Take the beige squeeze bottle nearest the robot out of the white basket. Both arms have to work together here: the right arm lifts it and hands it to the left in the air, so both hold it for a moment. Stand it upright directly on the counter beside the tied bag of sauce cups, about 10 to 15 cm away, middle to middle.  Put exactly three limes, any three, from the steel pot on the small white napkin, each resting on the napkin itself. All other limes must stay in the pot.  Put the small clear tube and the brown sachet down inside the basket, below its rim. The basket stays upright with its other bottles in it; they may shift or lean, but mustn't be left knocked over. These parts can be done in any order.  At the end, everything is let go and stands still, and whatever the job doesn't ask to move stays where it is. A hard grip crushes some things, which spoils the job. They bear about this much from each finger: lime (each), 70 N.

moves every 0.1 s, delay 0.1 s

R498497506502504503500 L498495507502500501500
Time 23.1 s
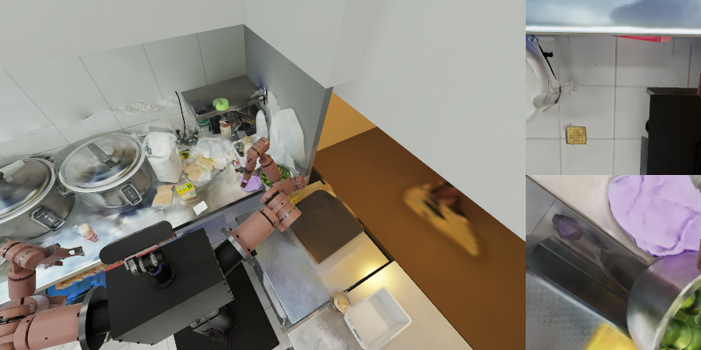C552 R475762445487595529540478589082e524733416 L281767335488597522587499549082e283739284

R499496511504508505500 L497491514505500502500
R496489521508516510500 L494480527509500505500
R493484530511523515500e509503496 L491471539513500507500e482481507
R492483533513524516500e509505494 L489466546515500508500e481479506
R494483535513525516500 L487464547515500509500
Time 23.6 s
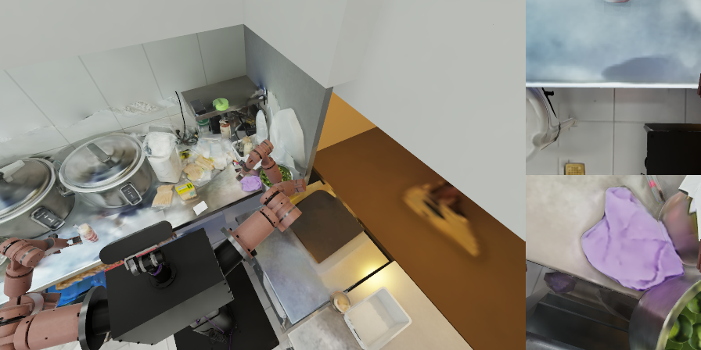C552 R471754457479585547567477571082e524736413 L277756349480590538588500548082e278734286

R493483535513525517500 L489465546515501508500
R492483534513525517500 L489467543514500508500
R492484532512524516500 L492477529510500505500
R492483533513524515500 L496487518506500503500
R494490522509517511500 L498495508
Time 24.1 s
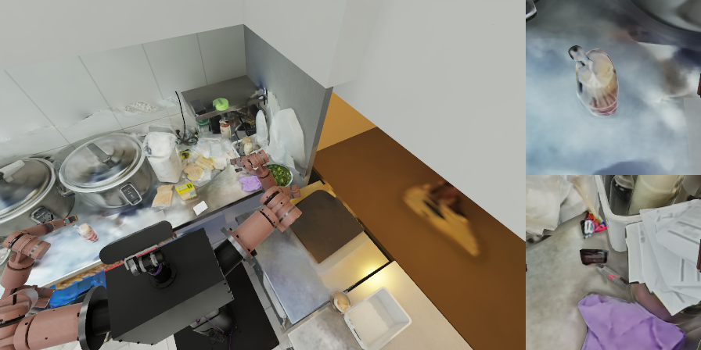C552 R467743477485562577597492525082e518742407 L272739370468575558588501548082e275727291

R497494513505510507500e491503496
R499500505501504503500e498500500
L501502501
R502502499 L501502501
R501502499
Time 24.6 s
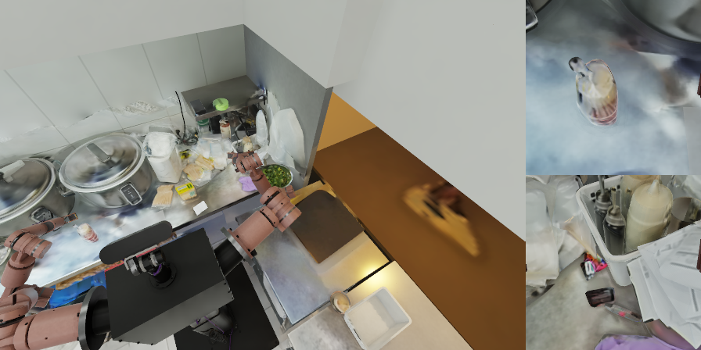C552 R465740482490556583599500512082e512743406 L271738371467574559588501548082e275727292

R501503499
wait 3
R502501507497498499495 L507500503500501500500
R503501514494496498495 L514501506500502500500
R506501529486493496495 L530502514500504500500
R509503542480489495500 L543502520500506500500
R515508548478488495500 L551503523500507500500
R519515549477488494500 L553503525500507499500
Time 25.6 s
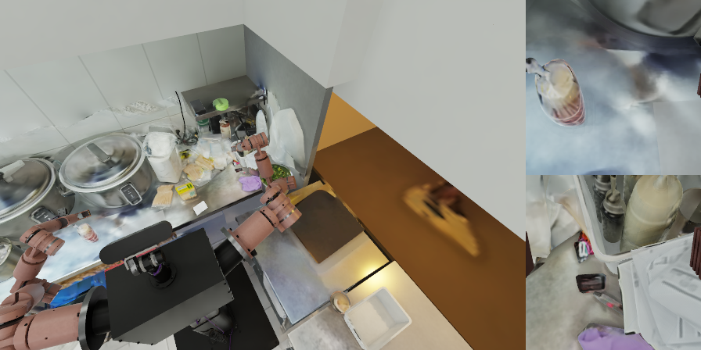C552 R468744496484575564596498527077e512731417 L286739378471574561591501541082e281727299

R520520542481490495500 L552503524500507500500
R520525533485493497500 L548502521501506500500
R516520521490496498500 L535502515500505500500
R509513511494498499500 L520501509500503500500
R504505505 L510500504
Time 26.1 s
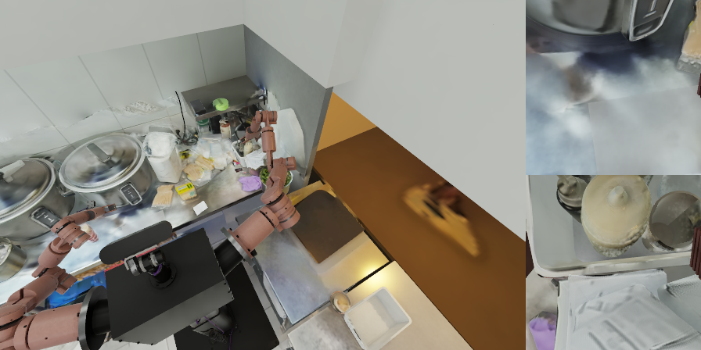C552 R477754514482591538591500542077e511710429 L309741388478574563595501532082e292727310

L502500501
hold
hold
R499505503 L507499501501506500500
R498511506 L514499503502511500500
R496521509 L526498506504521499500
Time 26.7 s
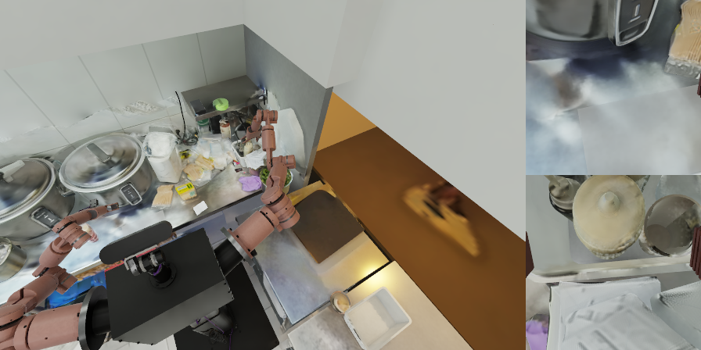C552 R477756516482591537590500543077e510707430 L312740390482573566597500526082e292727310

R495529512 L537497508505530499500
R495530510 L539497508506532499500
R494526510 L541498509506534498500
R495519507 L539499507505533499500
R496513505 L537498507505531499500
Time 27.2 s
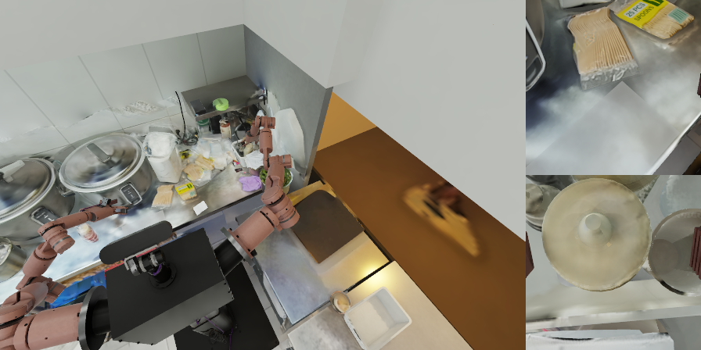C552 R475770523482591537591500543077e506707430 L334739395526566571594499466082e282728300

R498508501500500501460e499502499 L527498506504522498500
R499502499500500501460e502504499 L516498503502513499500
R500500501500500500468 L507499502501506500500
R501501500500500499479
R500500500500500500479
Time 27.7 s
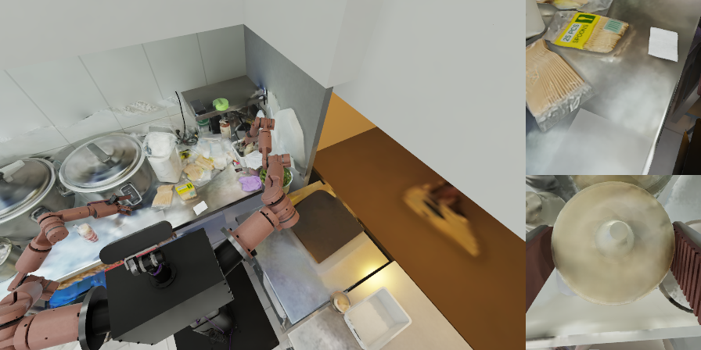C552 R474771524481591538590501543056e504705430 L345738397548562562579500439082e279725299

R500500500500500500479
R501492499
R501483500
R502469500
R502458499
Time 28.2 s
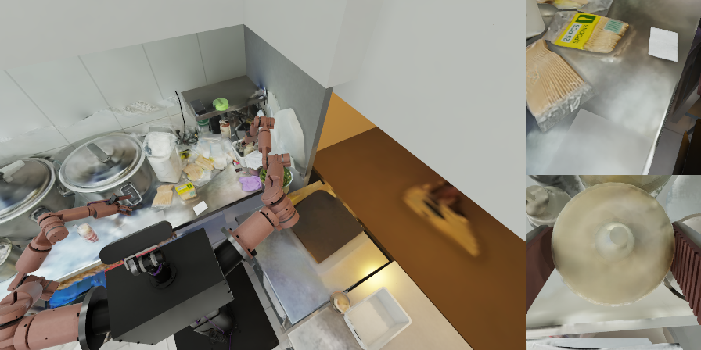C552 R474768522482592536590501544056e504704431 L345738397548562562579500439082e279725299

R501452501
R501449501
R499443499
R498438498
R479456482501498500490
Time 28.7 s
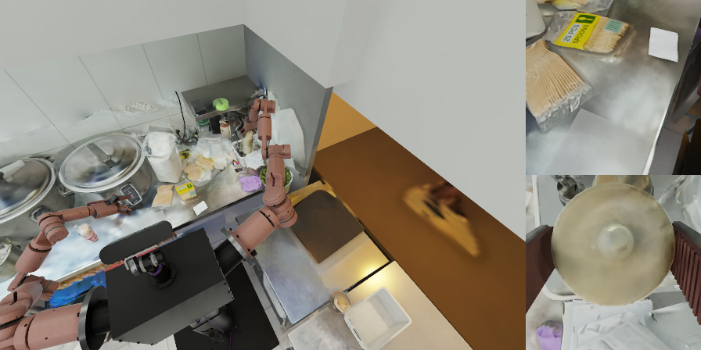C552 R474741521482592536590501543056e503691433 L345738397548562562579500439082e279725299

R460476466501496501490
R453490461501495500490
R451498456500495499490
R450500455500495500490
R451500456500495500490
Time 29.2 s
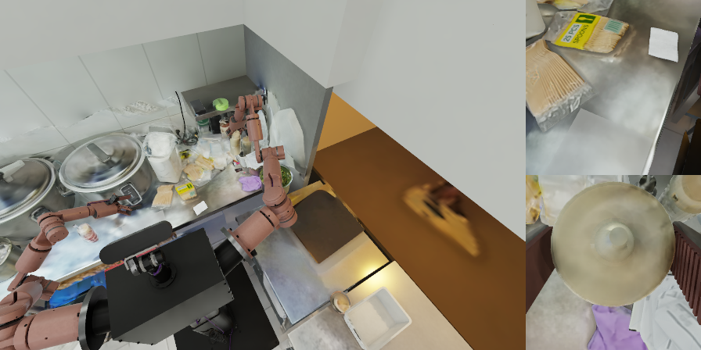C552 R453730502480591536587500549056e495695431 L345738397548562562579500439082e279725299

R449499456500495500490
R450498456500495500490
R448498455500495500490 L506500505502499499500
R448498455500495500490 L513499510505497497500
R448498455500494500490 L527500519509494494500
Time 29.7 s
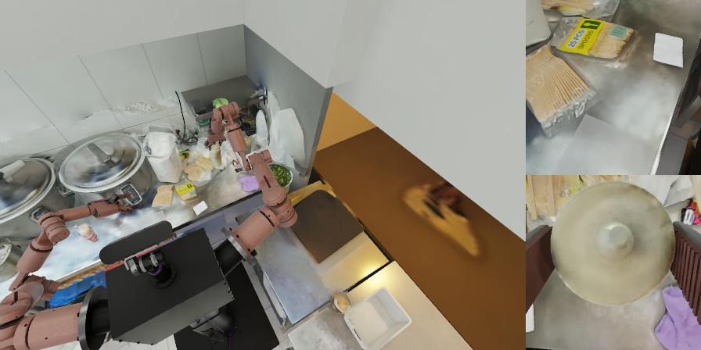C552 R426729478477591533583501556056e480700424 L346738399547560565580502440082e282727299

R450498456500495500490 L539501527513492492500
R449497454500495500490 L544502528514492491500
R450497455501495500490 L543503528513492490500
R448498454500495500490 L532503519508494493500
R449498454500495500490 L520503511505496496500
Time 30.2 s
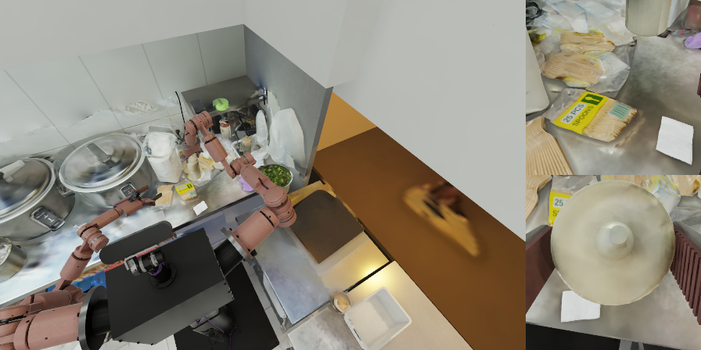C552 R399728453474591531577501563056e463698412 L366738413544535583588502453082e305746297

R453497457500495500490 L509501505503498498500
R457498460500495500490 L502500500
R470499471500497500490
R483499483500498500490
R492499492
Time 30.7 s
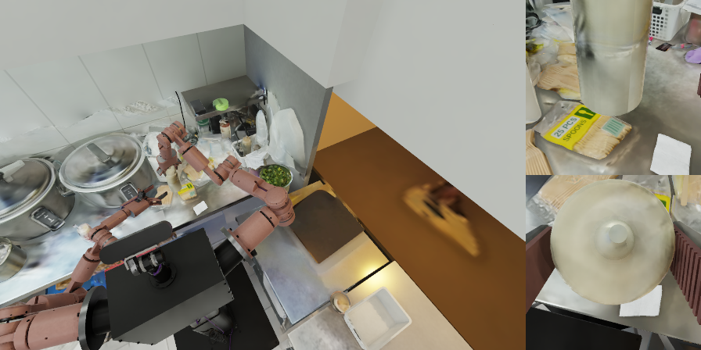C552 R378728434472591529572500569056e450692399 L369738415542531585589501455082e312749295

R498499499
hold
hold
hold
L503503507
L506506513
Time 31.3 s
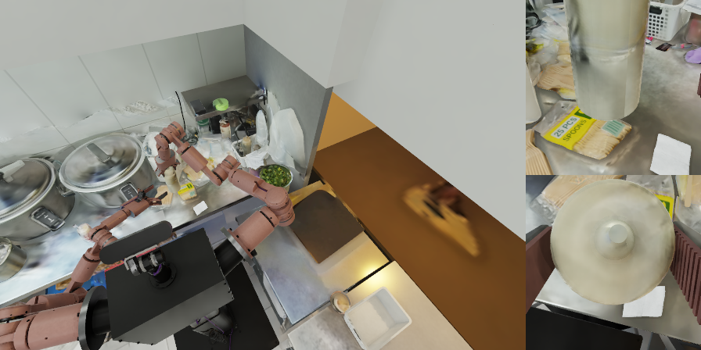C552 R377728433472591529572500569056e449691398 L369738416542531585589501455082e313749296

L511511526
L515514537
L515514534
L514512529
L511507521
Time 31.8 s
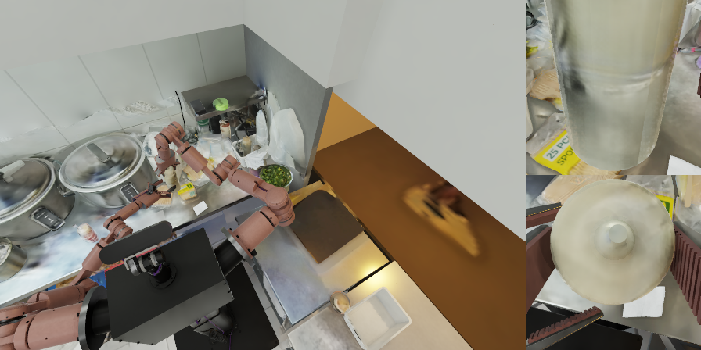C552 R377728433472591529572500569056e449691398 L375744431542531585590501456082e318745303

L508505515
L504503508499501500463
L501501502499501500463
L500499501500500500474
L500500500500500500483
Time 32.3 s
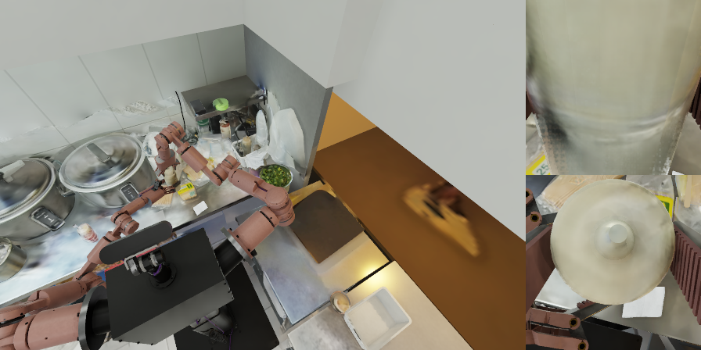C552 R377728433472591529572500569056e449691398 L379746437543532585589500455062e321742308

L500500500500500500484
L499500500500500500484
hold
R500500500500500500522
R500499499500500500522
R500499499500500500518
hold
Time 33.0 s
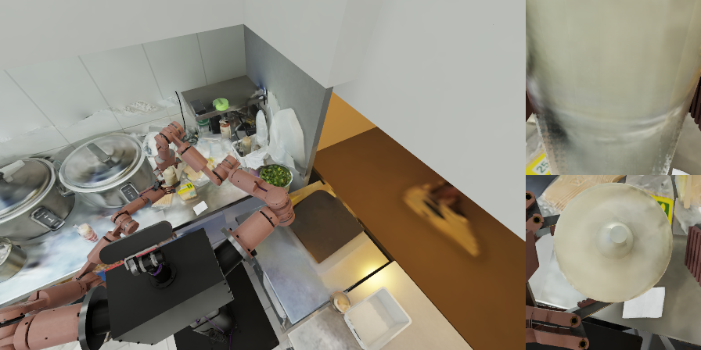C552 R377727433472591530572500569075e449691398 L379747436543532584589500455062e321742307

R502493498 L497507498
R505485495 L493515496
R515475495500499498500 L477521485500497500490
R524469496500498497500 L461525474500495500490
R529491509500496496500 L452526467499495500490
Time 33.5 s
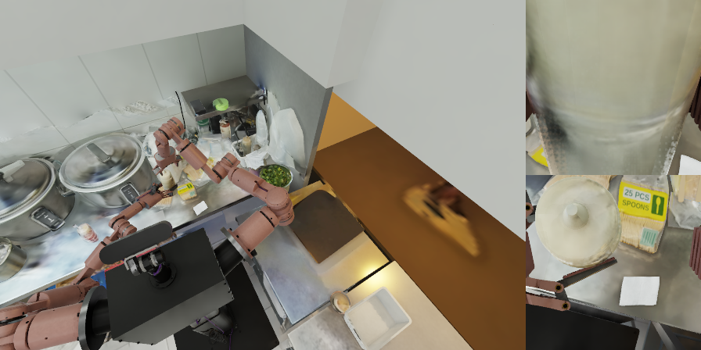C552 R382720431473592529571499570076e450688399 L372753432541531586590500457062e318746301

R533517522500494494500 L446522464499494500490
R534526526500493493500 L444522463500493500490
R534525525500494492500 L444522463499493501490
R534525525500494492463 L445522462499493501490
R533525525500494493463 L445520463500493500490
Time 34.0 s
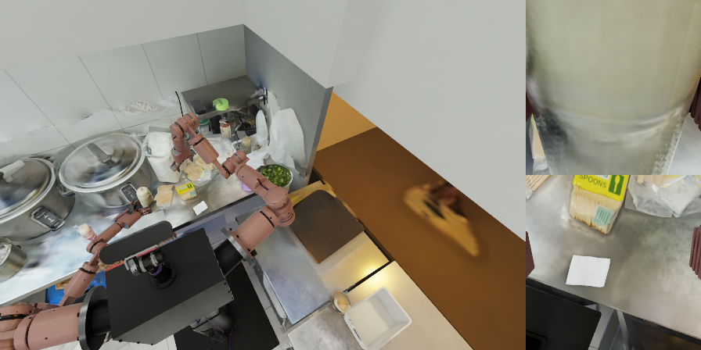C552 R399727442480594527562491578072e459693409 L343763413530531590595500468062e306755276

R534526525500494493473 L445520463499492500490
R534526525500494493492 L444520462499491501490
R534526525500494493500 L445520462499490500490
R535525525500494492500 L445520462499489500490
R535525525500494492500 L449522464499489500490
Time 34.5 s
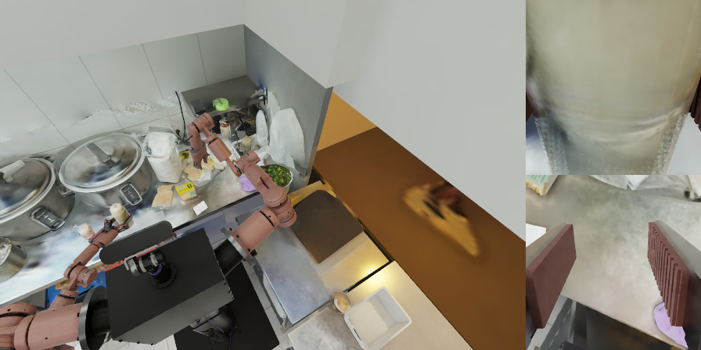C552 R417741456490596525549483585039e471701417 L313772393515531594599500485062e300755250

R534526524500494493500 L452525467499490500490
R534526524500494493500 L466528476499494500490
R534525524500494493500 L478530484499497500490
R535525524500494492500 L486527490
R535525524500494492500 L492526493
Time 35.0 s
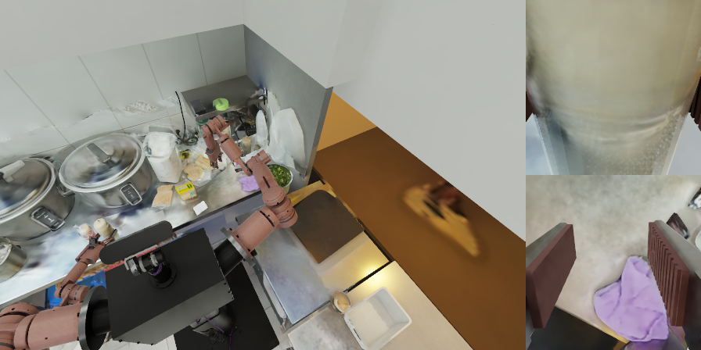C552 R435754470501597525535476591039e483706423 L294785380503531595600500497062e302753236

R533526524499494493500 L496519497
R533527524499494493500 L498513499
R530528521500496495500 L499506500500500500520
R527530519500497496500 L500502500500500500520
R522531517500498497500 L500501500500500500516
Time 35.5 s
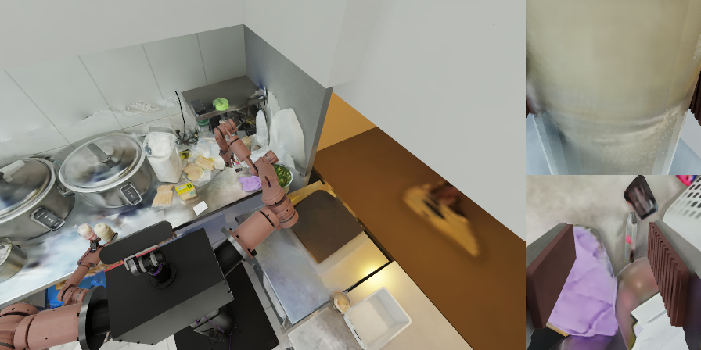C552 R451769483509596526522473594039e492710425 L292791379503531595600500497071e301753236

R519532515
R513525511
R510519506
R505510503
R501502500
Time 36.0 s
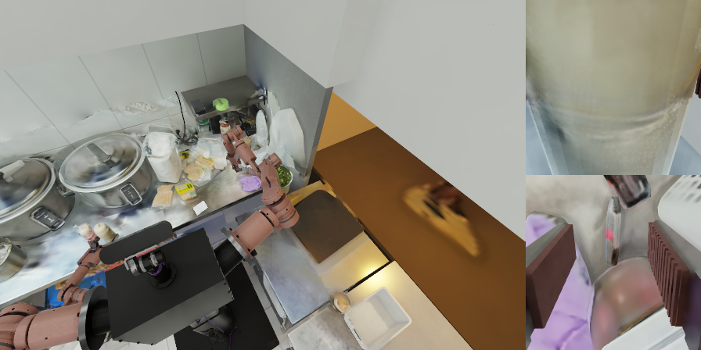C552 R459783490511596526520472594039e496714424 L292792379503531595600500497080e301753236

hold
hold
hold
R500509503500500500486 L500498494
R501517506501501500486 L500496488
R503528508501503500491 L500495483
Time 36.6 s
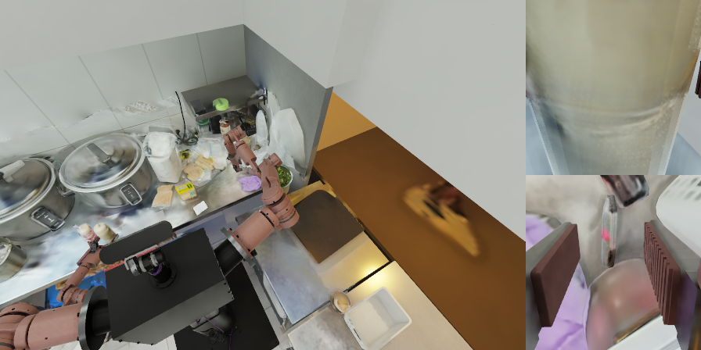C552 R460785491511596527521472594030e496714424 L292791378503531595600500497080e302752234

R503537510501503500500 L499495481
R504532507 L498490467
R503525506 L498485454
R501517504 L499475457
R501511501 L499462465
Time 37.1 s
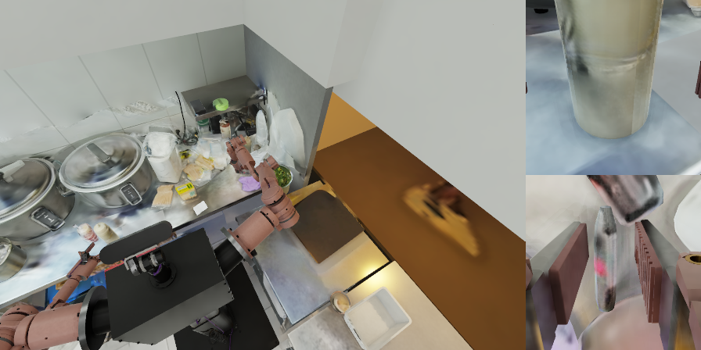C552 R462802495512595527524471593025e492716422 L292784361503531595600501497080e301745220

R501505501500500500481 L499471477
R500501500500501500481 L500482488
R500500500500500500490 L500491495
R500500500500500500495 L500498499
R500500500500500500495
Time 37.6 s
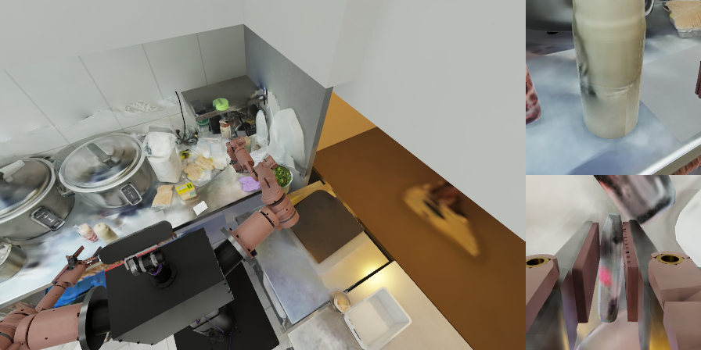C552 R461803496512595528524470592012e491716422 L292771353503530595600501497080e300737209

R499500499500500501495
hold
hold
hold
hold
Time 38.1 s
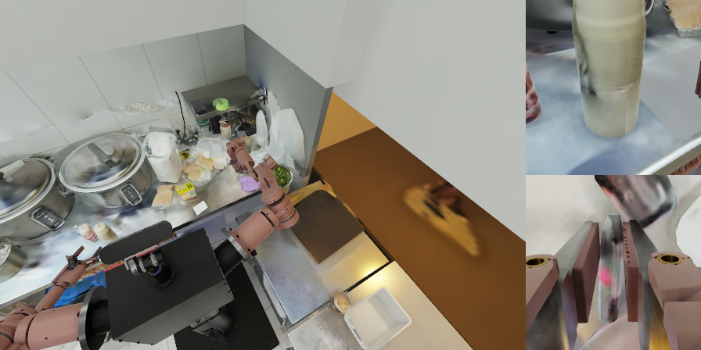C552 R461803496511595528523470592012e491716422 L292771353503530595600501497080e300737209

R499493498
R498486496
R496477498501501500490
R493470499501503501490
R486462506503509505490
R480453514505514508490
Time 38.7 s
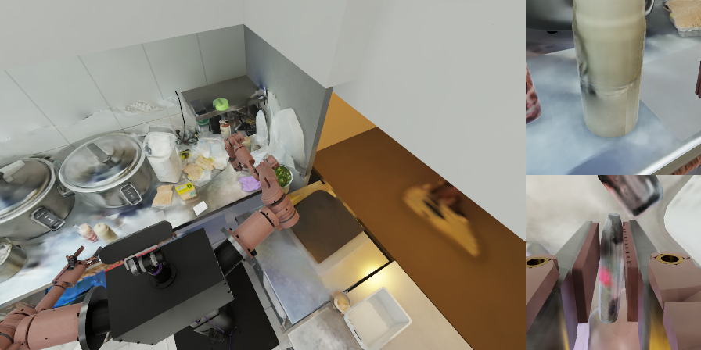C552 R459792494511595528529470591012e492714423 L292771353503530595600500497080e300737209

R477449517506516508490
R476447518507516509490
R487453523508519510490
R499458529509523511490
R521479532508521511490
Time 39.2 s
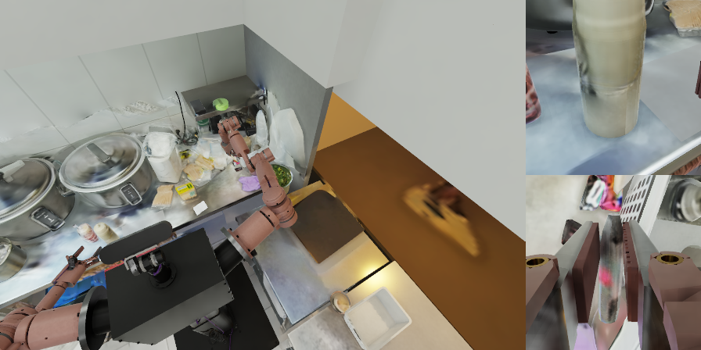C552 R450766505506593537563468570012e487703426 L292771353503530595600500497080e300737209

R541499533507519511490
R546507531507518509490
R544509528506517507490
R532506519504511505490
R519504511502506503490
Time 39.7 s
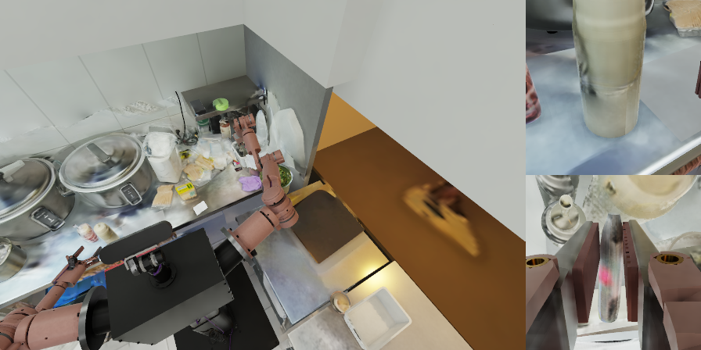C552 R469764522504588547588474540012e497706428 L292771353503530595600500497080e300737209

R509501505501503501490
R501500500
hold
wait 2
R500507500
R500514501
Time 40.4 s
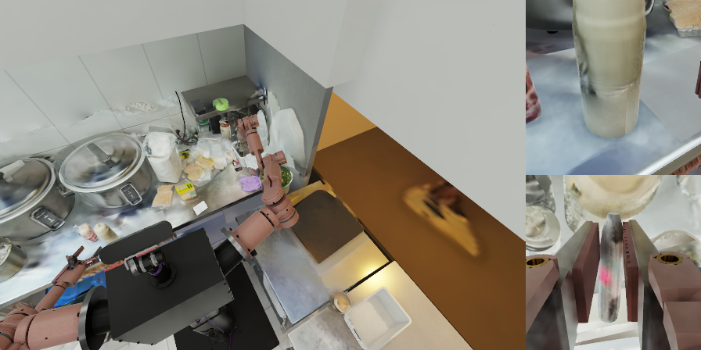C552 R472766524504587548590476536012e499707428 L292771353503530595600500497080e300737209

R500524500
R500531500
R501532500
R500529500
R499525499
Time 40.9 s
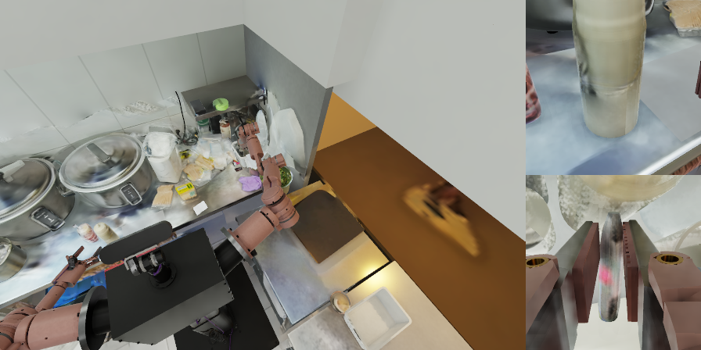C552 R473779525504587549590476536012e499711427 L292771353503530595600500497080e300737209

R499522499
R500520500
R500520500
R499517500
R499514500
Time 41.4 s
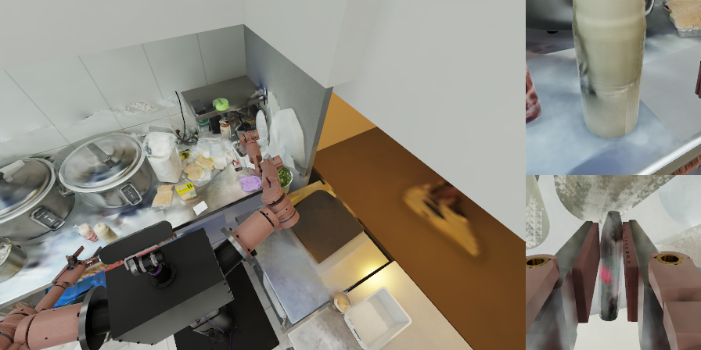C552 R473792525505588548590476535012e496713426 L292771353503530595600500497080e300737209

R499508500500500501514
R500502499500500501509
R500499501500500500506
Re497496501
hold
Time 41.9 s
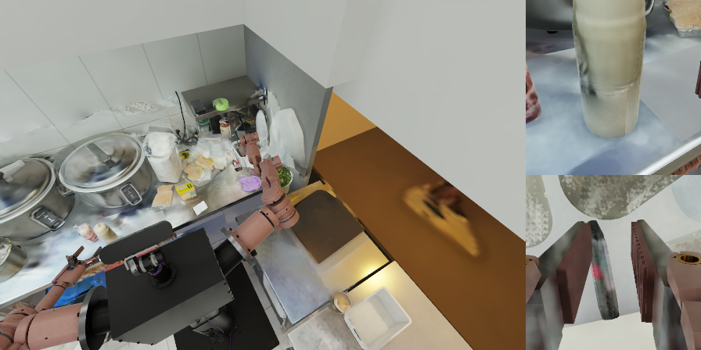C552 R473794525504588548590476536021e495712426 L292771353503530595600500497080e300737209

hold
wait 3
R500491499
R500483499
R502474499
R501466500
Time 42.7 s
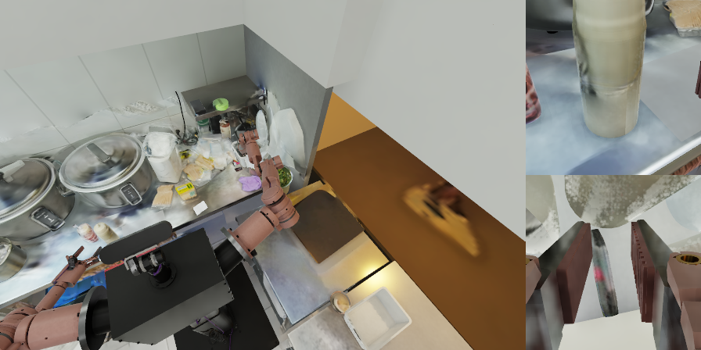C552 R472789525504588548590476536021e496712426 L292771353503530595600500497080e300737209

R502460499
R501453499
R495461491499491495500
R489471483497482491500
R485487479496476489500
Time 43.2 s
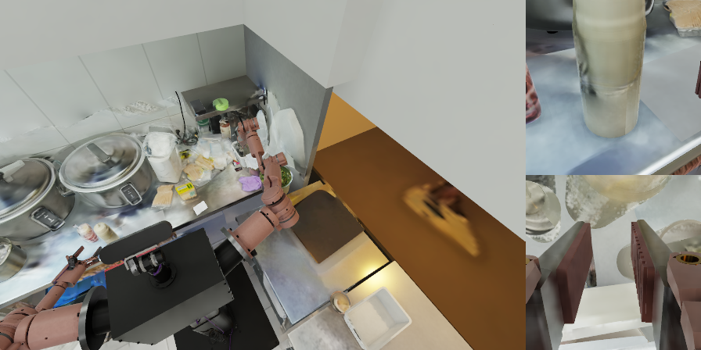C552 R472769521504588547585472545021e501709428 L292771353503530595600500497080e300737209

R482501474495472486500
R482504474496472486500
R482505474495472486500
R483507474495471486500
R482510473495471486500
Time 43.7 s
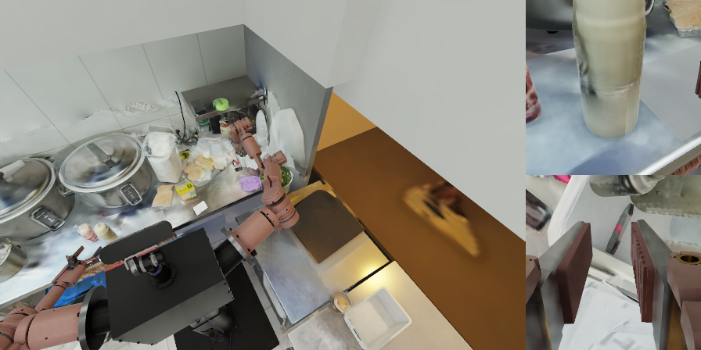C552 R463769507505591541540461583021e501710427 L292771353503530595600500497080e300737209

R483515474495472486500
R483518474495472486500
R484522477495473487500
R485526480496475488500
R493524490498486493500
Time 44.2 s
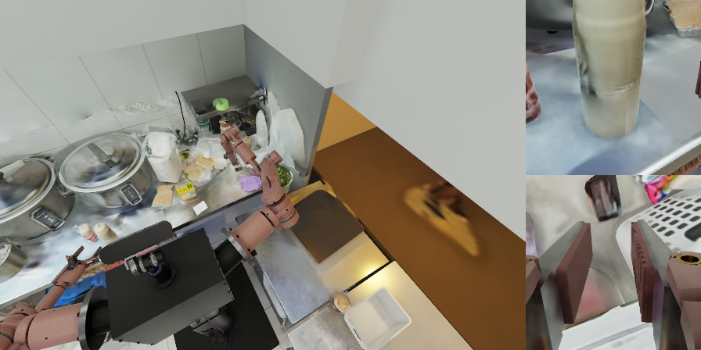C552 R454778493509593536481466592021e497712425 L292771353503530595600500497080e300737209

R499520501499496498500
R501511502
R501503500
hold
hold
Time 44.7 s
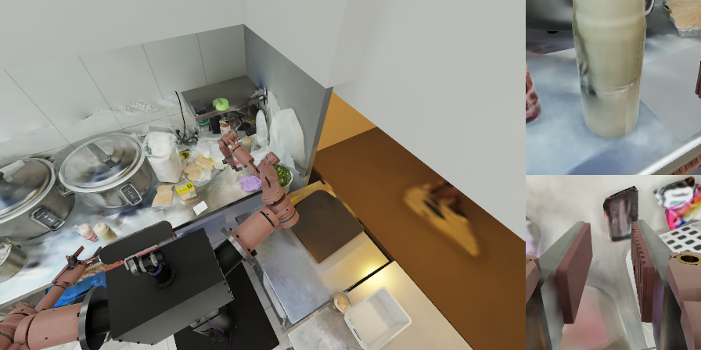C552 R452785492509593535471469591021e495714424 L292771353503530595600500497080e300737209

hold
R502506506500498501489
R504513512499497502489
R506523520498495503493
R508530528499493504500
R507529522499496503500
R504526514
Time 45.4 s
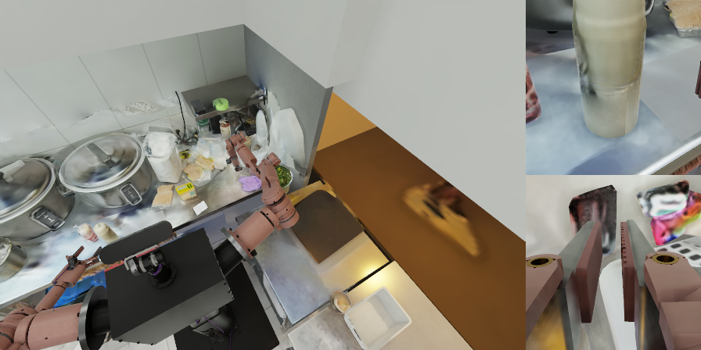C552 R455796502502594535464469588010e495714424 L292771353503530595600500497080e300737209

R503519505
R498509503
R496505493497499501500
R493501483495499501500
R493501477494499501500
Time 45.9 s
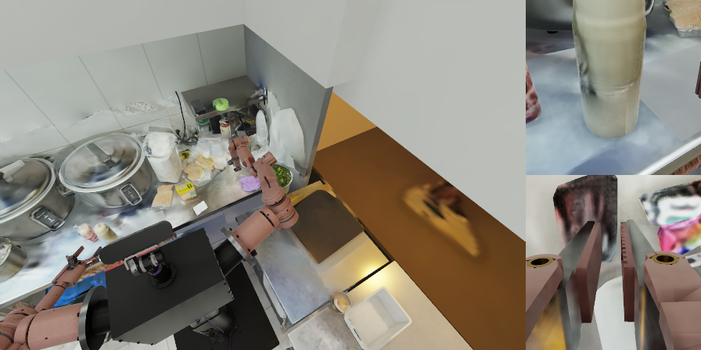C552 R454802504500595532464470588010e490711424 L292771353503530595600500497080e300737209

R491501473493499501500
R491501472493499501500
R490501471492499502500
R491501472492499501500
R492501471493499501500
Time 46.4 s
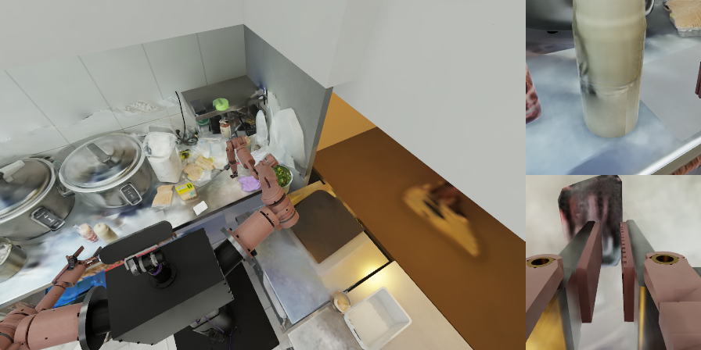C552 R449803488497598518462482591010e492715423 L292771353503530595600500497080e300737209

R492501476494500501500
R494501481495500501500
R496492489497500501536
R500484498499500500536
R499481499498500499525
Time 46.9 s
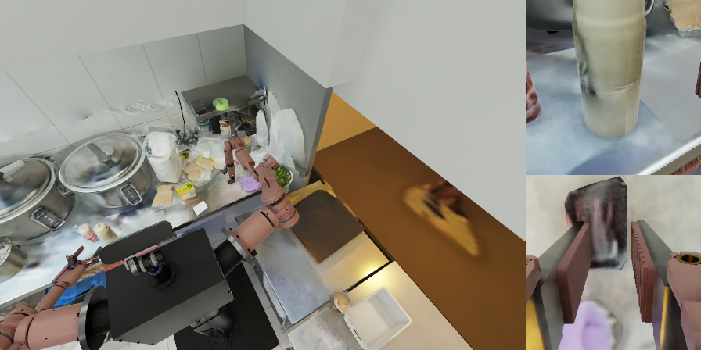C552 R446802477496600508462491592030e492716422 L292771353503530595600500497080e300737209

R498481499497500499507
R498489500
R499497501
hold
hold
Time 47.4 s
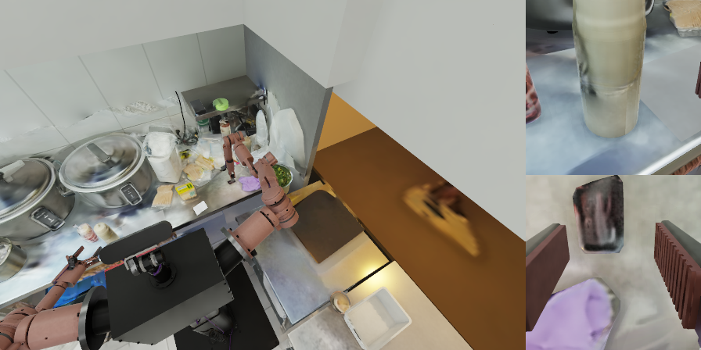C552 R446795477497600505462494592045e490712424 L292771353503530595600500497080e300737209

hold
R496506496499498499500
R492511491498496499500
R493515492
R496519496
R499515498
R499509499
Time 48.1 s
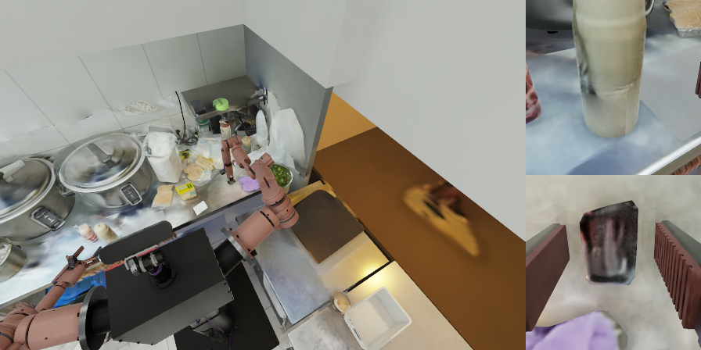C552 R444802474498600503459496591045e487712422 L292771353503530595600500497080e300737209

R499504499500499499474
R500501499500499499474
R499500501500500500482
R500500500500500500489
R500500500500500500489
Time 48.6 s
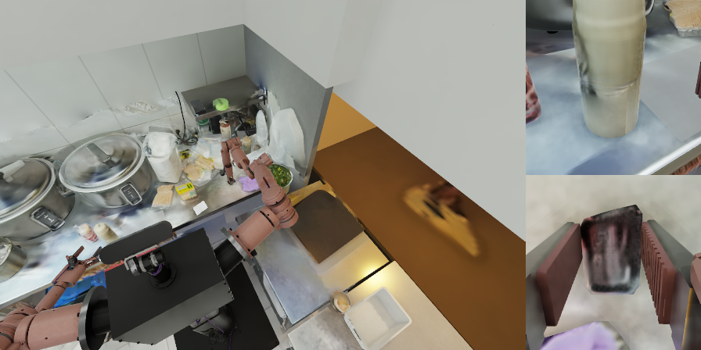C552 R443804474498600503458496591031e485711422 L292771353503530595600500497080e300737209

R500500501500500500489
hold
hold
hold
R500491500
R500482500
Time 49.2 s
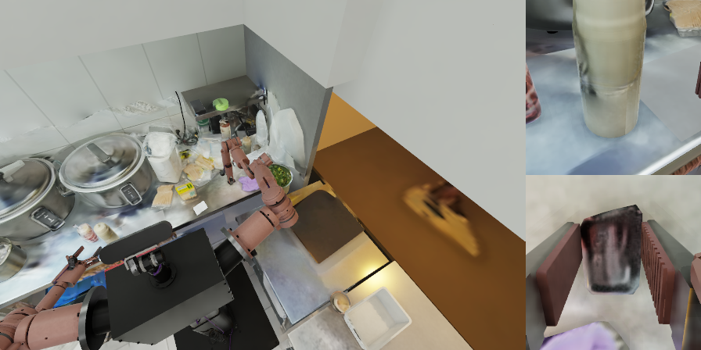C552 R443804474498600503458497591031e485711422 L292771353503530595600500497080e300737209

R503475506501507502490
R505468514503513503490
R508466526505522505490
R511467534506530507490
R513467536507531507490
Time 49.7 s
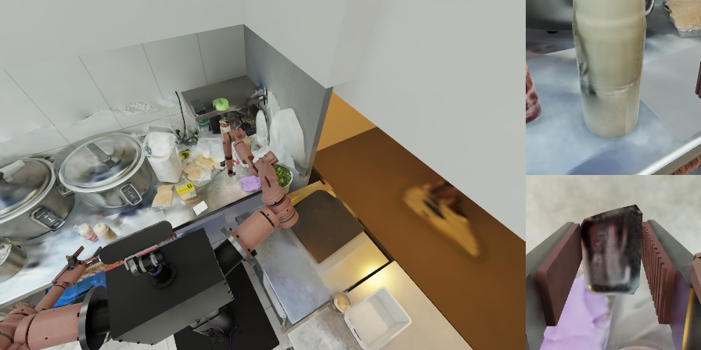C552 R445788482494599509484490598031e492710425 L292771353503530595600500497080e300737209

R513467536507532507490
R513467536507532507490
R512467535507531508490
R517472535507531508490
R522477534506532507490
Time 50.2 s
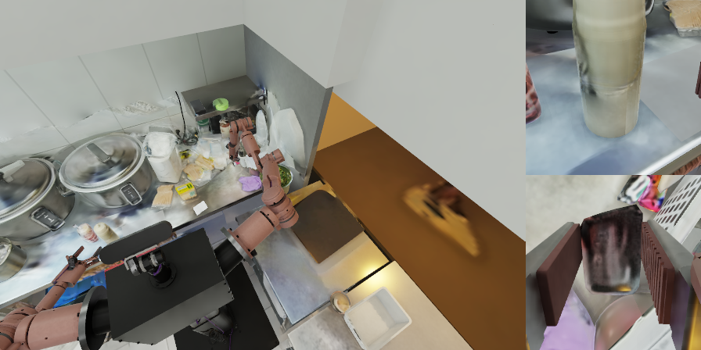C552 R453771501490596526547481586031e498707428 L292771353503530595600500497080e300737209

R530489531506531507490
R536498528506529507490
R530503519504521504490
R520505511502513502490
R509502506501506502490
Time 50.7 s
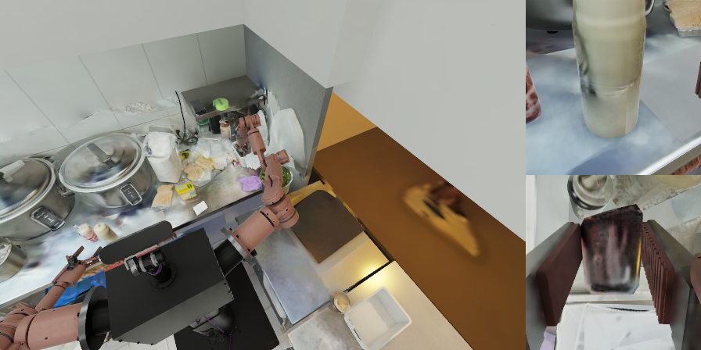C552 R468766515496592539585482550031e503706429 L292771353503530595600500497080e300737209

R502500501
hold
hold
hold
R501508502
R502515503
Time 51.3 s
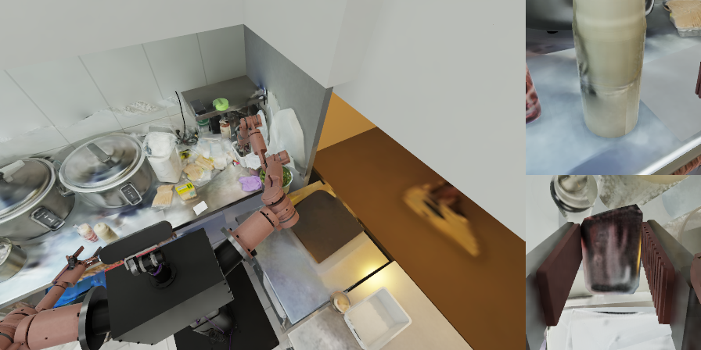C552 R470767517497592540587483547031e504707429 L292771353503530595600500497080e300737209

R503524503
R504530505
R503531504
R502529504
R501525503
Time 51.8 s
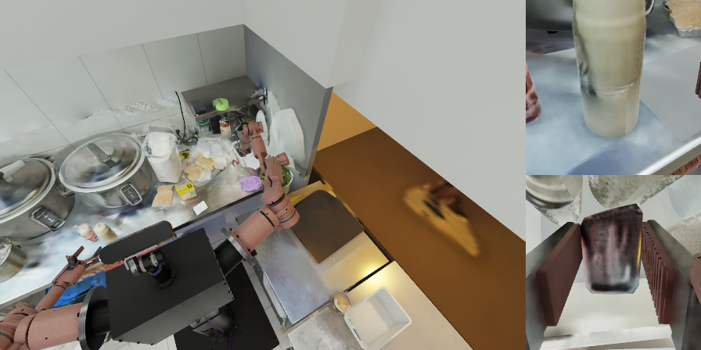C552 R472781520497591540587483546031e503710428 L292771353503530595600500497080e300737209

R500521502
R499520502
R498520502
R498517501
R498514502
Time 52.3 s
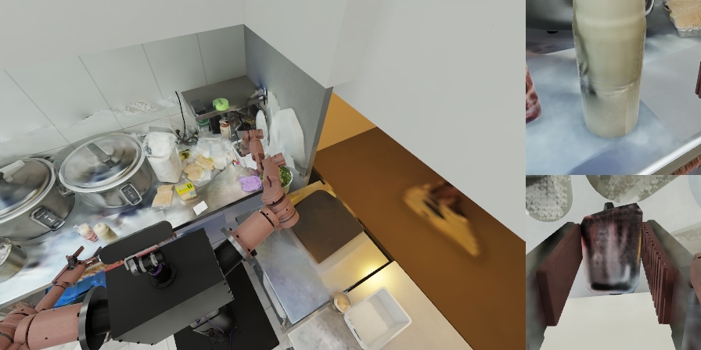C552 R472793522497591540587483546031e498709428 L292771353503530595600500497080e300737209

R498508501500500500514
R497501500500500500508
R500500500
hold
hold
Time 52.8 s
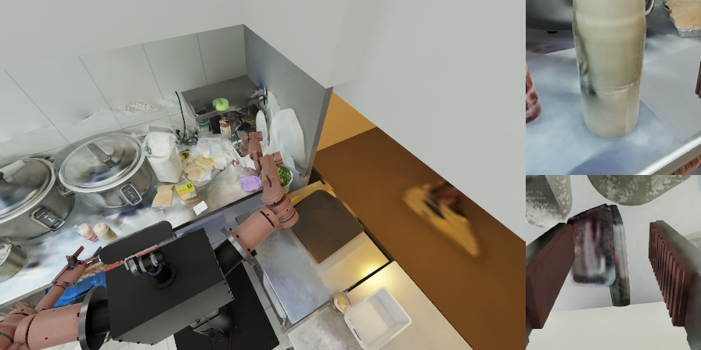C552 R471796522497591540587482546040e495706428 L292771353503530595600500497080e300737209

hold
hold
R501491498
R501483497
R502473499
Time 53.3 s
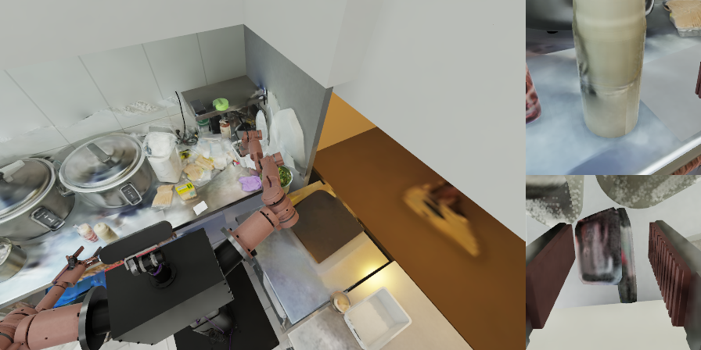C552 R470793521496592540587483547039e497708428 L292771353503530595600500497080e300737209

R503467495
R499458494
R495453493
R504450490500501499540
R514449487498502499540
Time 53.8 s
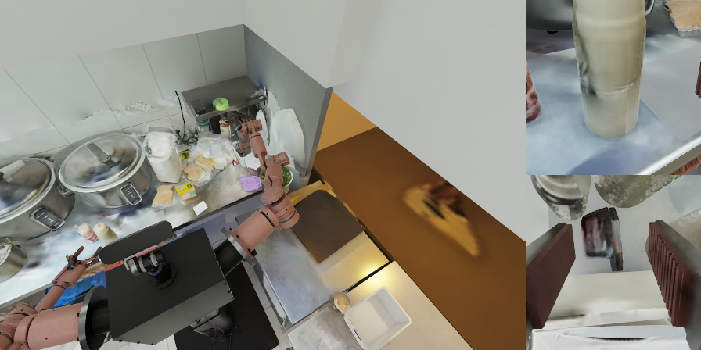C552 R471773517497592539587483547045e505709428 L292771353503530595600500497080e300737209

R529453480497503498530
R540458472497504497511
R540469461499503498500
R536480449499503498500
R538485446499502497500
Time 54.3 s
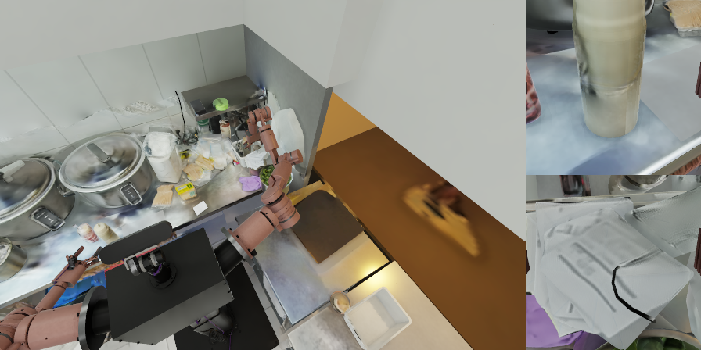C552 R487751500502594535589482542080e521706430 L292771353503530595600500497080e300737209

R537488444498502498500
R532488447e532508490
R531491450499501498500e527507490
R520492466
R512495481500501499500
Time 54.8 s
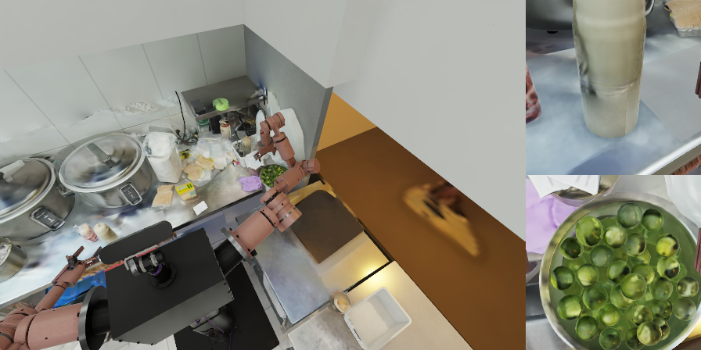C552 R504744472505595532590482540080e539710425 L292771353503530595600500497080e300737209

R505498491
Re506495499
Re506495500
hold
hold
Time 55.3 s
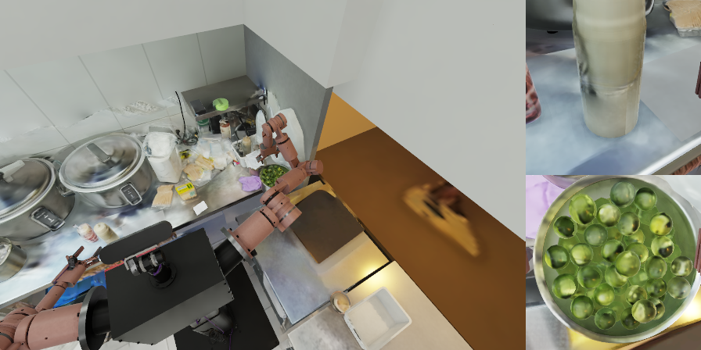C552 R507743468506595532590481539080e543710424 L292771353503530595600500497080e300737209

hold
R505506500497499502475
R510513499495498503475
R520525496490497505483
R527533495487495508500e527511481
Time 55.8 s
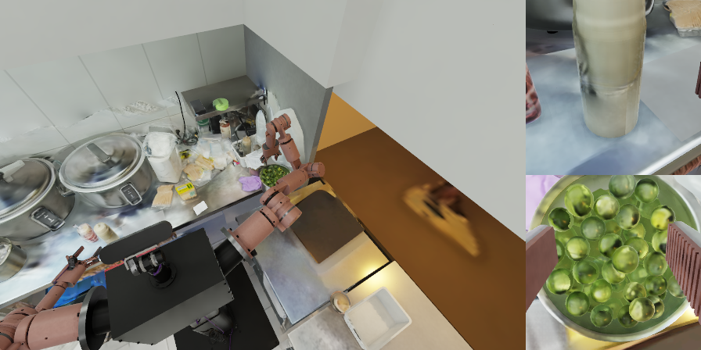C552 R510747468502596526590487542055e545712422 L292771353503530595600500497080e300737209

R522527495489497506500e523506485
R518520496492499503500
R508509499497499502500
R501502499
hold
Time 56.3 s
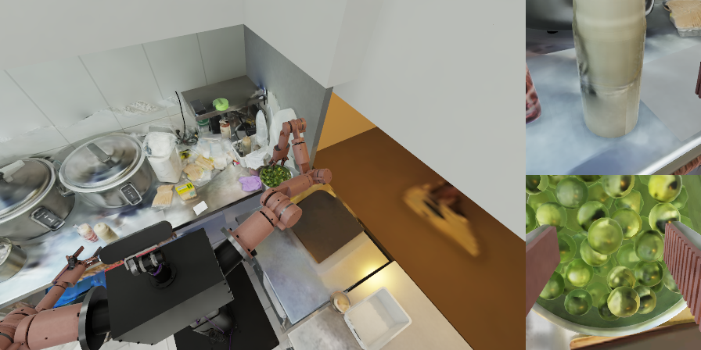C552 R519757467493599513588500548054e553715416 L292771353503530595600500497080e300737209

hold
hold
R500505499498497498483
R500511497495494497483
R500521494492490496488
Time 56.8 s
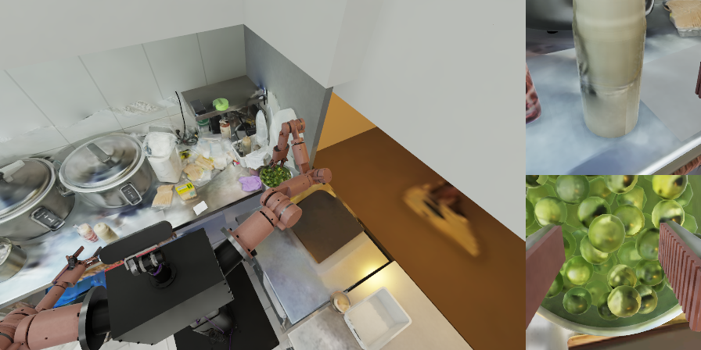C552 R518760466494599510586500550044e553715416 L292771353503530595600500497080e300737209

R499527494491487494500
R499524497495492496500
R500521498498498499500
R500516499
R501511499
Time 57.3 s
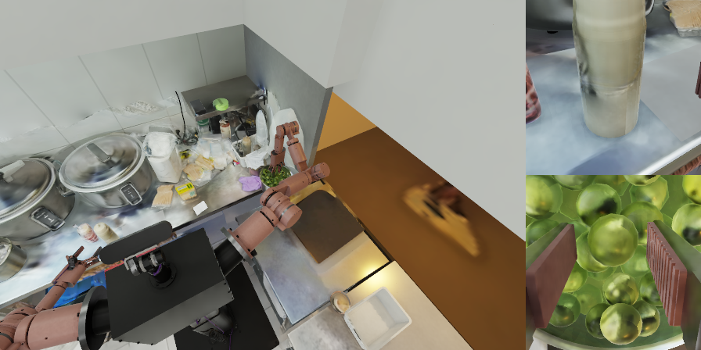C552 R517771465499600501578500562037e552714417 L292771353503530595600500497080e300737209

R500506499500500500481
R500502500500500500481
R500500500500500500488
hold
hold
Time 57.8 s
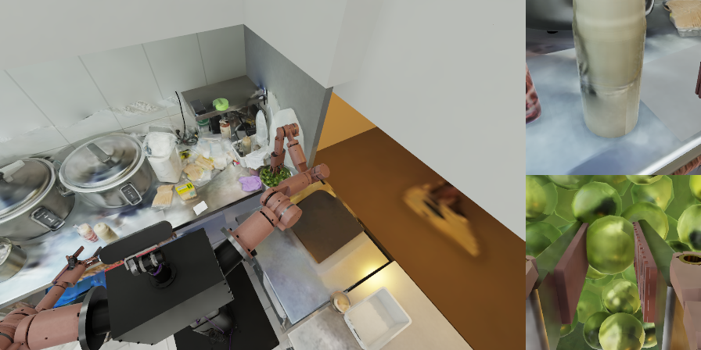C552 R518773464499600500579501562022e552715417 L292771353503530595600500497080e300737209

hold
R500492500500500500506
R500483500
R486477499
R473475497
R454484495
R438493493
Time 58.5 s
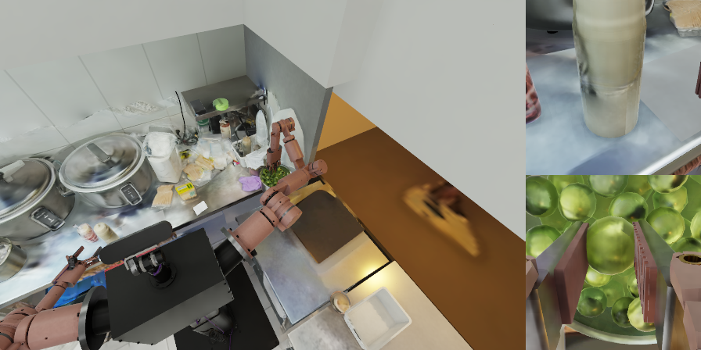C552 R510765463499600500579501562022e546712421 L292771353503530595600500497080e300737209

R431496490
R431500487
R433503485501499502500
R433507482e453508502
R435510481e453506499
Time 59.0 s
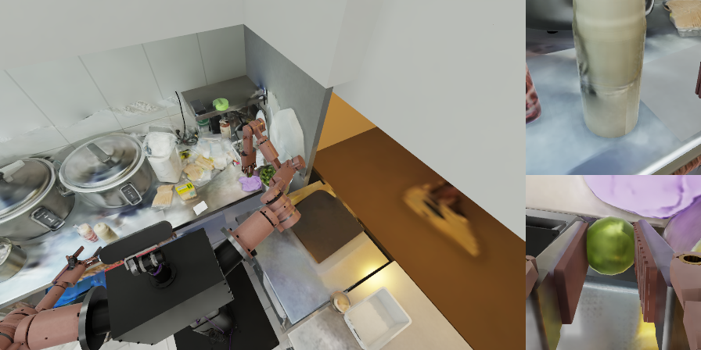C552 R474764456498600501579501562022e520715426 L292771353503530595600500497080e300737209

R437514479
R437515477
R436515475500498501500
R438515477
R437516476
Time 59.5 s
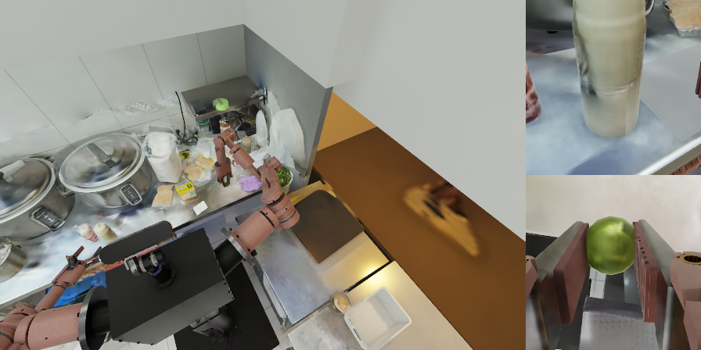C552 R441773444498600501578501562022e494718421 L292771353503530595600500497080e300737209

R437515475500500501500
R437515475
R443514477
R445512478
R463508485
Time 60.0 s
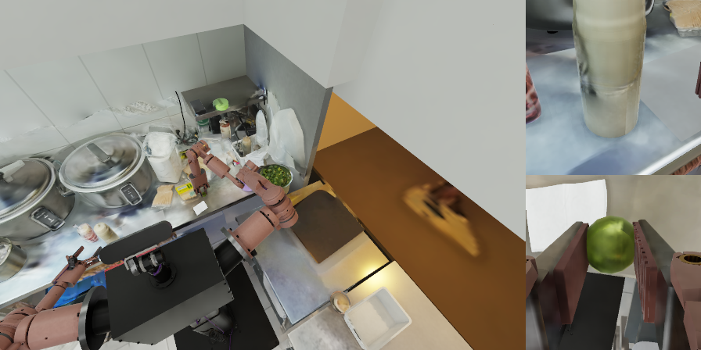C552 R408781433497600501579501562022e470715410 L292771353503530595600500497080e300737209

R478505489
R490502495
R498500498e500503498
Re501505499
hold
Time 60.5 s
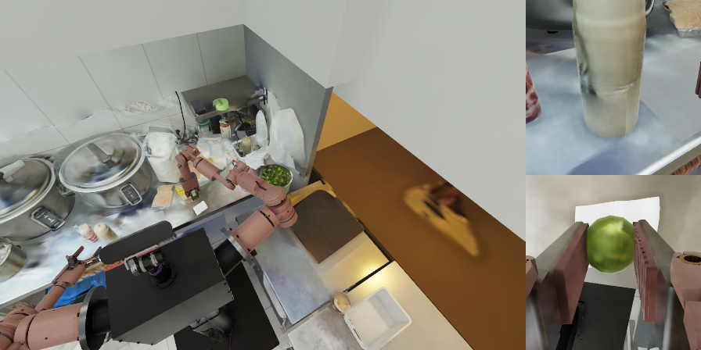C552 R399783429497600502578501562022e461710405 L292771353503530595600500497080e300737209

hold
hold
R501507499
R501514498
R503524496499500499500
R503531495498499498500
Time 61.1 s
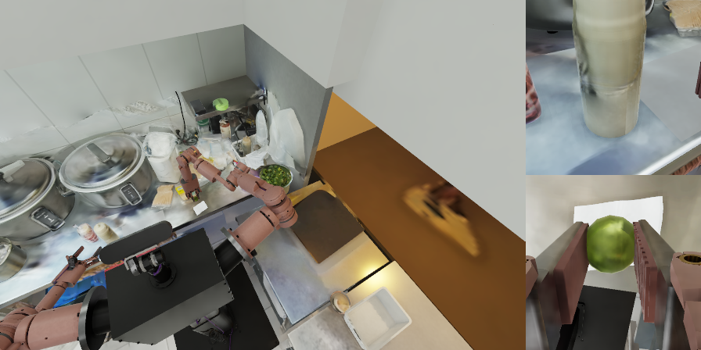C552 R399787429497600501579502562022e461712404 L292771353503530595600500497080e300737209

R502529496
R501524498
R501517499
R501510499
R501504499500500499514
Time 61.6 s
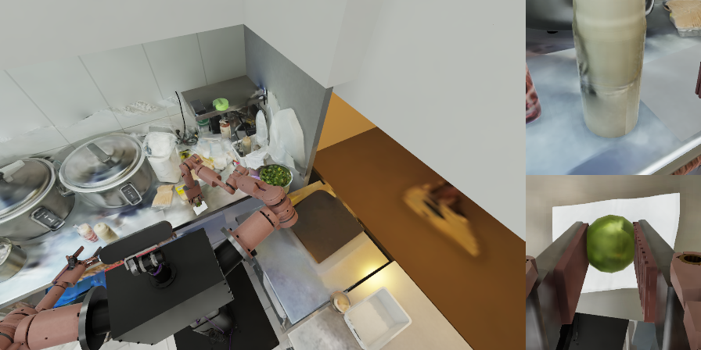C552 R400799428499600500578501563022e460714401 L292771353503530595600500497080e300737209

R500501500500500500514
R500501499500500500510
hold
hold
hold
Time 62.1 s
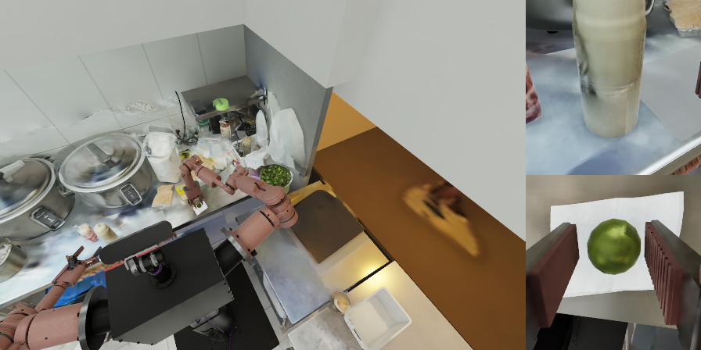C552 R401800427499600500578500563035e460715401 L292771353503530595600500497080e300737209

hold
R500492500
R500484500
R505476502
R511469503
R531475508501501501500
R550482512502502501500
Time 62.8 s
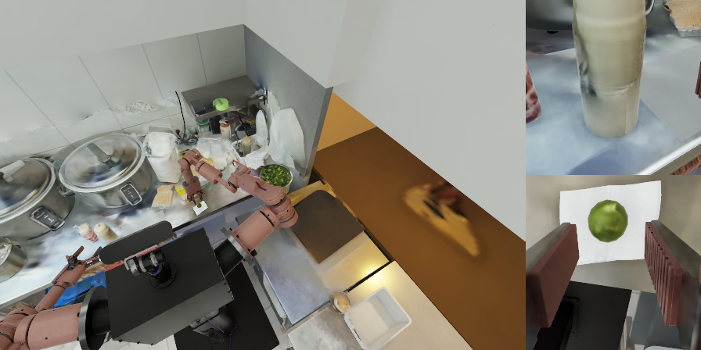C552 R404788428498600500578501563035e465716405 L292771353503530595600500497080e300737209

R559484516502502501520
R564485516502501501520
R563484516503501501512
R564484516502502501500
R564485516
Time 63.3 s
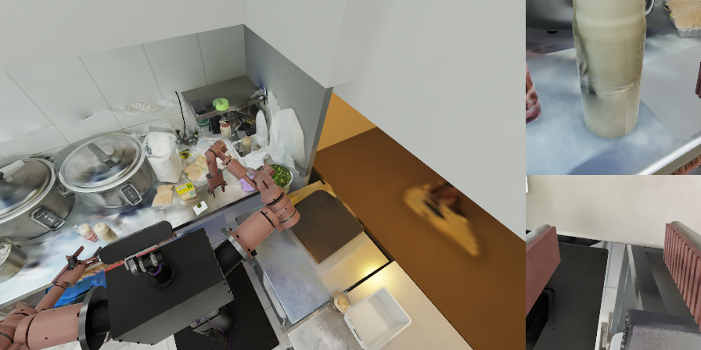C552 R436779435496600503579501561054e493726416 L292771353503530595600500497080e300737209

R565485517503502500500
R564484517503502501500
R564484516502502501500
R566485515502502500500
R566484515503502500500
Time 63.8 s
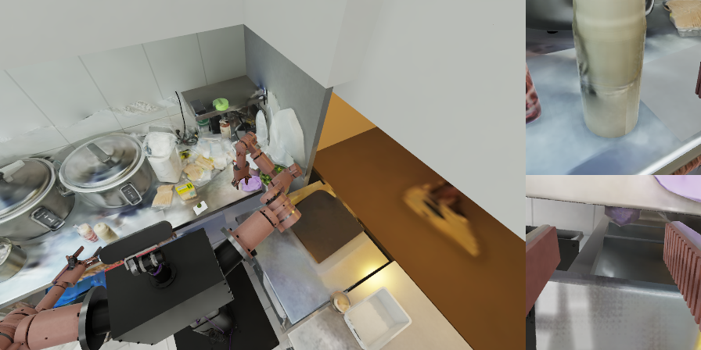C552 R470771443493600506581502559054e524725420 L292771353503530595600500497080e300737209

R564484514
R563484514502502501500
R566484515502502500500e553484483
R565486513501502500500e544489481
R562491509501502500500
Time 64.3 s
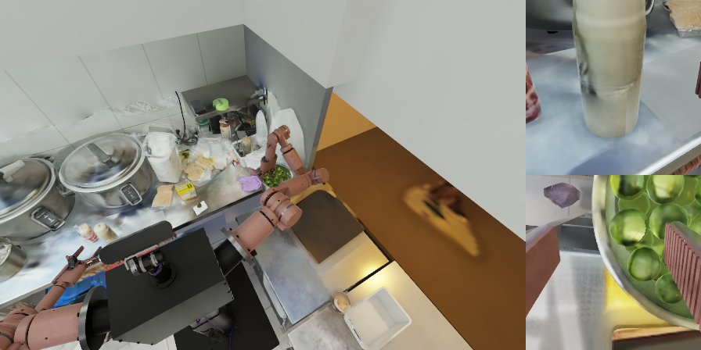C552 R505762451492599510582501557055e552719415 L292771353503530595600500497080e300737209

R556491510502503501500
R540497506
R524500503
R511500501
R502500500
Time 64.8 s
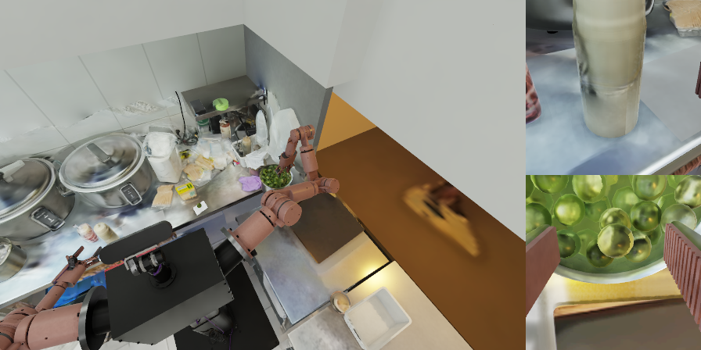C552 R527759455492599512583500556055e562719408 L292771353503530595600500497080e300737209

hold
hold
R501506498498500499483
R502513497495500497483
R503520497493500495489
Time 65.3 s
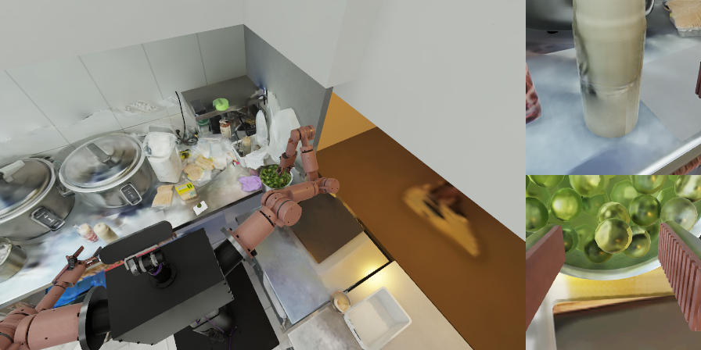C552 R528761454493599509583501555044e562719408 L292771353503530595600500497080e300737209

R503524497492500494500
R502523497494500497500
R501519499
R501514499
R500509499
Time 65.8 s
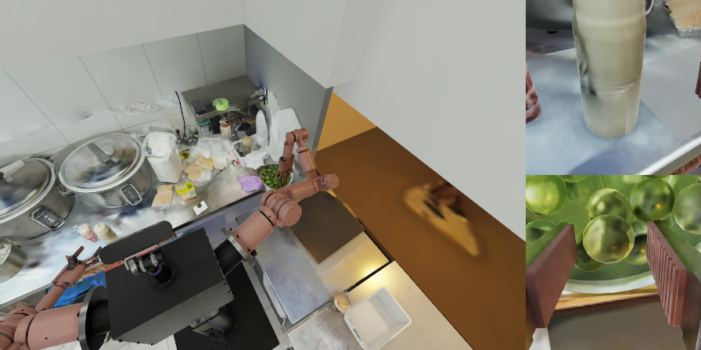C552 R528771453498600501583501555038e562718408 L292771353503530595600500497080e300737209

R500505500500500500481
R500502500500500500481
R500500500500500500488
hold
hold
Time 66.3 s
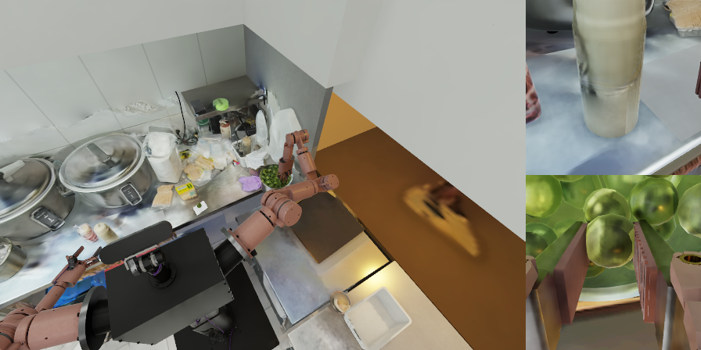C552 R528773453499600501584501555022e562719407 L292771353503530595600500497080e300737209

hold
R500491500500500500506
R500482500
R485478502501498500500
R470476505501497500500
R451484507502495501500
R436493509502493502500
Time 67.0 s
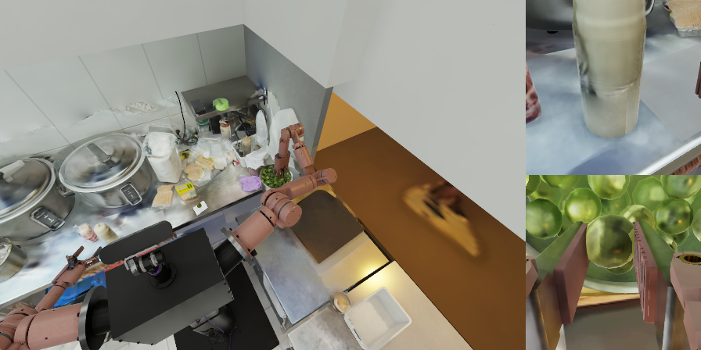C552 R519765454498600501582501557022e558714413 L292771353503530595600500497080e300737209

R432496508502492502500
R431495507502492502500
R430498502502491503500e451506518
R430504495502490504500
R431510487502489504500
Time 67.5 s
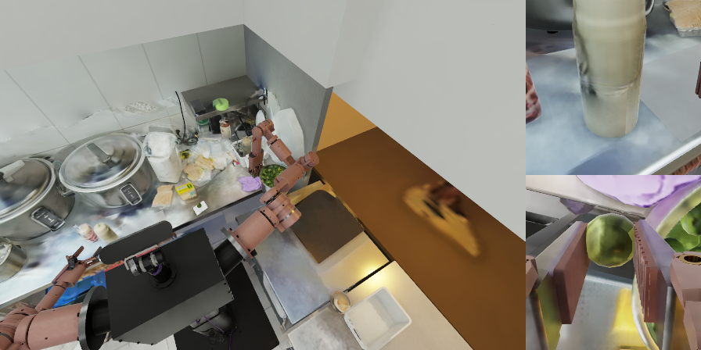C552 R483764456494600504572502570022e538709425 L292771353503530595600500497080e300737209

R433511481502488504500
R434514475502488504500
R437516474503488504500
R436517473502487504500
R438516473502487503500
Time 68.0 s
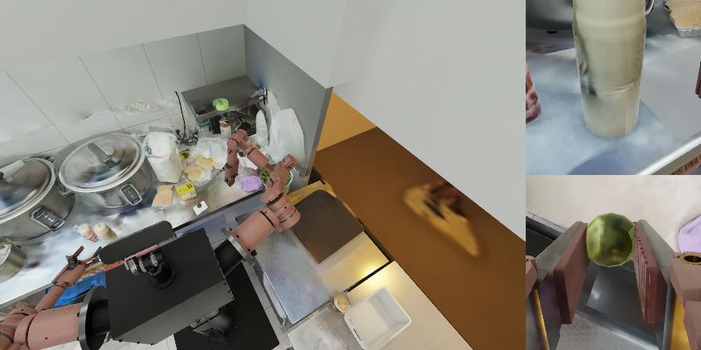C552 R448771445486599506555502583022e514719424 L292771353503530595600500497080e300737209

R437516471502487504500
R437517472502487504500e456516481
R440516473502488504500e457513480
R445515474502490503500
R461510482502493502500
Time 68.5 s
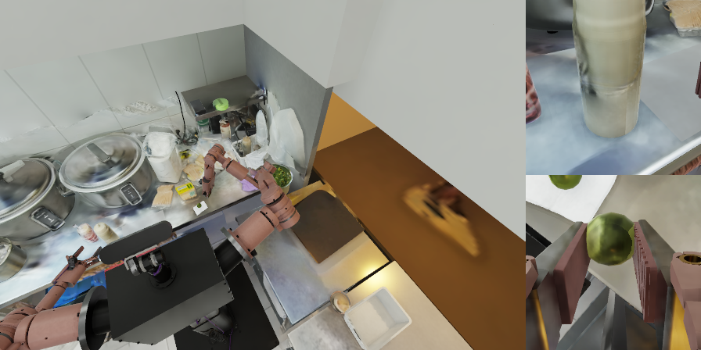C552 R415781431478597507535501594022e492725416 L292771353503530595600500497080e300737209

R478506489501495501500
R490503495
R498500499
hold
hold
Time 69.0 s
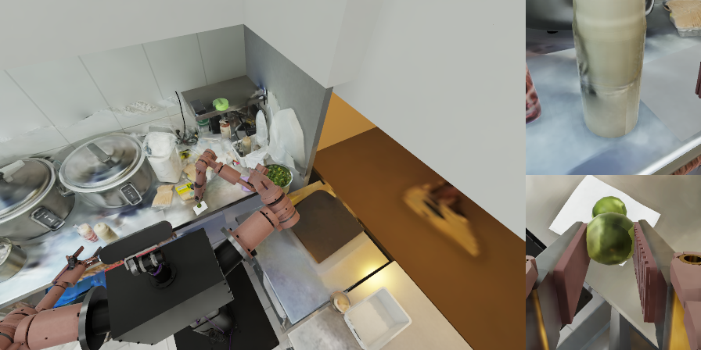C552 R406783427476597507528500596022e484725413 L292771353503530595600500497080e300737209

R502506500498499496500
R504512500497497492500
R507521500496495486500
R509529500495494481500
R505528500497497489500
R502526498499499497500
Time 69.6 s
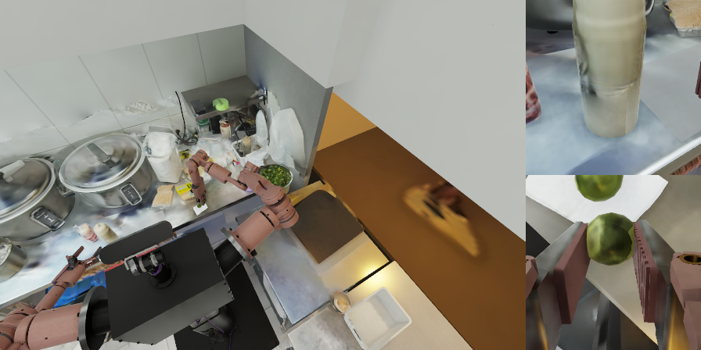C552 R409793427497600500521500598022e473719410 L292771353503530595600500497080e300737209

R501518499
R501511499
R500505500500500500514
R500501500500500500514
R500500500500500500510
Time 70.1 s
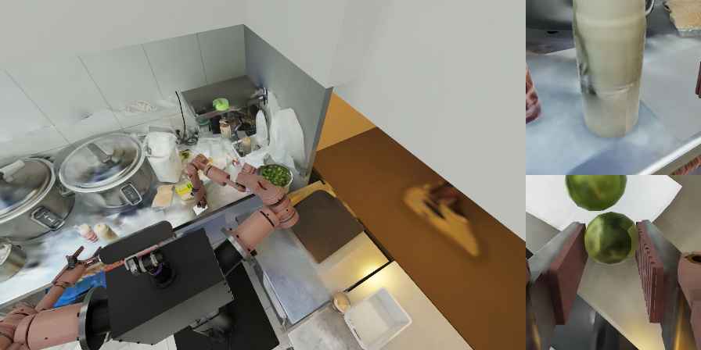C552 R409800427499600500520500598030e472720408 L292771353503530595600500497080e300737209

hold
hold
hold
R500492500
R500483499
R505475502
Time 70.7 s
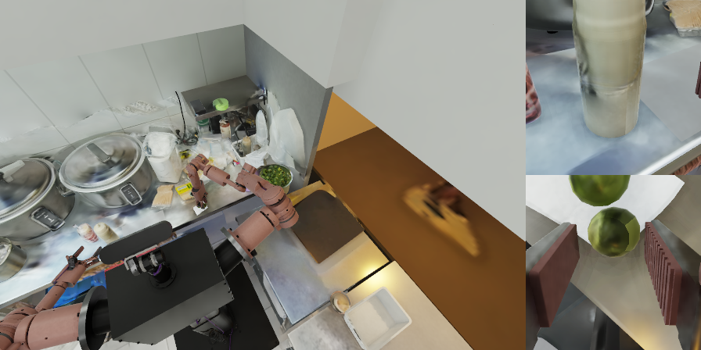C552 R409798426499600500520500598035e473720409 L292771353503530595600500497080e300737209

R511470504500499501500
R532476509500496501500
R551483514501494502500
R560486516501494502520
R564487517500494502520
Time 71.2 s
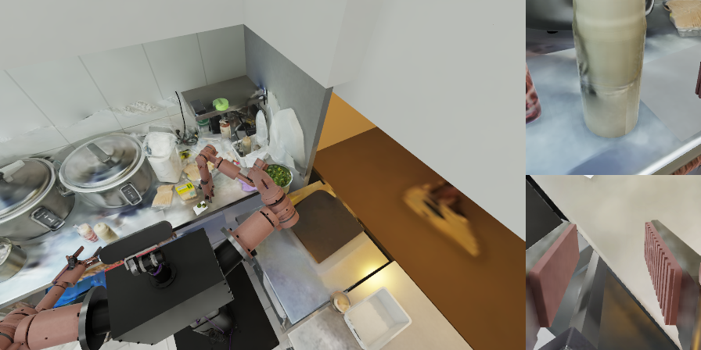C552 R425785430497600500513500599039e488720417 L292771353503530595600500497080e300737209

R566486517500494502513
R567486519501494501500
R566487518501494501500e564493504
R565487517501494502500e565489499
R565487515500494502500
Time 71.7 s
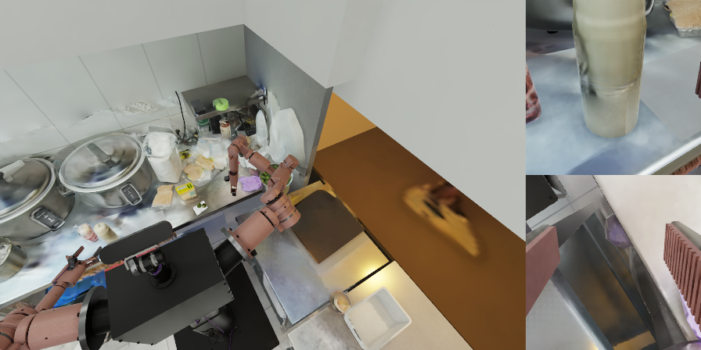C552 R460777439492600499499501600054e523717423 L292771353503530595600500497080e300737209

R568486516500494501500
R568488514500494501500
R571488516500495500500
R566490512499495499500e545480480
R542494507500497498500e518508487
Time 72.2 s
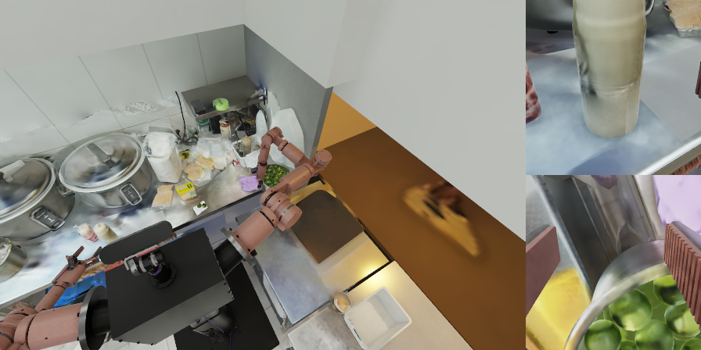C552 R494769448487599499487500599055e557702418 L292771353503530595600500497080e300737209

R543494506499497500500
R554490511500495502500
R556491512500496503500
R537495509500497502500
R522498505
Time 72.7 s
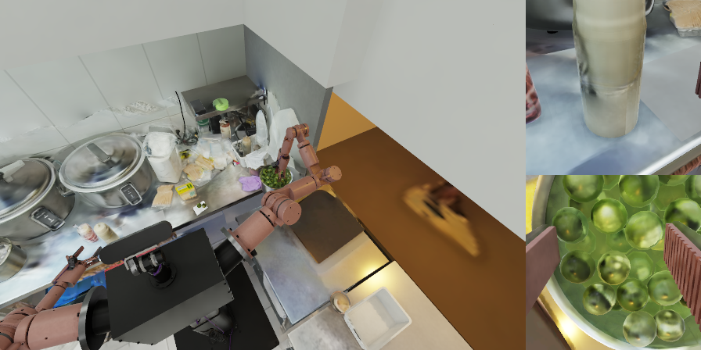C552 R520765454486599498478499597055e565710410 L292771353503530595600500497080e300737209

R511499503
R502500501e497505500
Re496505501
hold
hold
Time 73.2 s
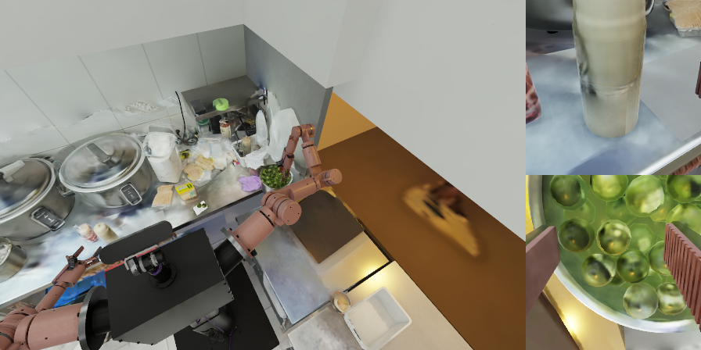C552 R524765455486599498478499597055e565712409 L292771353503530595600500497080e300737209

hold
R499500500500505500500
R498500500500510500500
R496500499500520500500
R495500499500529500500
R494499500500532501500
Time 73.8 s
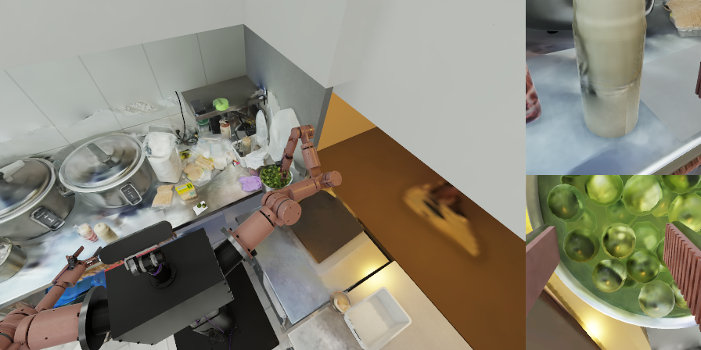C552 R523765454486599500502500600055e564714408 L292771353503530595600500497080e300737209

R494499500500533501500e490518498
R493500500501533500500e488517500
R492500501501533500500
R493500500500532500500
R493500499500533501500
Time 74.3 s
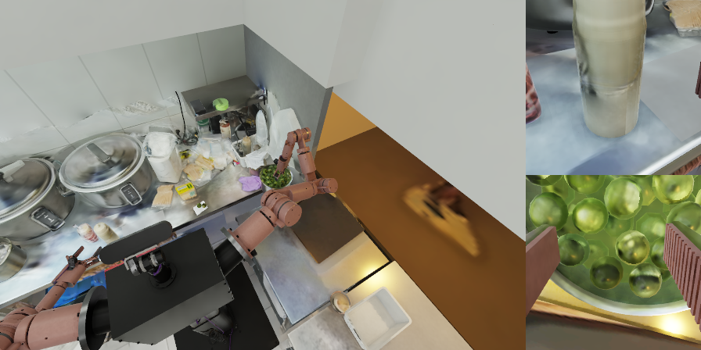C552 R521765455489599509563500578055e560721408 L292771353503530595600500497080e300737209

R493499500500533500500
R493499500500533500500e493501504
R493499500501532500500e495499504
R495500500500530500500
R496500500500521500500
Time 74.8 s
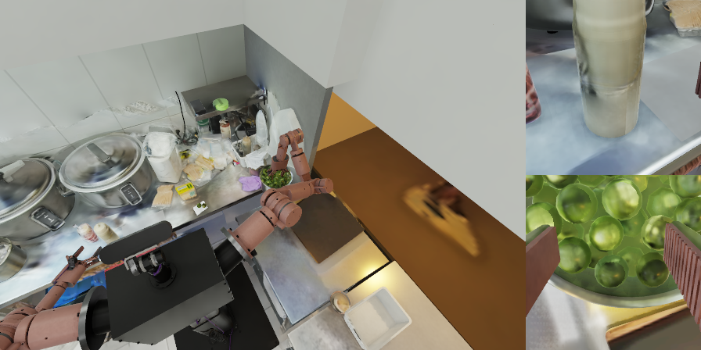C552 R517765454496599514597501524055e555724409 L292771353503530595600500497080e300737209

R497500500500513500500
R498500500500506500500e503495501
Re506494500
hold
hold
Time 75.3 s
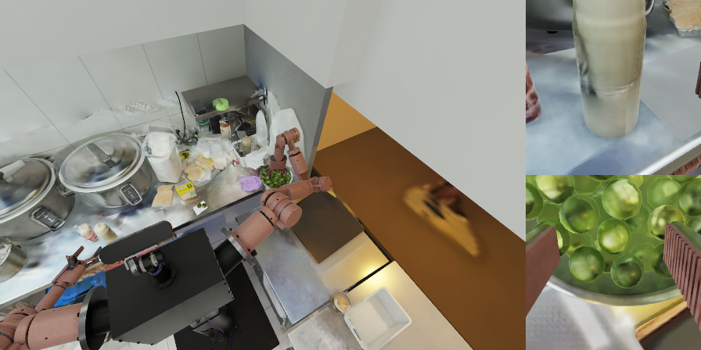C552 R516765454498599514600501507055e554723411 L292771353503530595600500497080e300737209

hold
R500505499497499500480
R500511497494497500481
R501519496492495499487
R502526496490494499500e505493500
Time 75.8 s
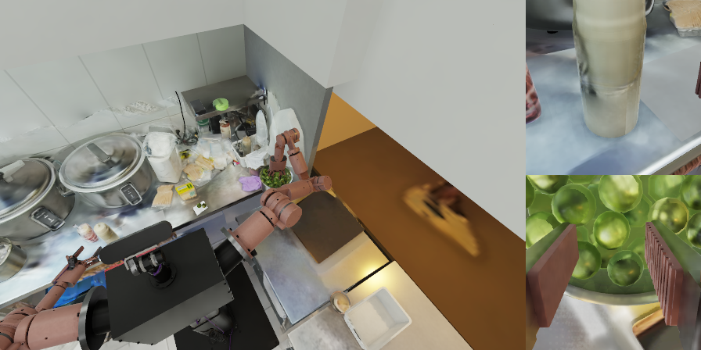C552 R517769453499600507600501510035e554723411 L292771353503530595600500497080e300737209

R501523497494496500500e506496498
R501519499
R500515499
R500511499
R500505499499500499483
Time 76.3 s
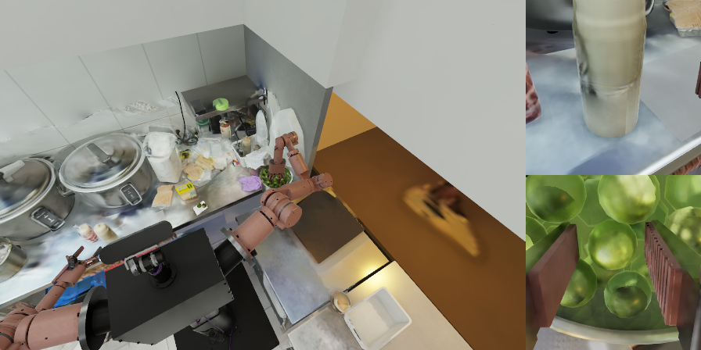C552 R516778453498600502599502515035e556723409 L292771353503530595600500497080e300737209

R500501500500500500483
R500500500500500500488
R500501499499499500495
R500501499500500500495
R500501499500500500495
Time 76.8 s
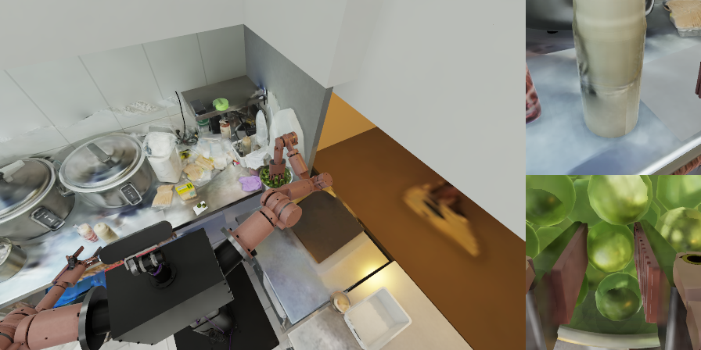C552 R517779453500600502599500514024e556723409 L292771353503530595600500497080e300737209

R499501499500500500505
hold
hold
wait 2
R500492500
R500484500
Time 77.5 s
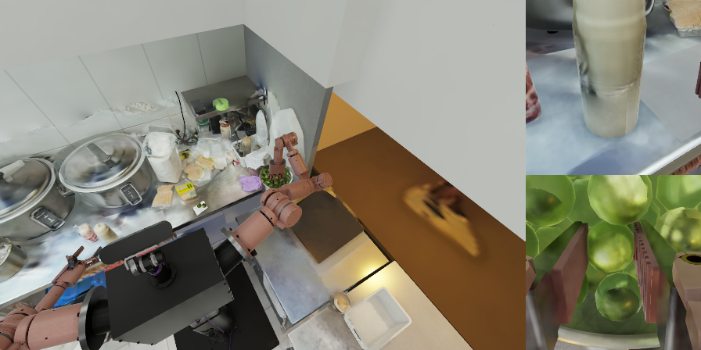C552 R517778453500600502599500514022e555722410 L292771353503530595600500497080e300737209

R499473501
R498464501
R480471505
R462480508502501501500
R447487510503501501500
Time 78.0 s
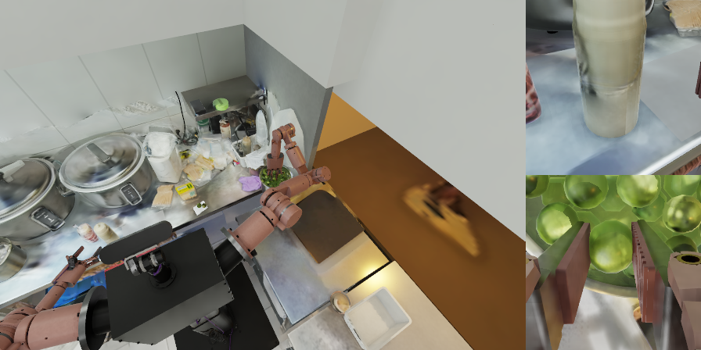C552 R511766453499600500599500513021e551716416 L292771353503530595600500497080e300737209

R438494511504501500500e462486523
R436499504503501500500e455495518
R435499500504501501500
R432504492504501501500
R435508486503502501500
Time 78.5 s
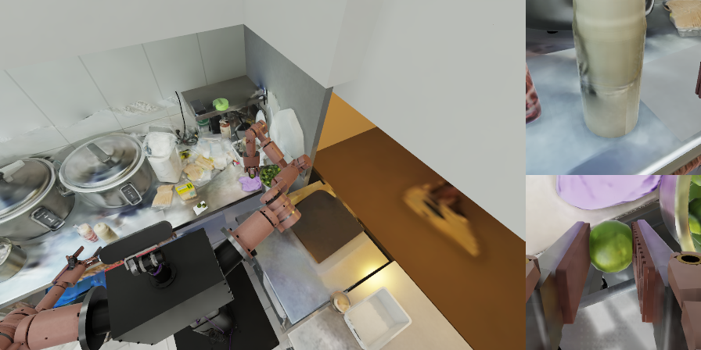C552 R478764455499600508600500509021e528714425 L292771353503530595600500497080e300737209

R438512479503501501500
R438514474504501501500
R440514473504502501500
R440514473503501501500
R441514473503501500500
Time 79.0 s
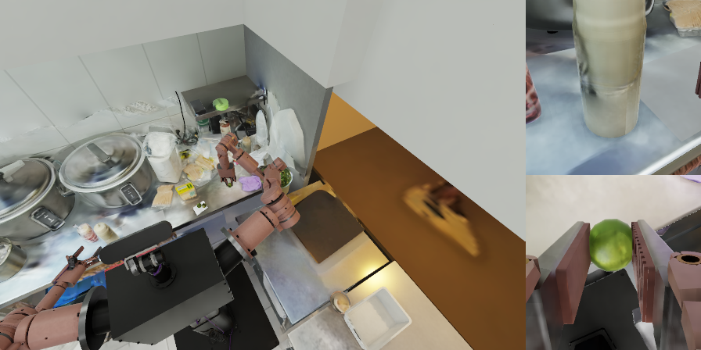C552 R446771443499599514600500504021e500721421 L292771353503530595600500497080e300737209

R442514474504502500500
R441515472503502501500
R441514472503502501500
R445513474503502500500
R449512476503501500500
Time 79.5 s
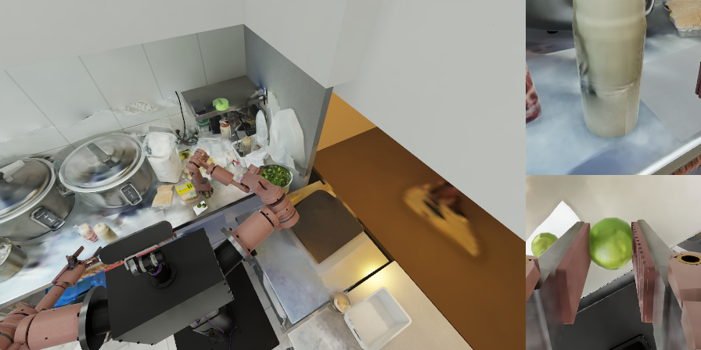C552 R415780429500598521600501499021e475723409 L292771353503530595600500497080e300737209

R466508482
R480505488501500500500
R490502495
R498500498
hold
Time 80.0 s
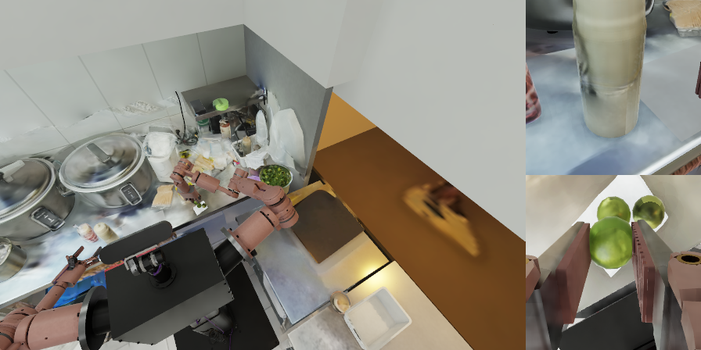C552 R401783423499597524600501498021e463720400 L292771353503530595600500497080e300737209

hold
R500505498495500500500
R500511495491500500500
R500521492486501500500
R500529489481501500500
R502529493488500500500
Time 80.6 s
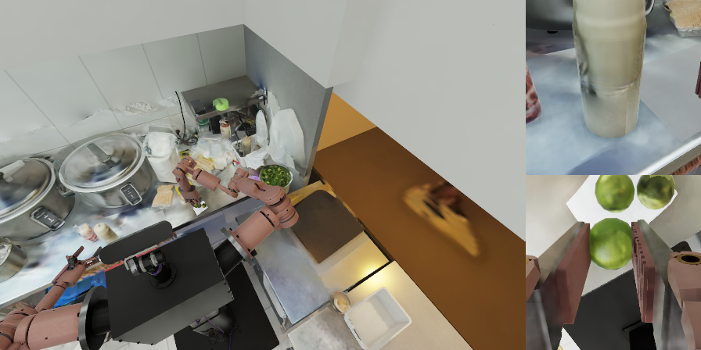C552 R401790420500600507600501498021e463720400 L292771353503530595600500497080e300737209

R501526498497501500500
R501518499
R501511499
R500505500500500500515
R501501499500500500515
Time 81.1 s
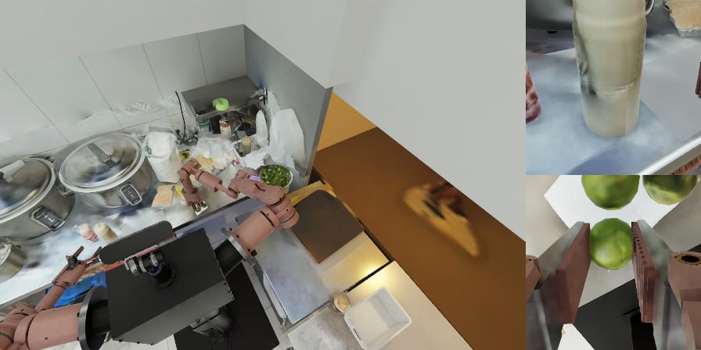C552 R401799419499600500600501497023e463721399 L292771353503530595600500497080e300737209

R500500500500500500511
hold
hold
hold
hold
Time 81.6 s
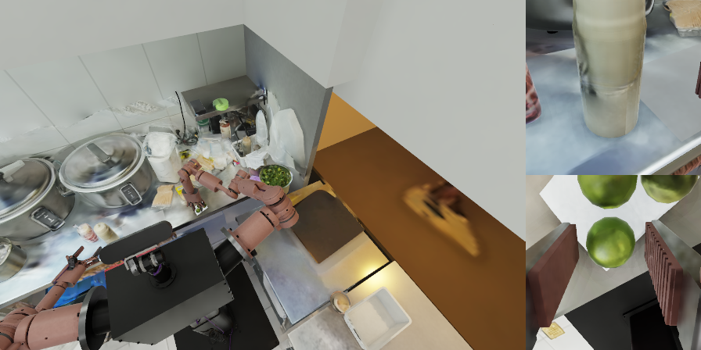C552 R401800419499600500600501497035e463721399 L292771353503530595600500497080e300737209

R500493500
R500485500
R500475502
R500468504
R502461513500500500540
R503455522500500500540
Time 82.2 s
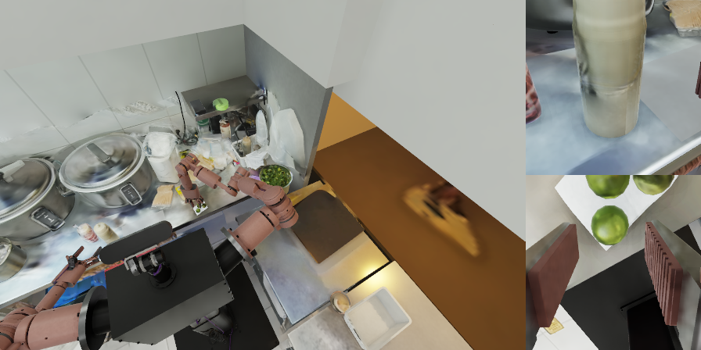C552 R402788420500600500600500498042e462716402 L292771353503530595600500497080e300737209

R503453525500500501533
R503454525500500501514
R502468519
R501480512
R501491505
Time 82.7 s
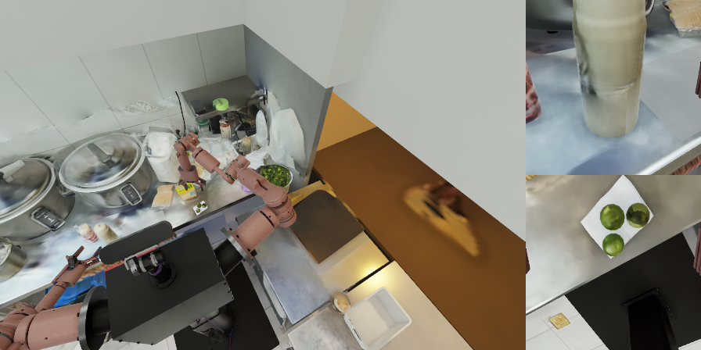C552 R403767431499600500600501498080e461703408 L292771353503530595600500497080e300737209

hold
hold
hold
hold
hold
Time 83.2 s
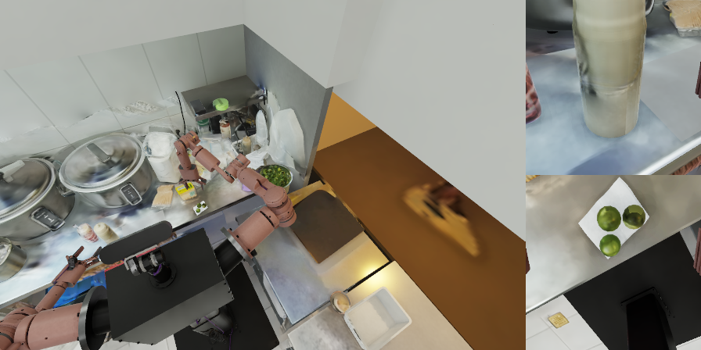C552 R403766432499600500600501498080e461701408 L292771353503530595600500497080e300737209

hold
hold
hold
hold
hold
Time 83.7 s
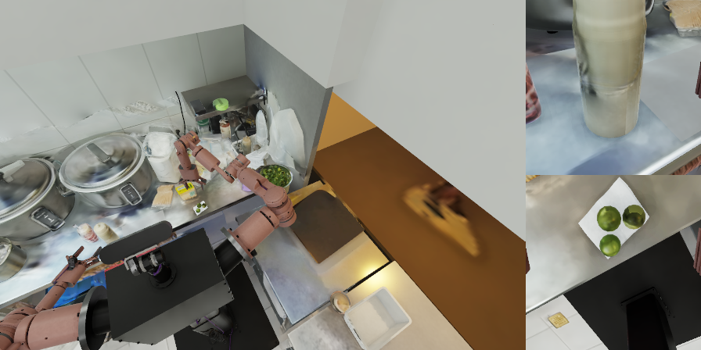C552 R403766431499600500600501498080e461701408 L292771353503530595600500497080e300737209

hold
hold
hold
hold
hold
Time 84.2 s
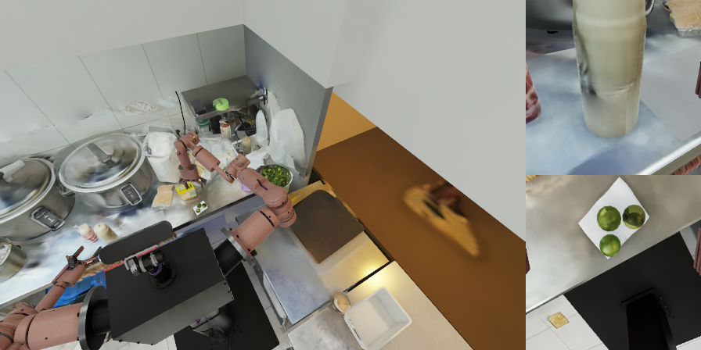C552 R403766431499600500600501498080e461701408 L292771353503530595600500497080e300737209

done
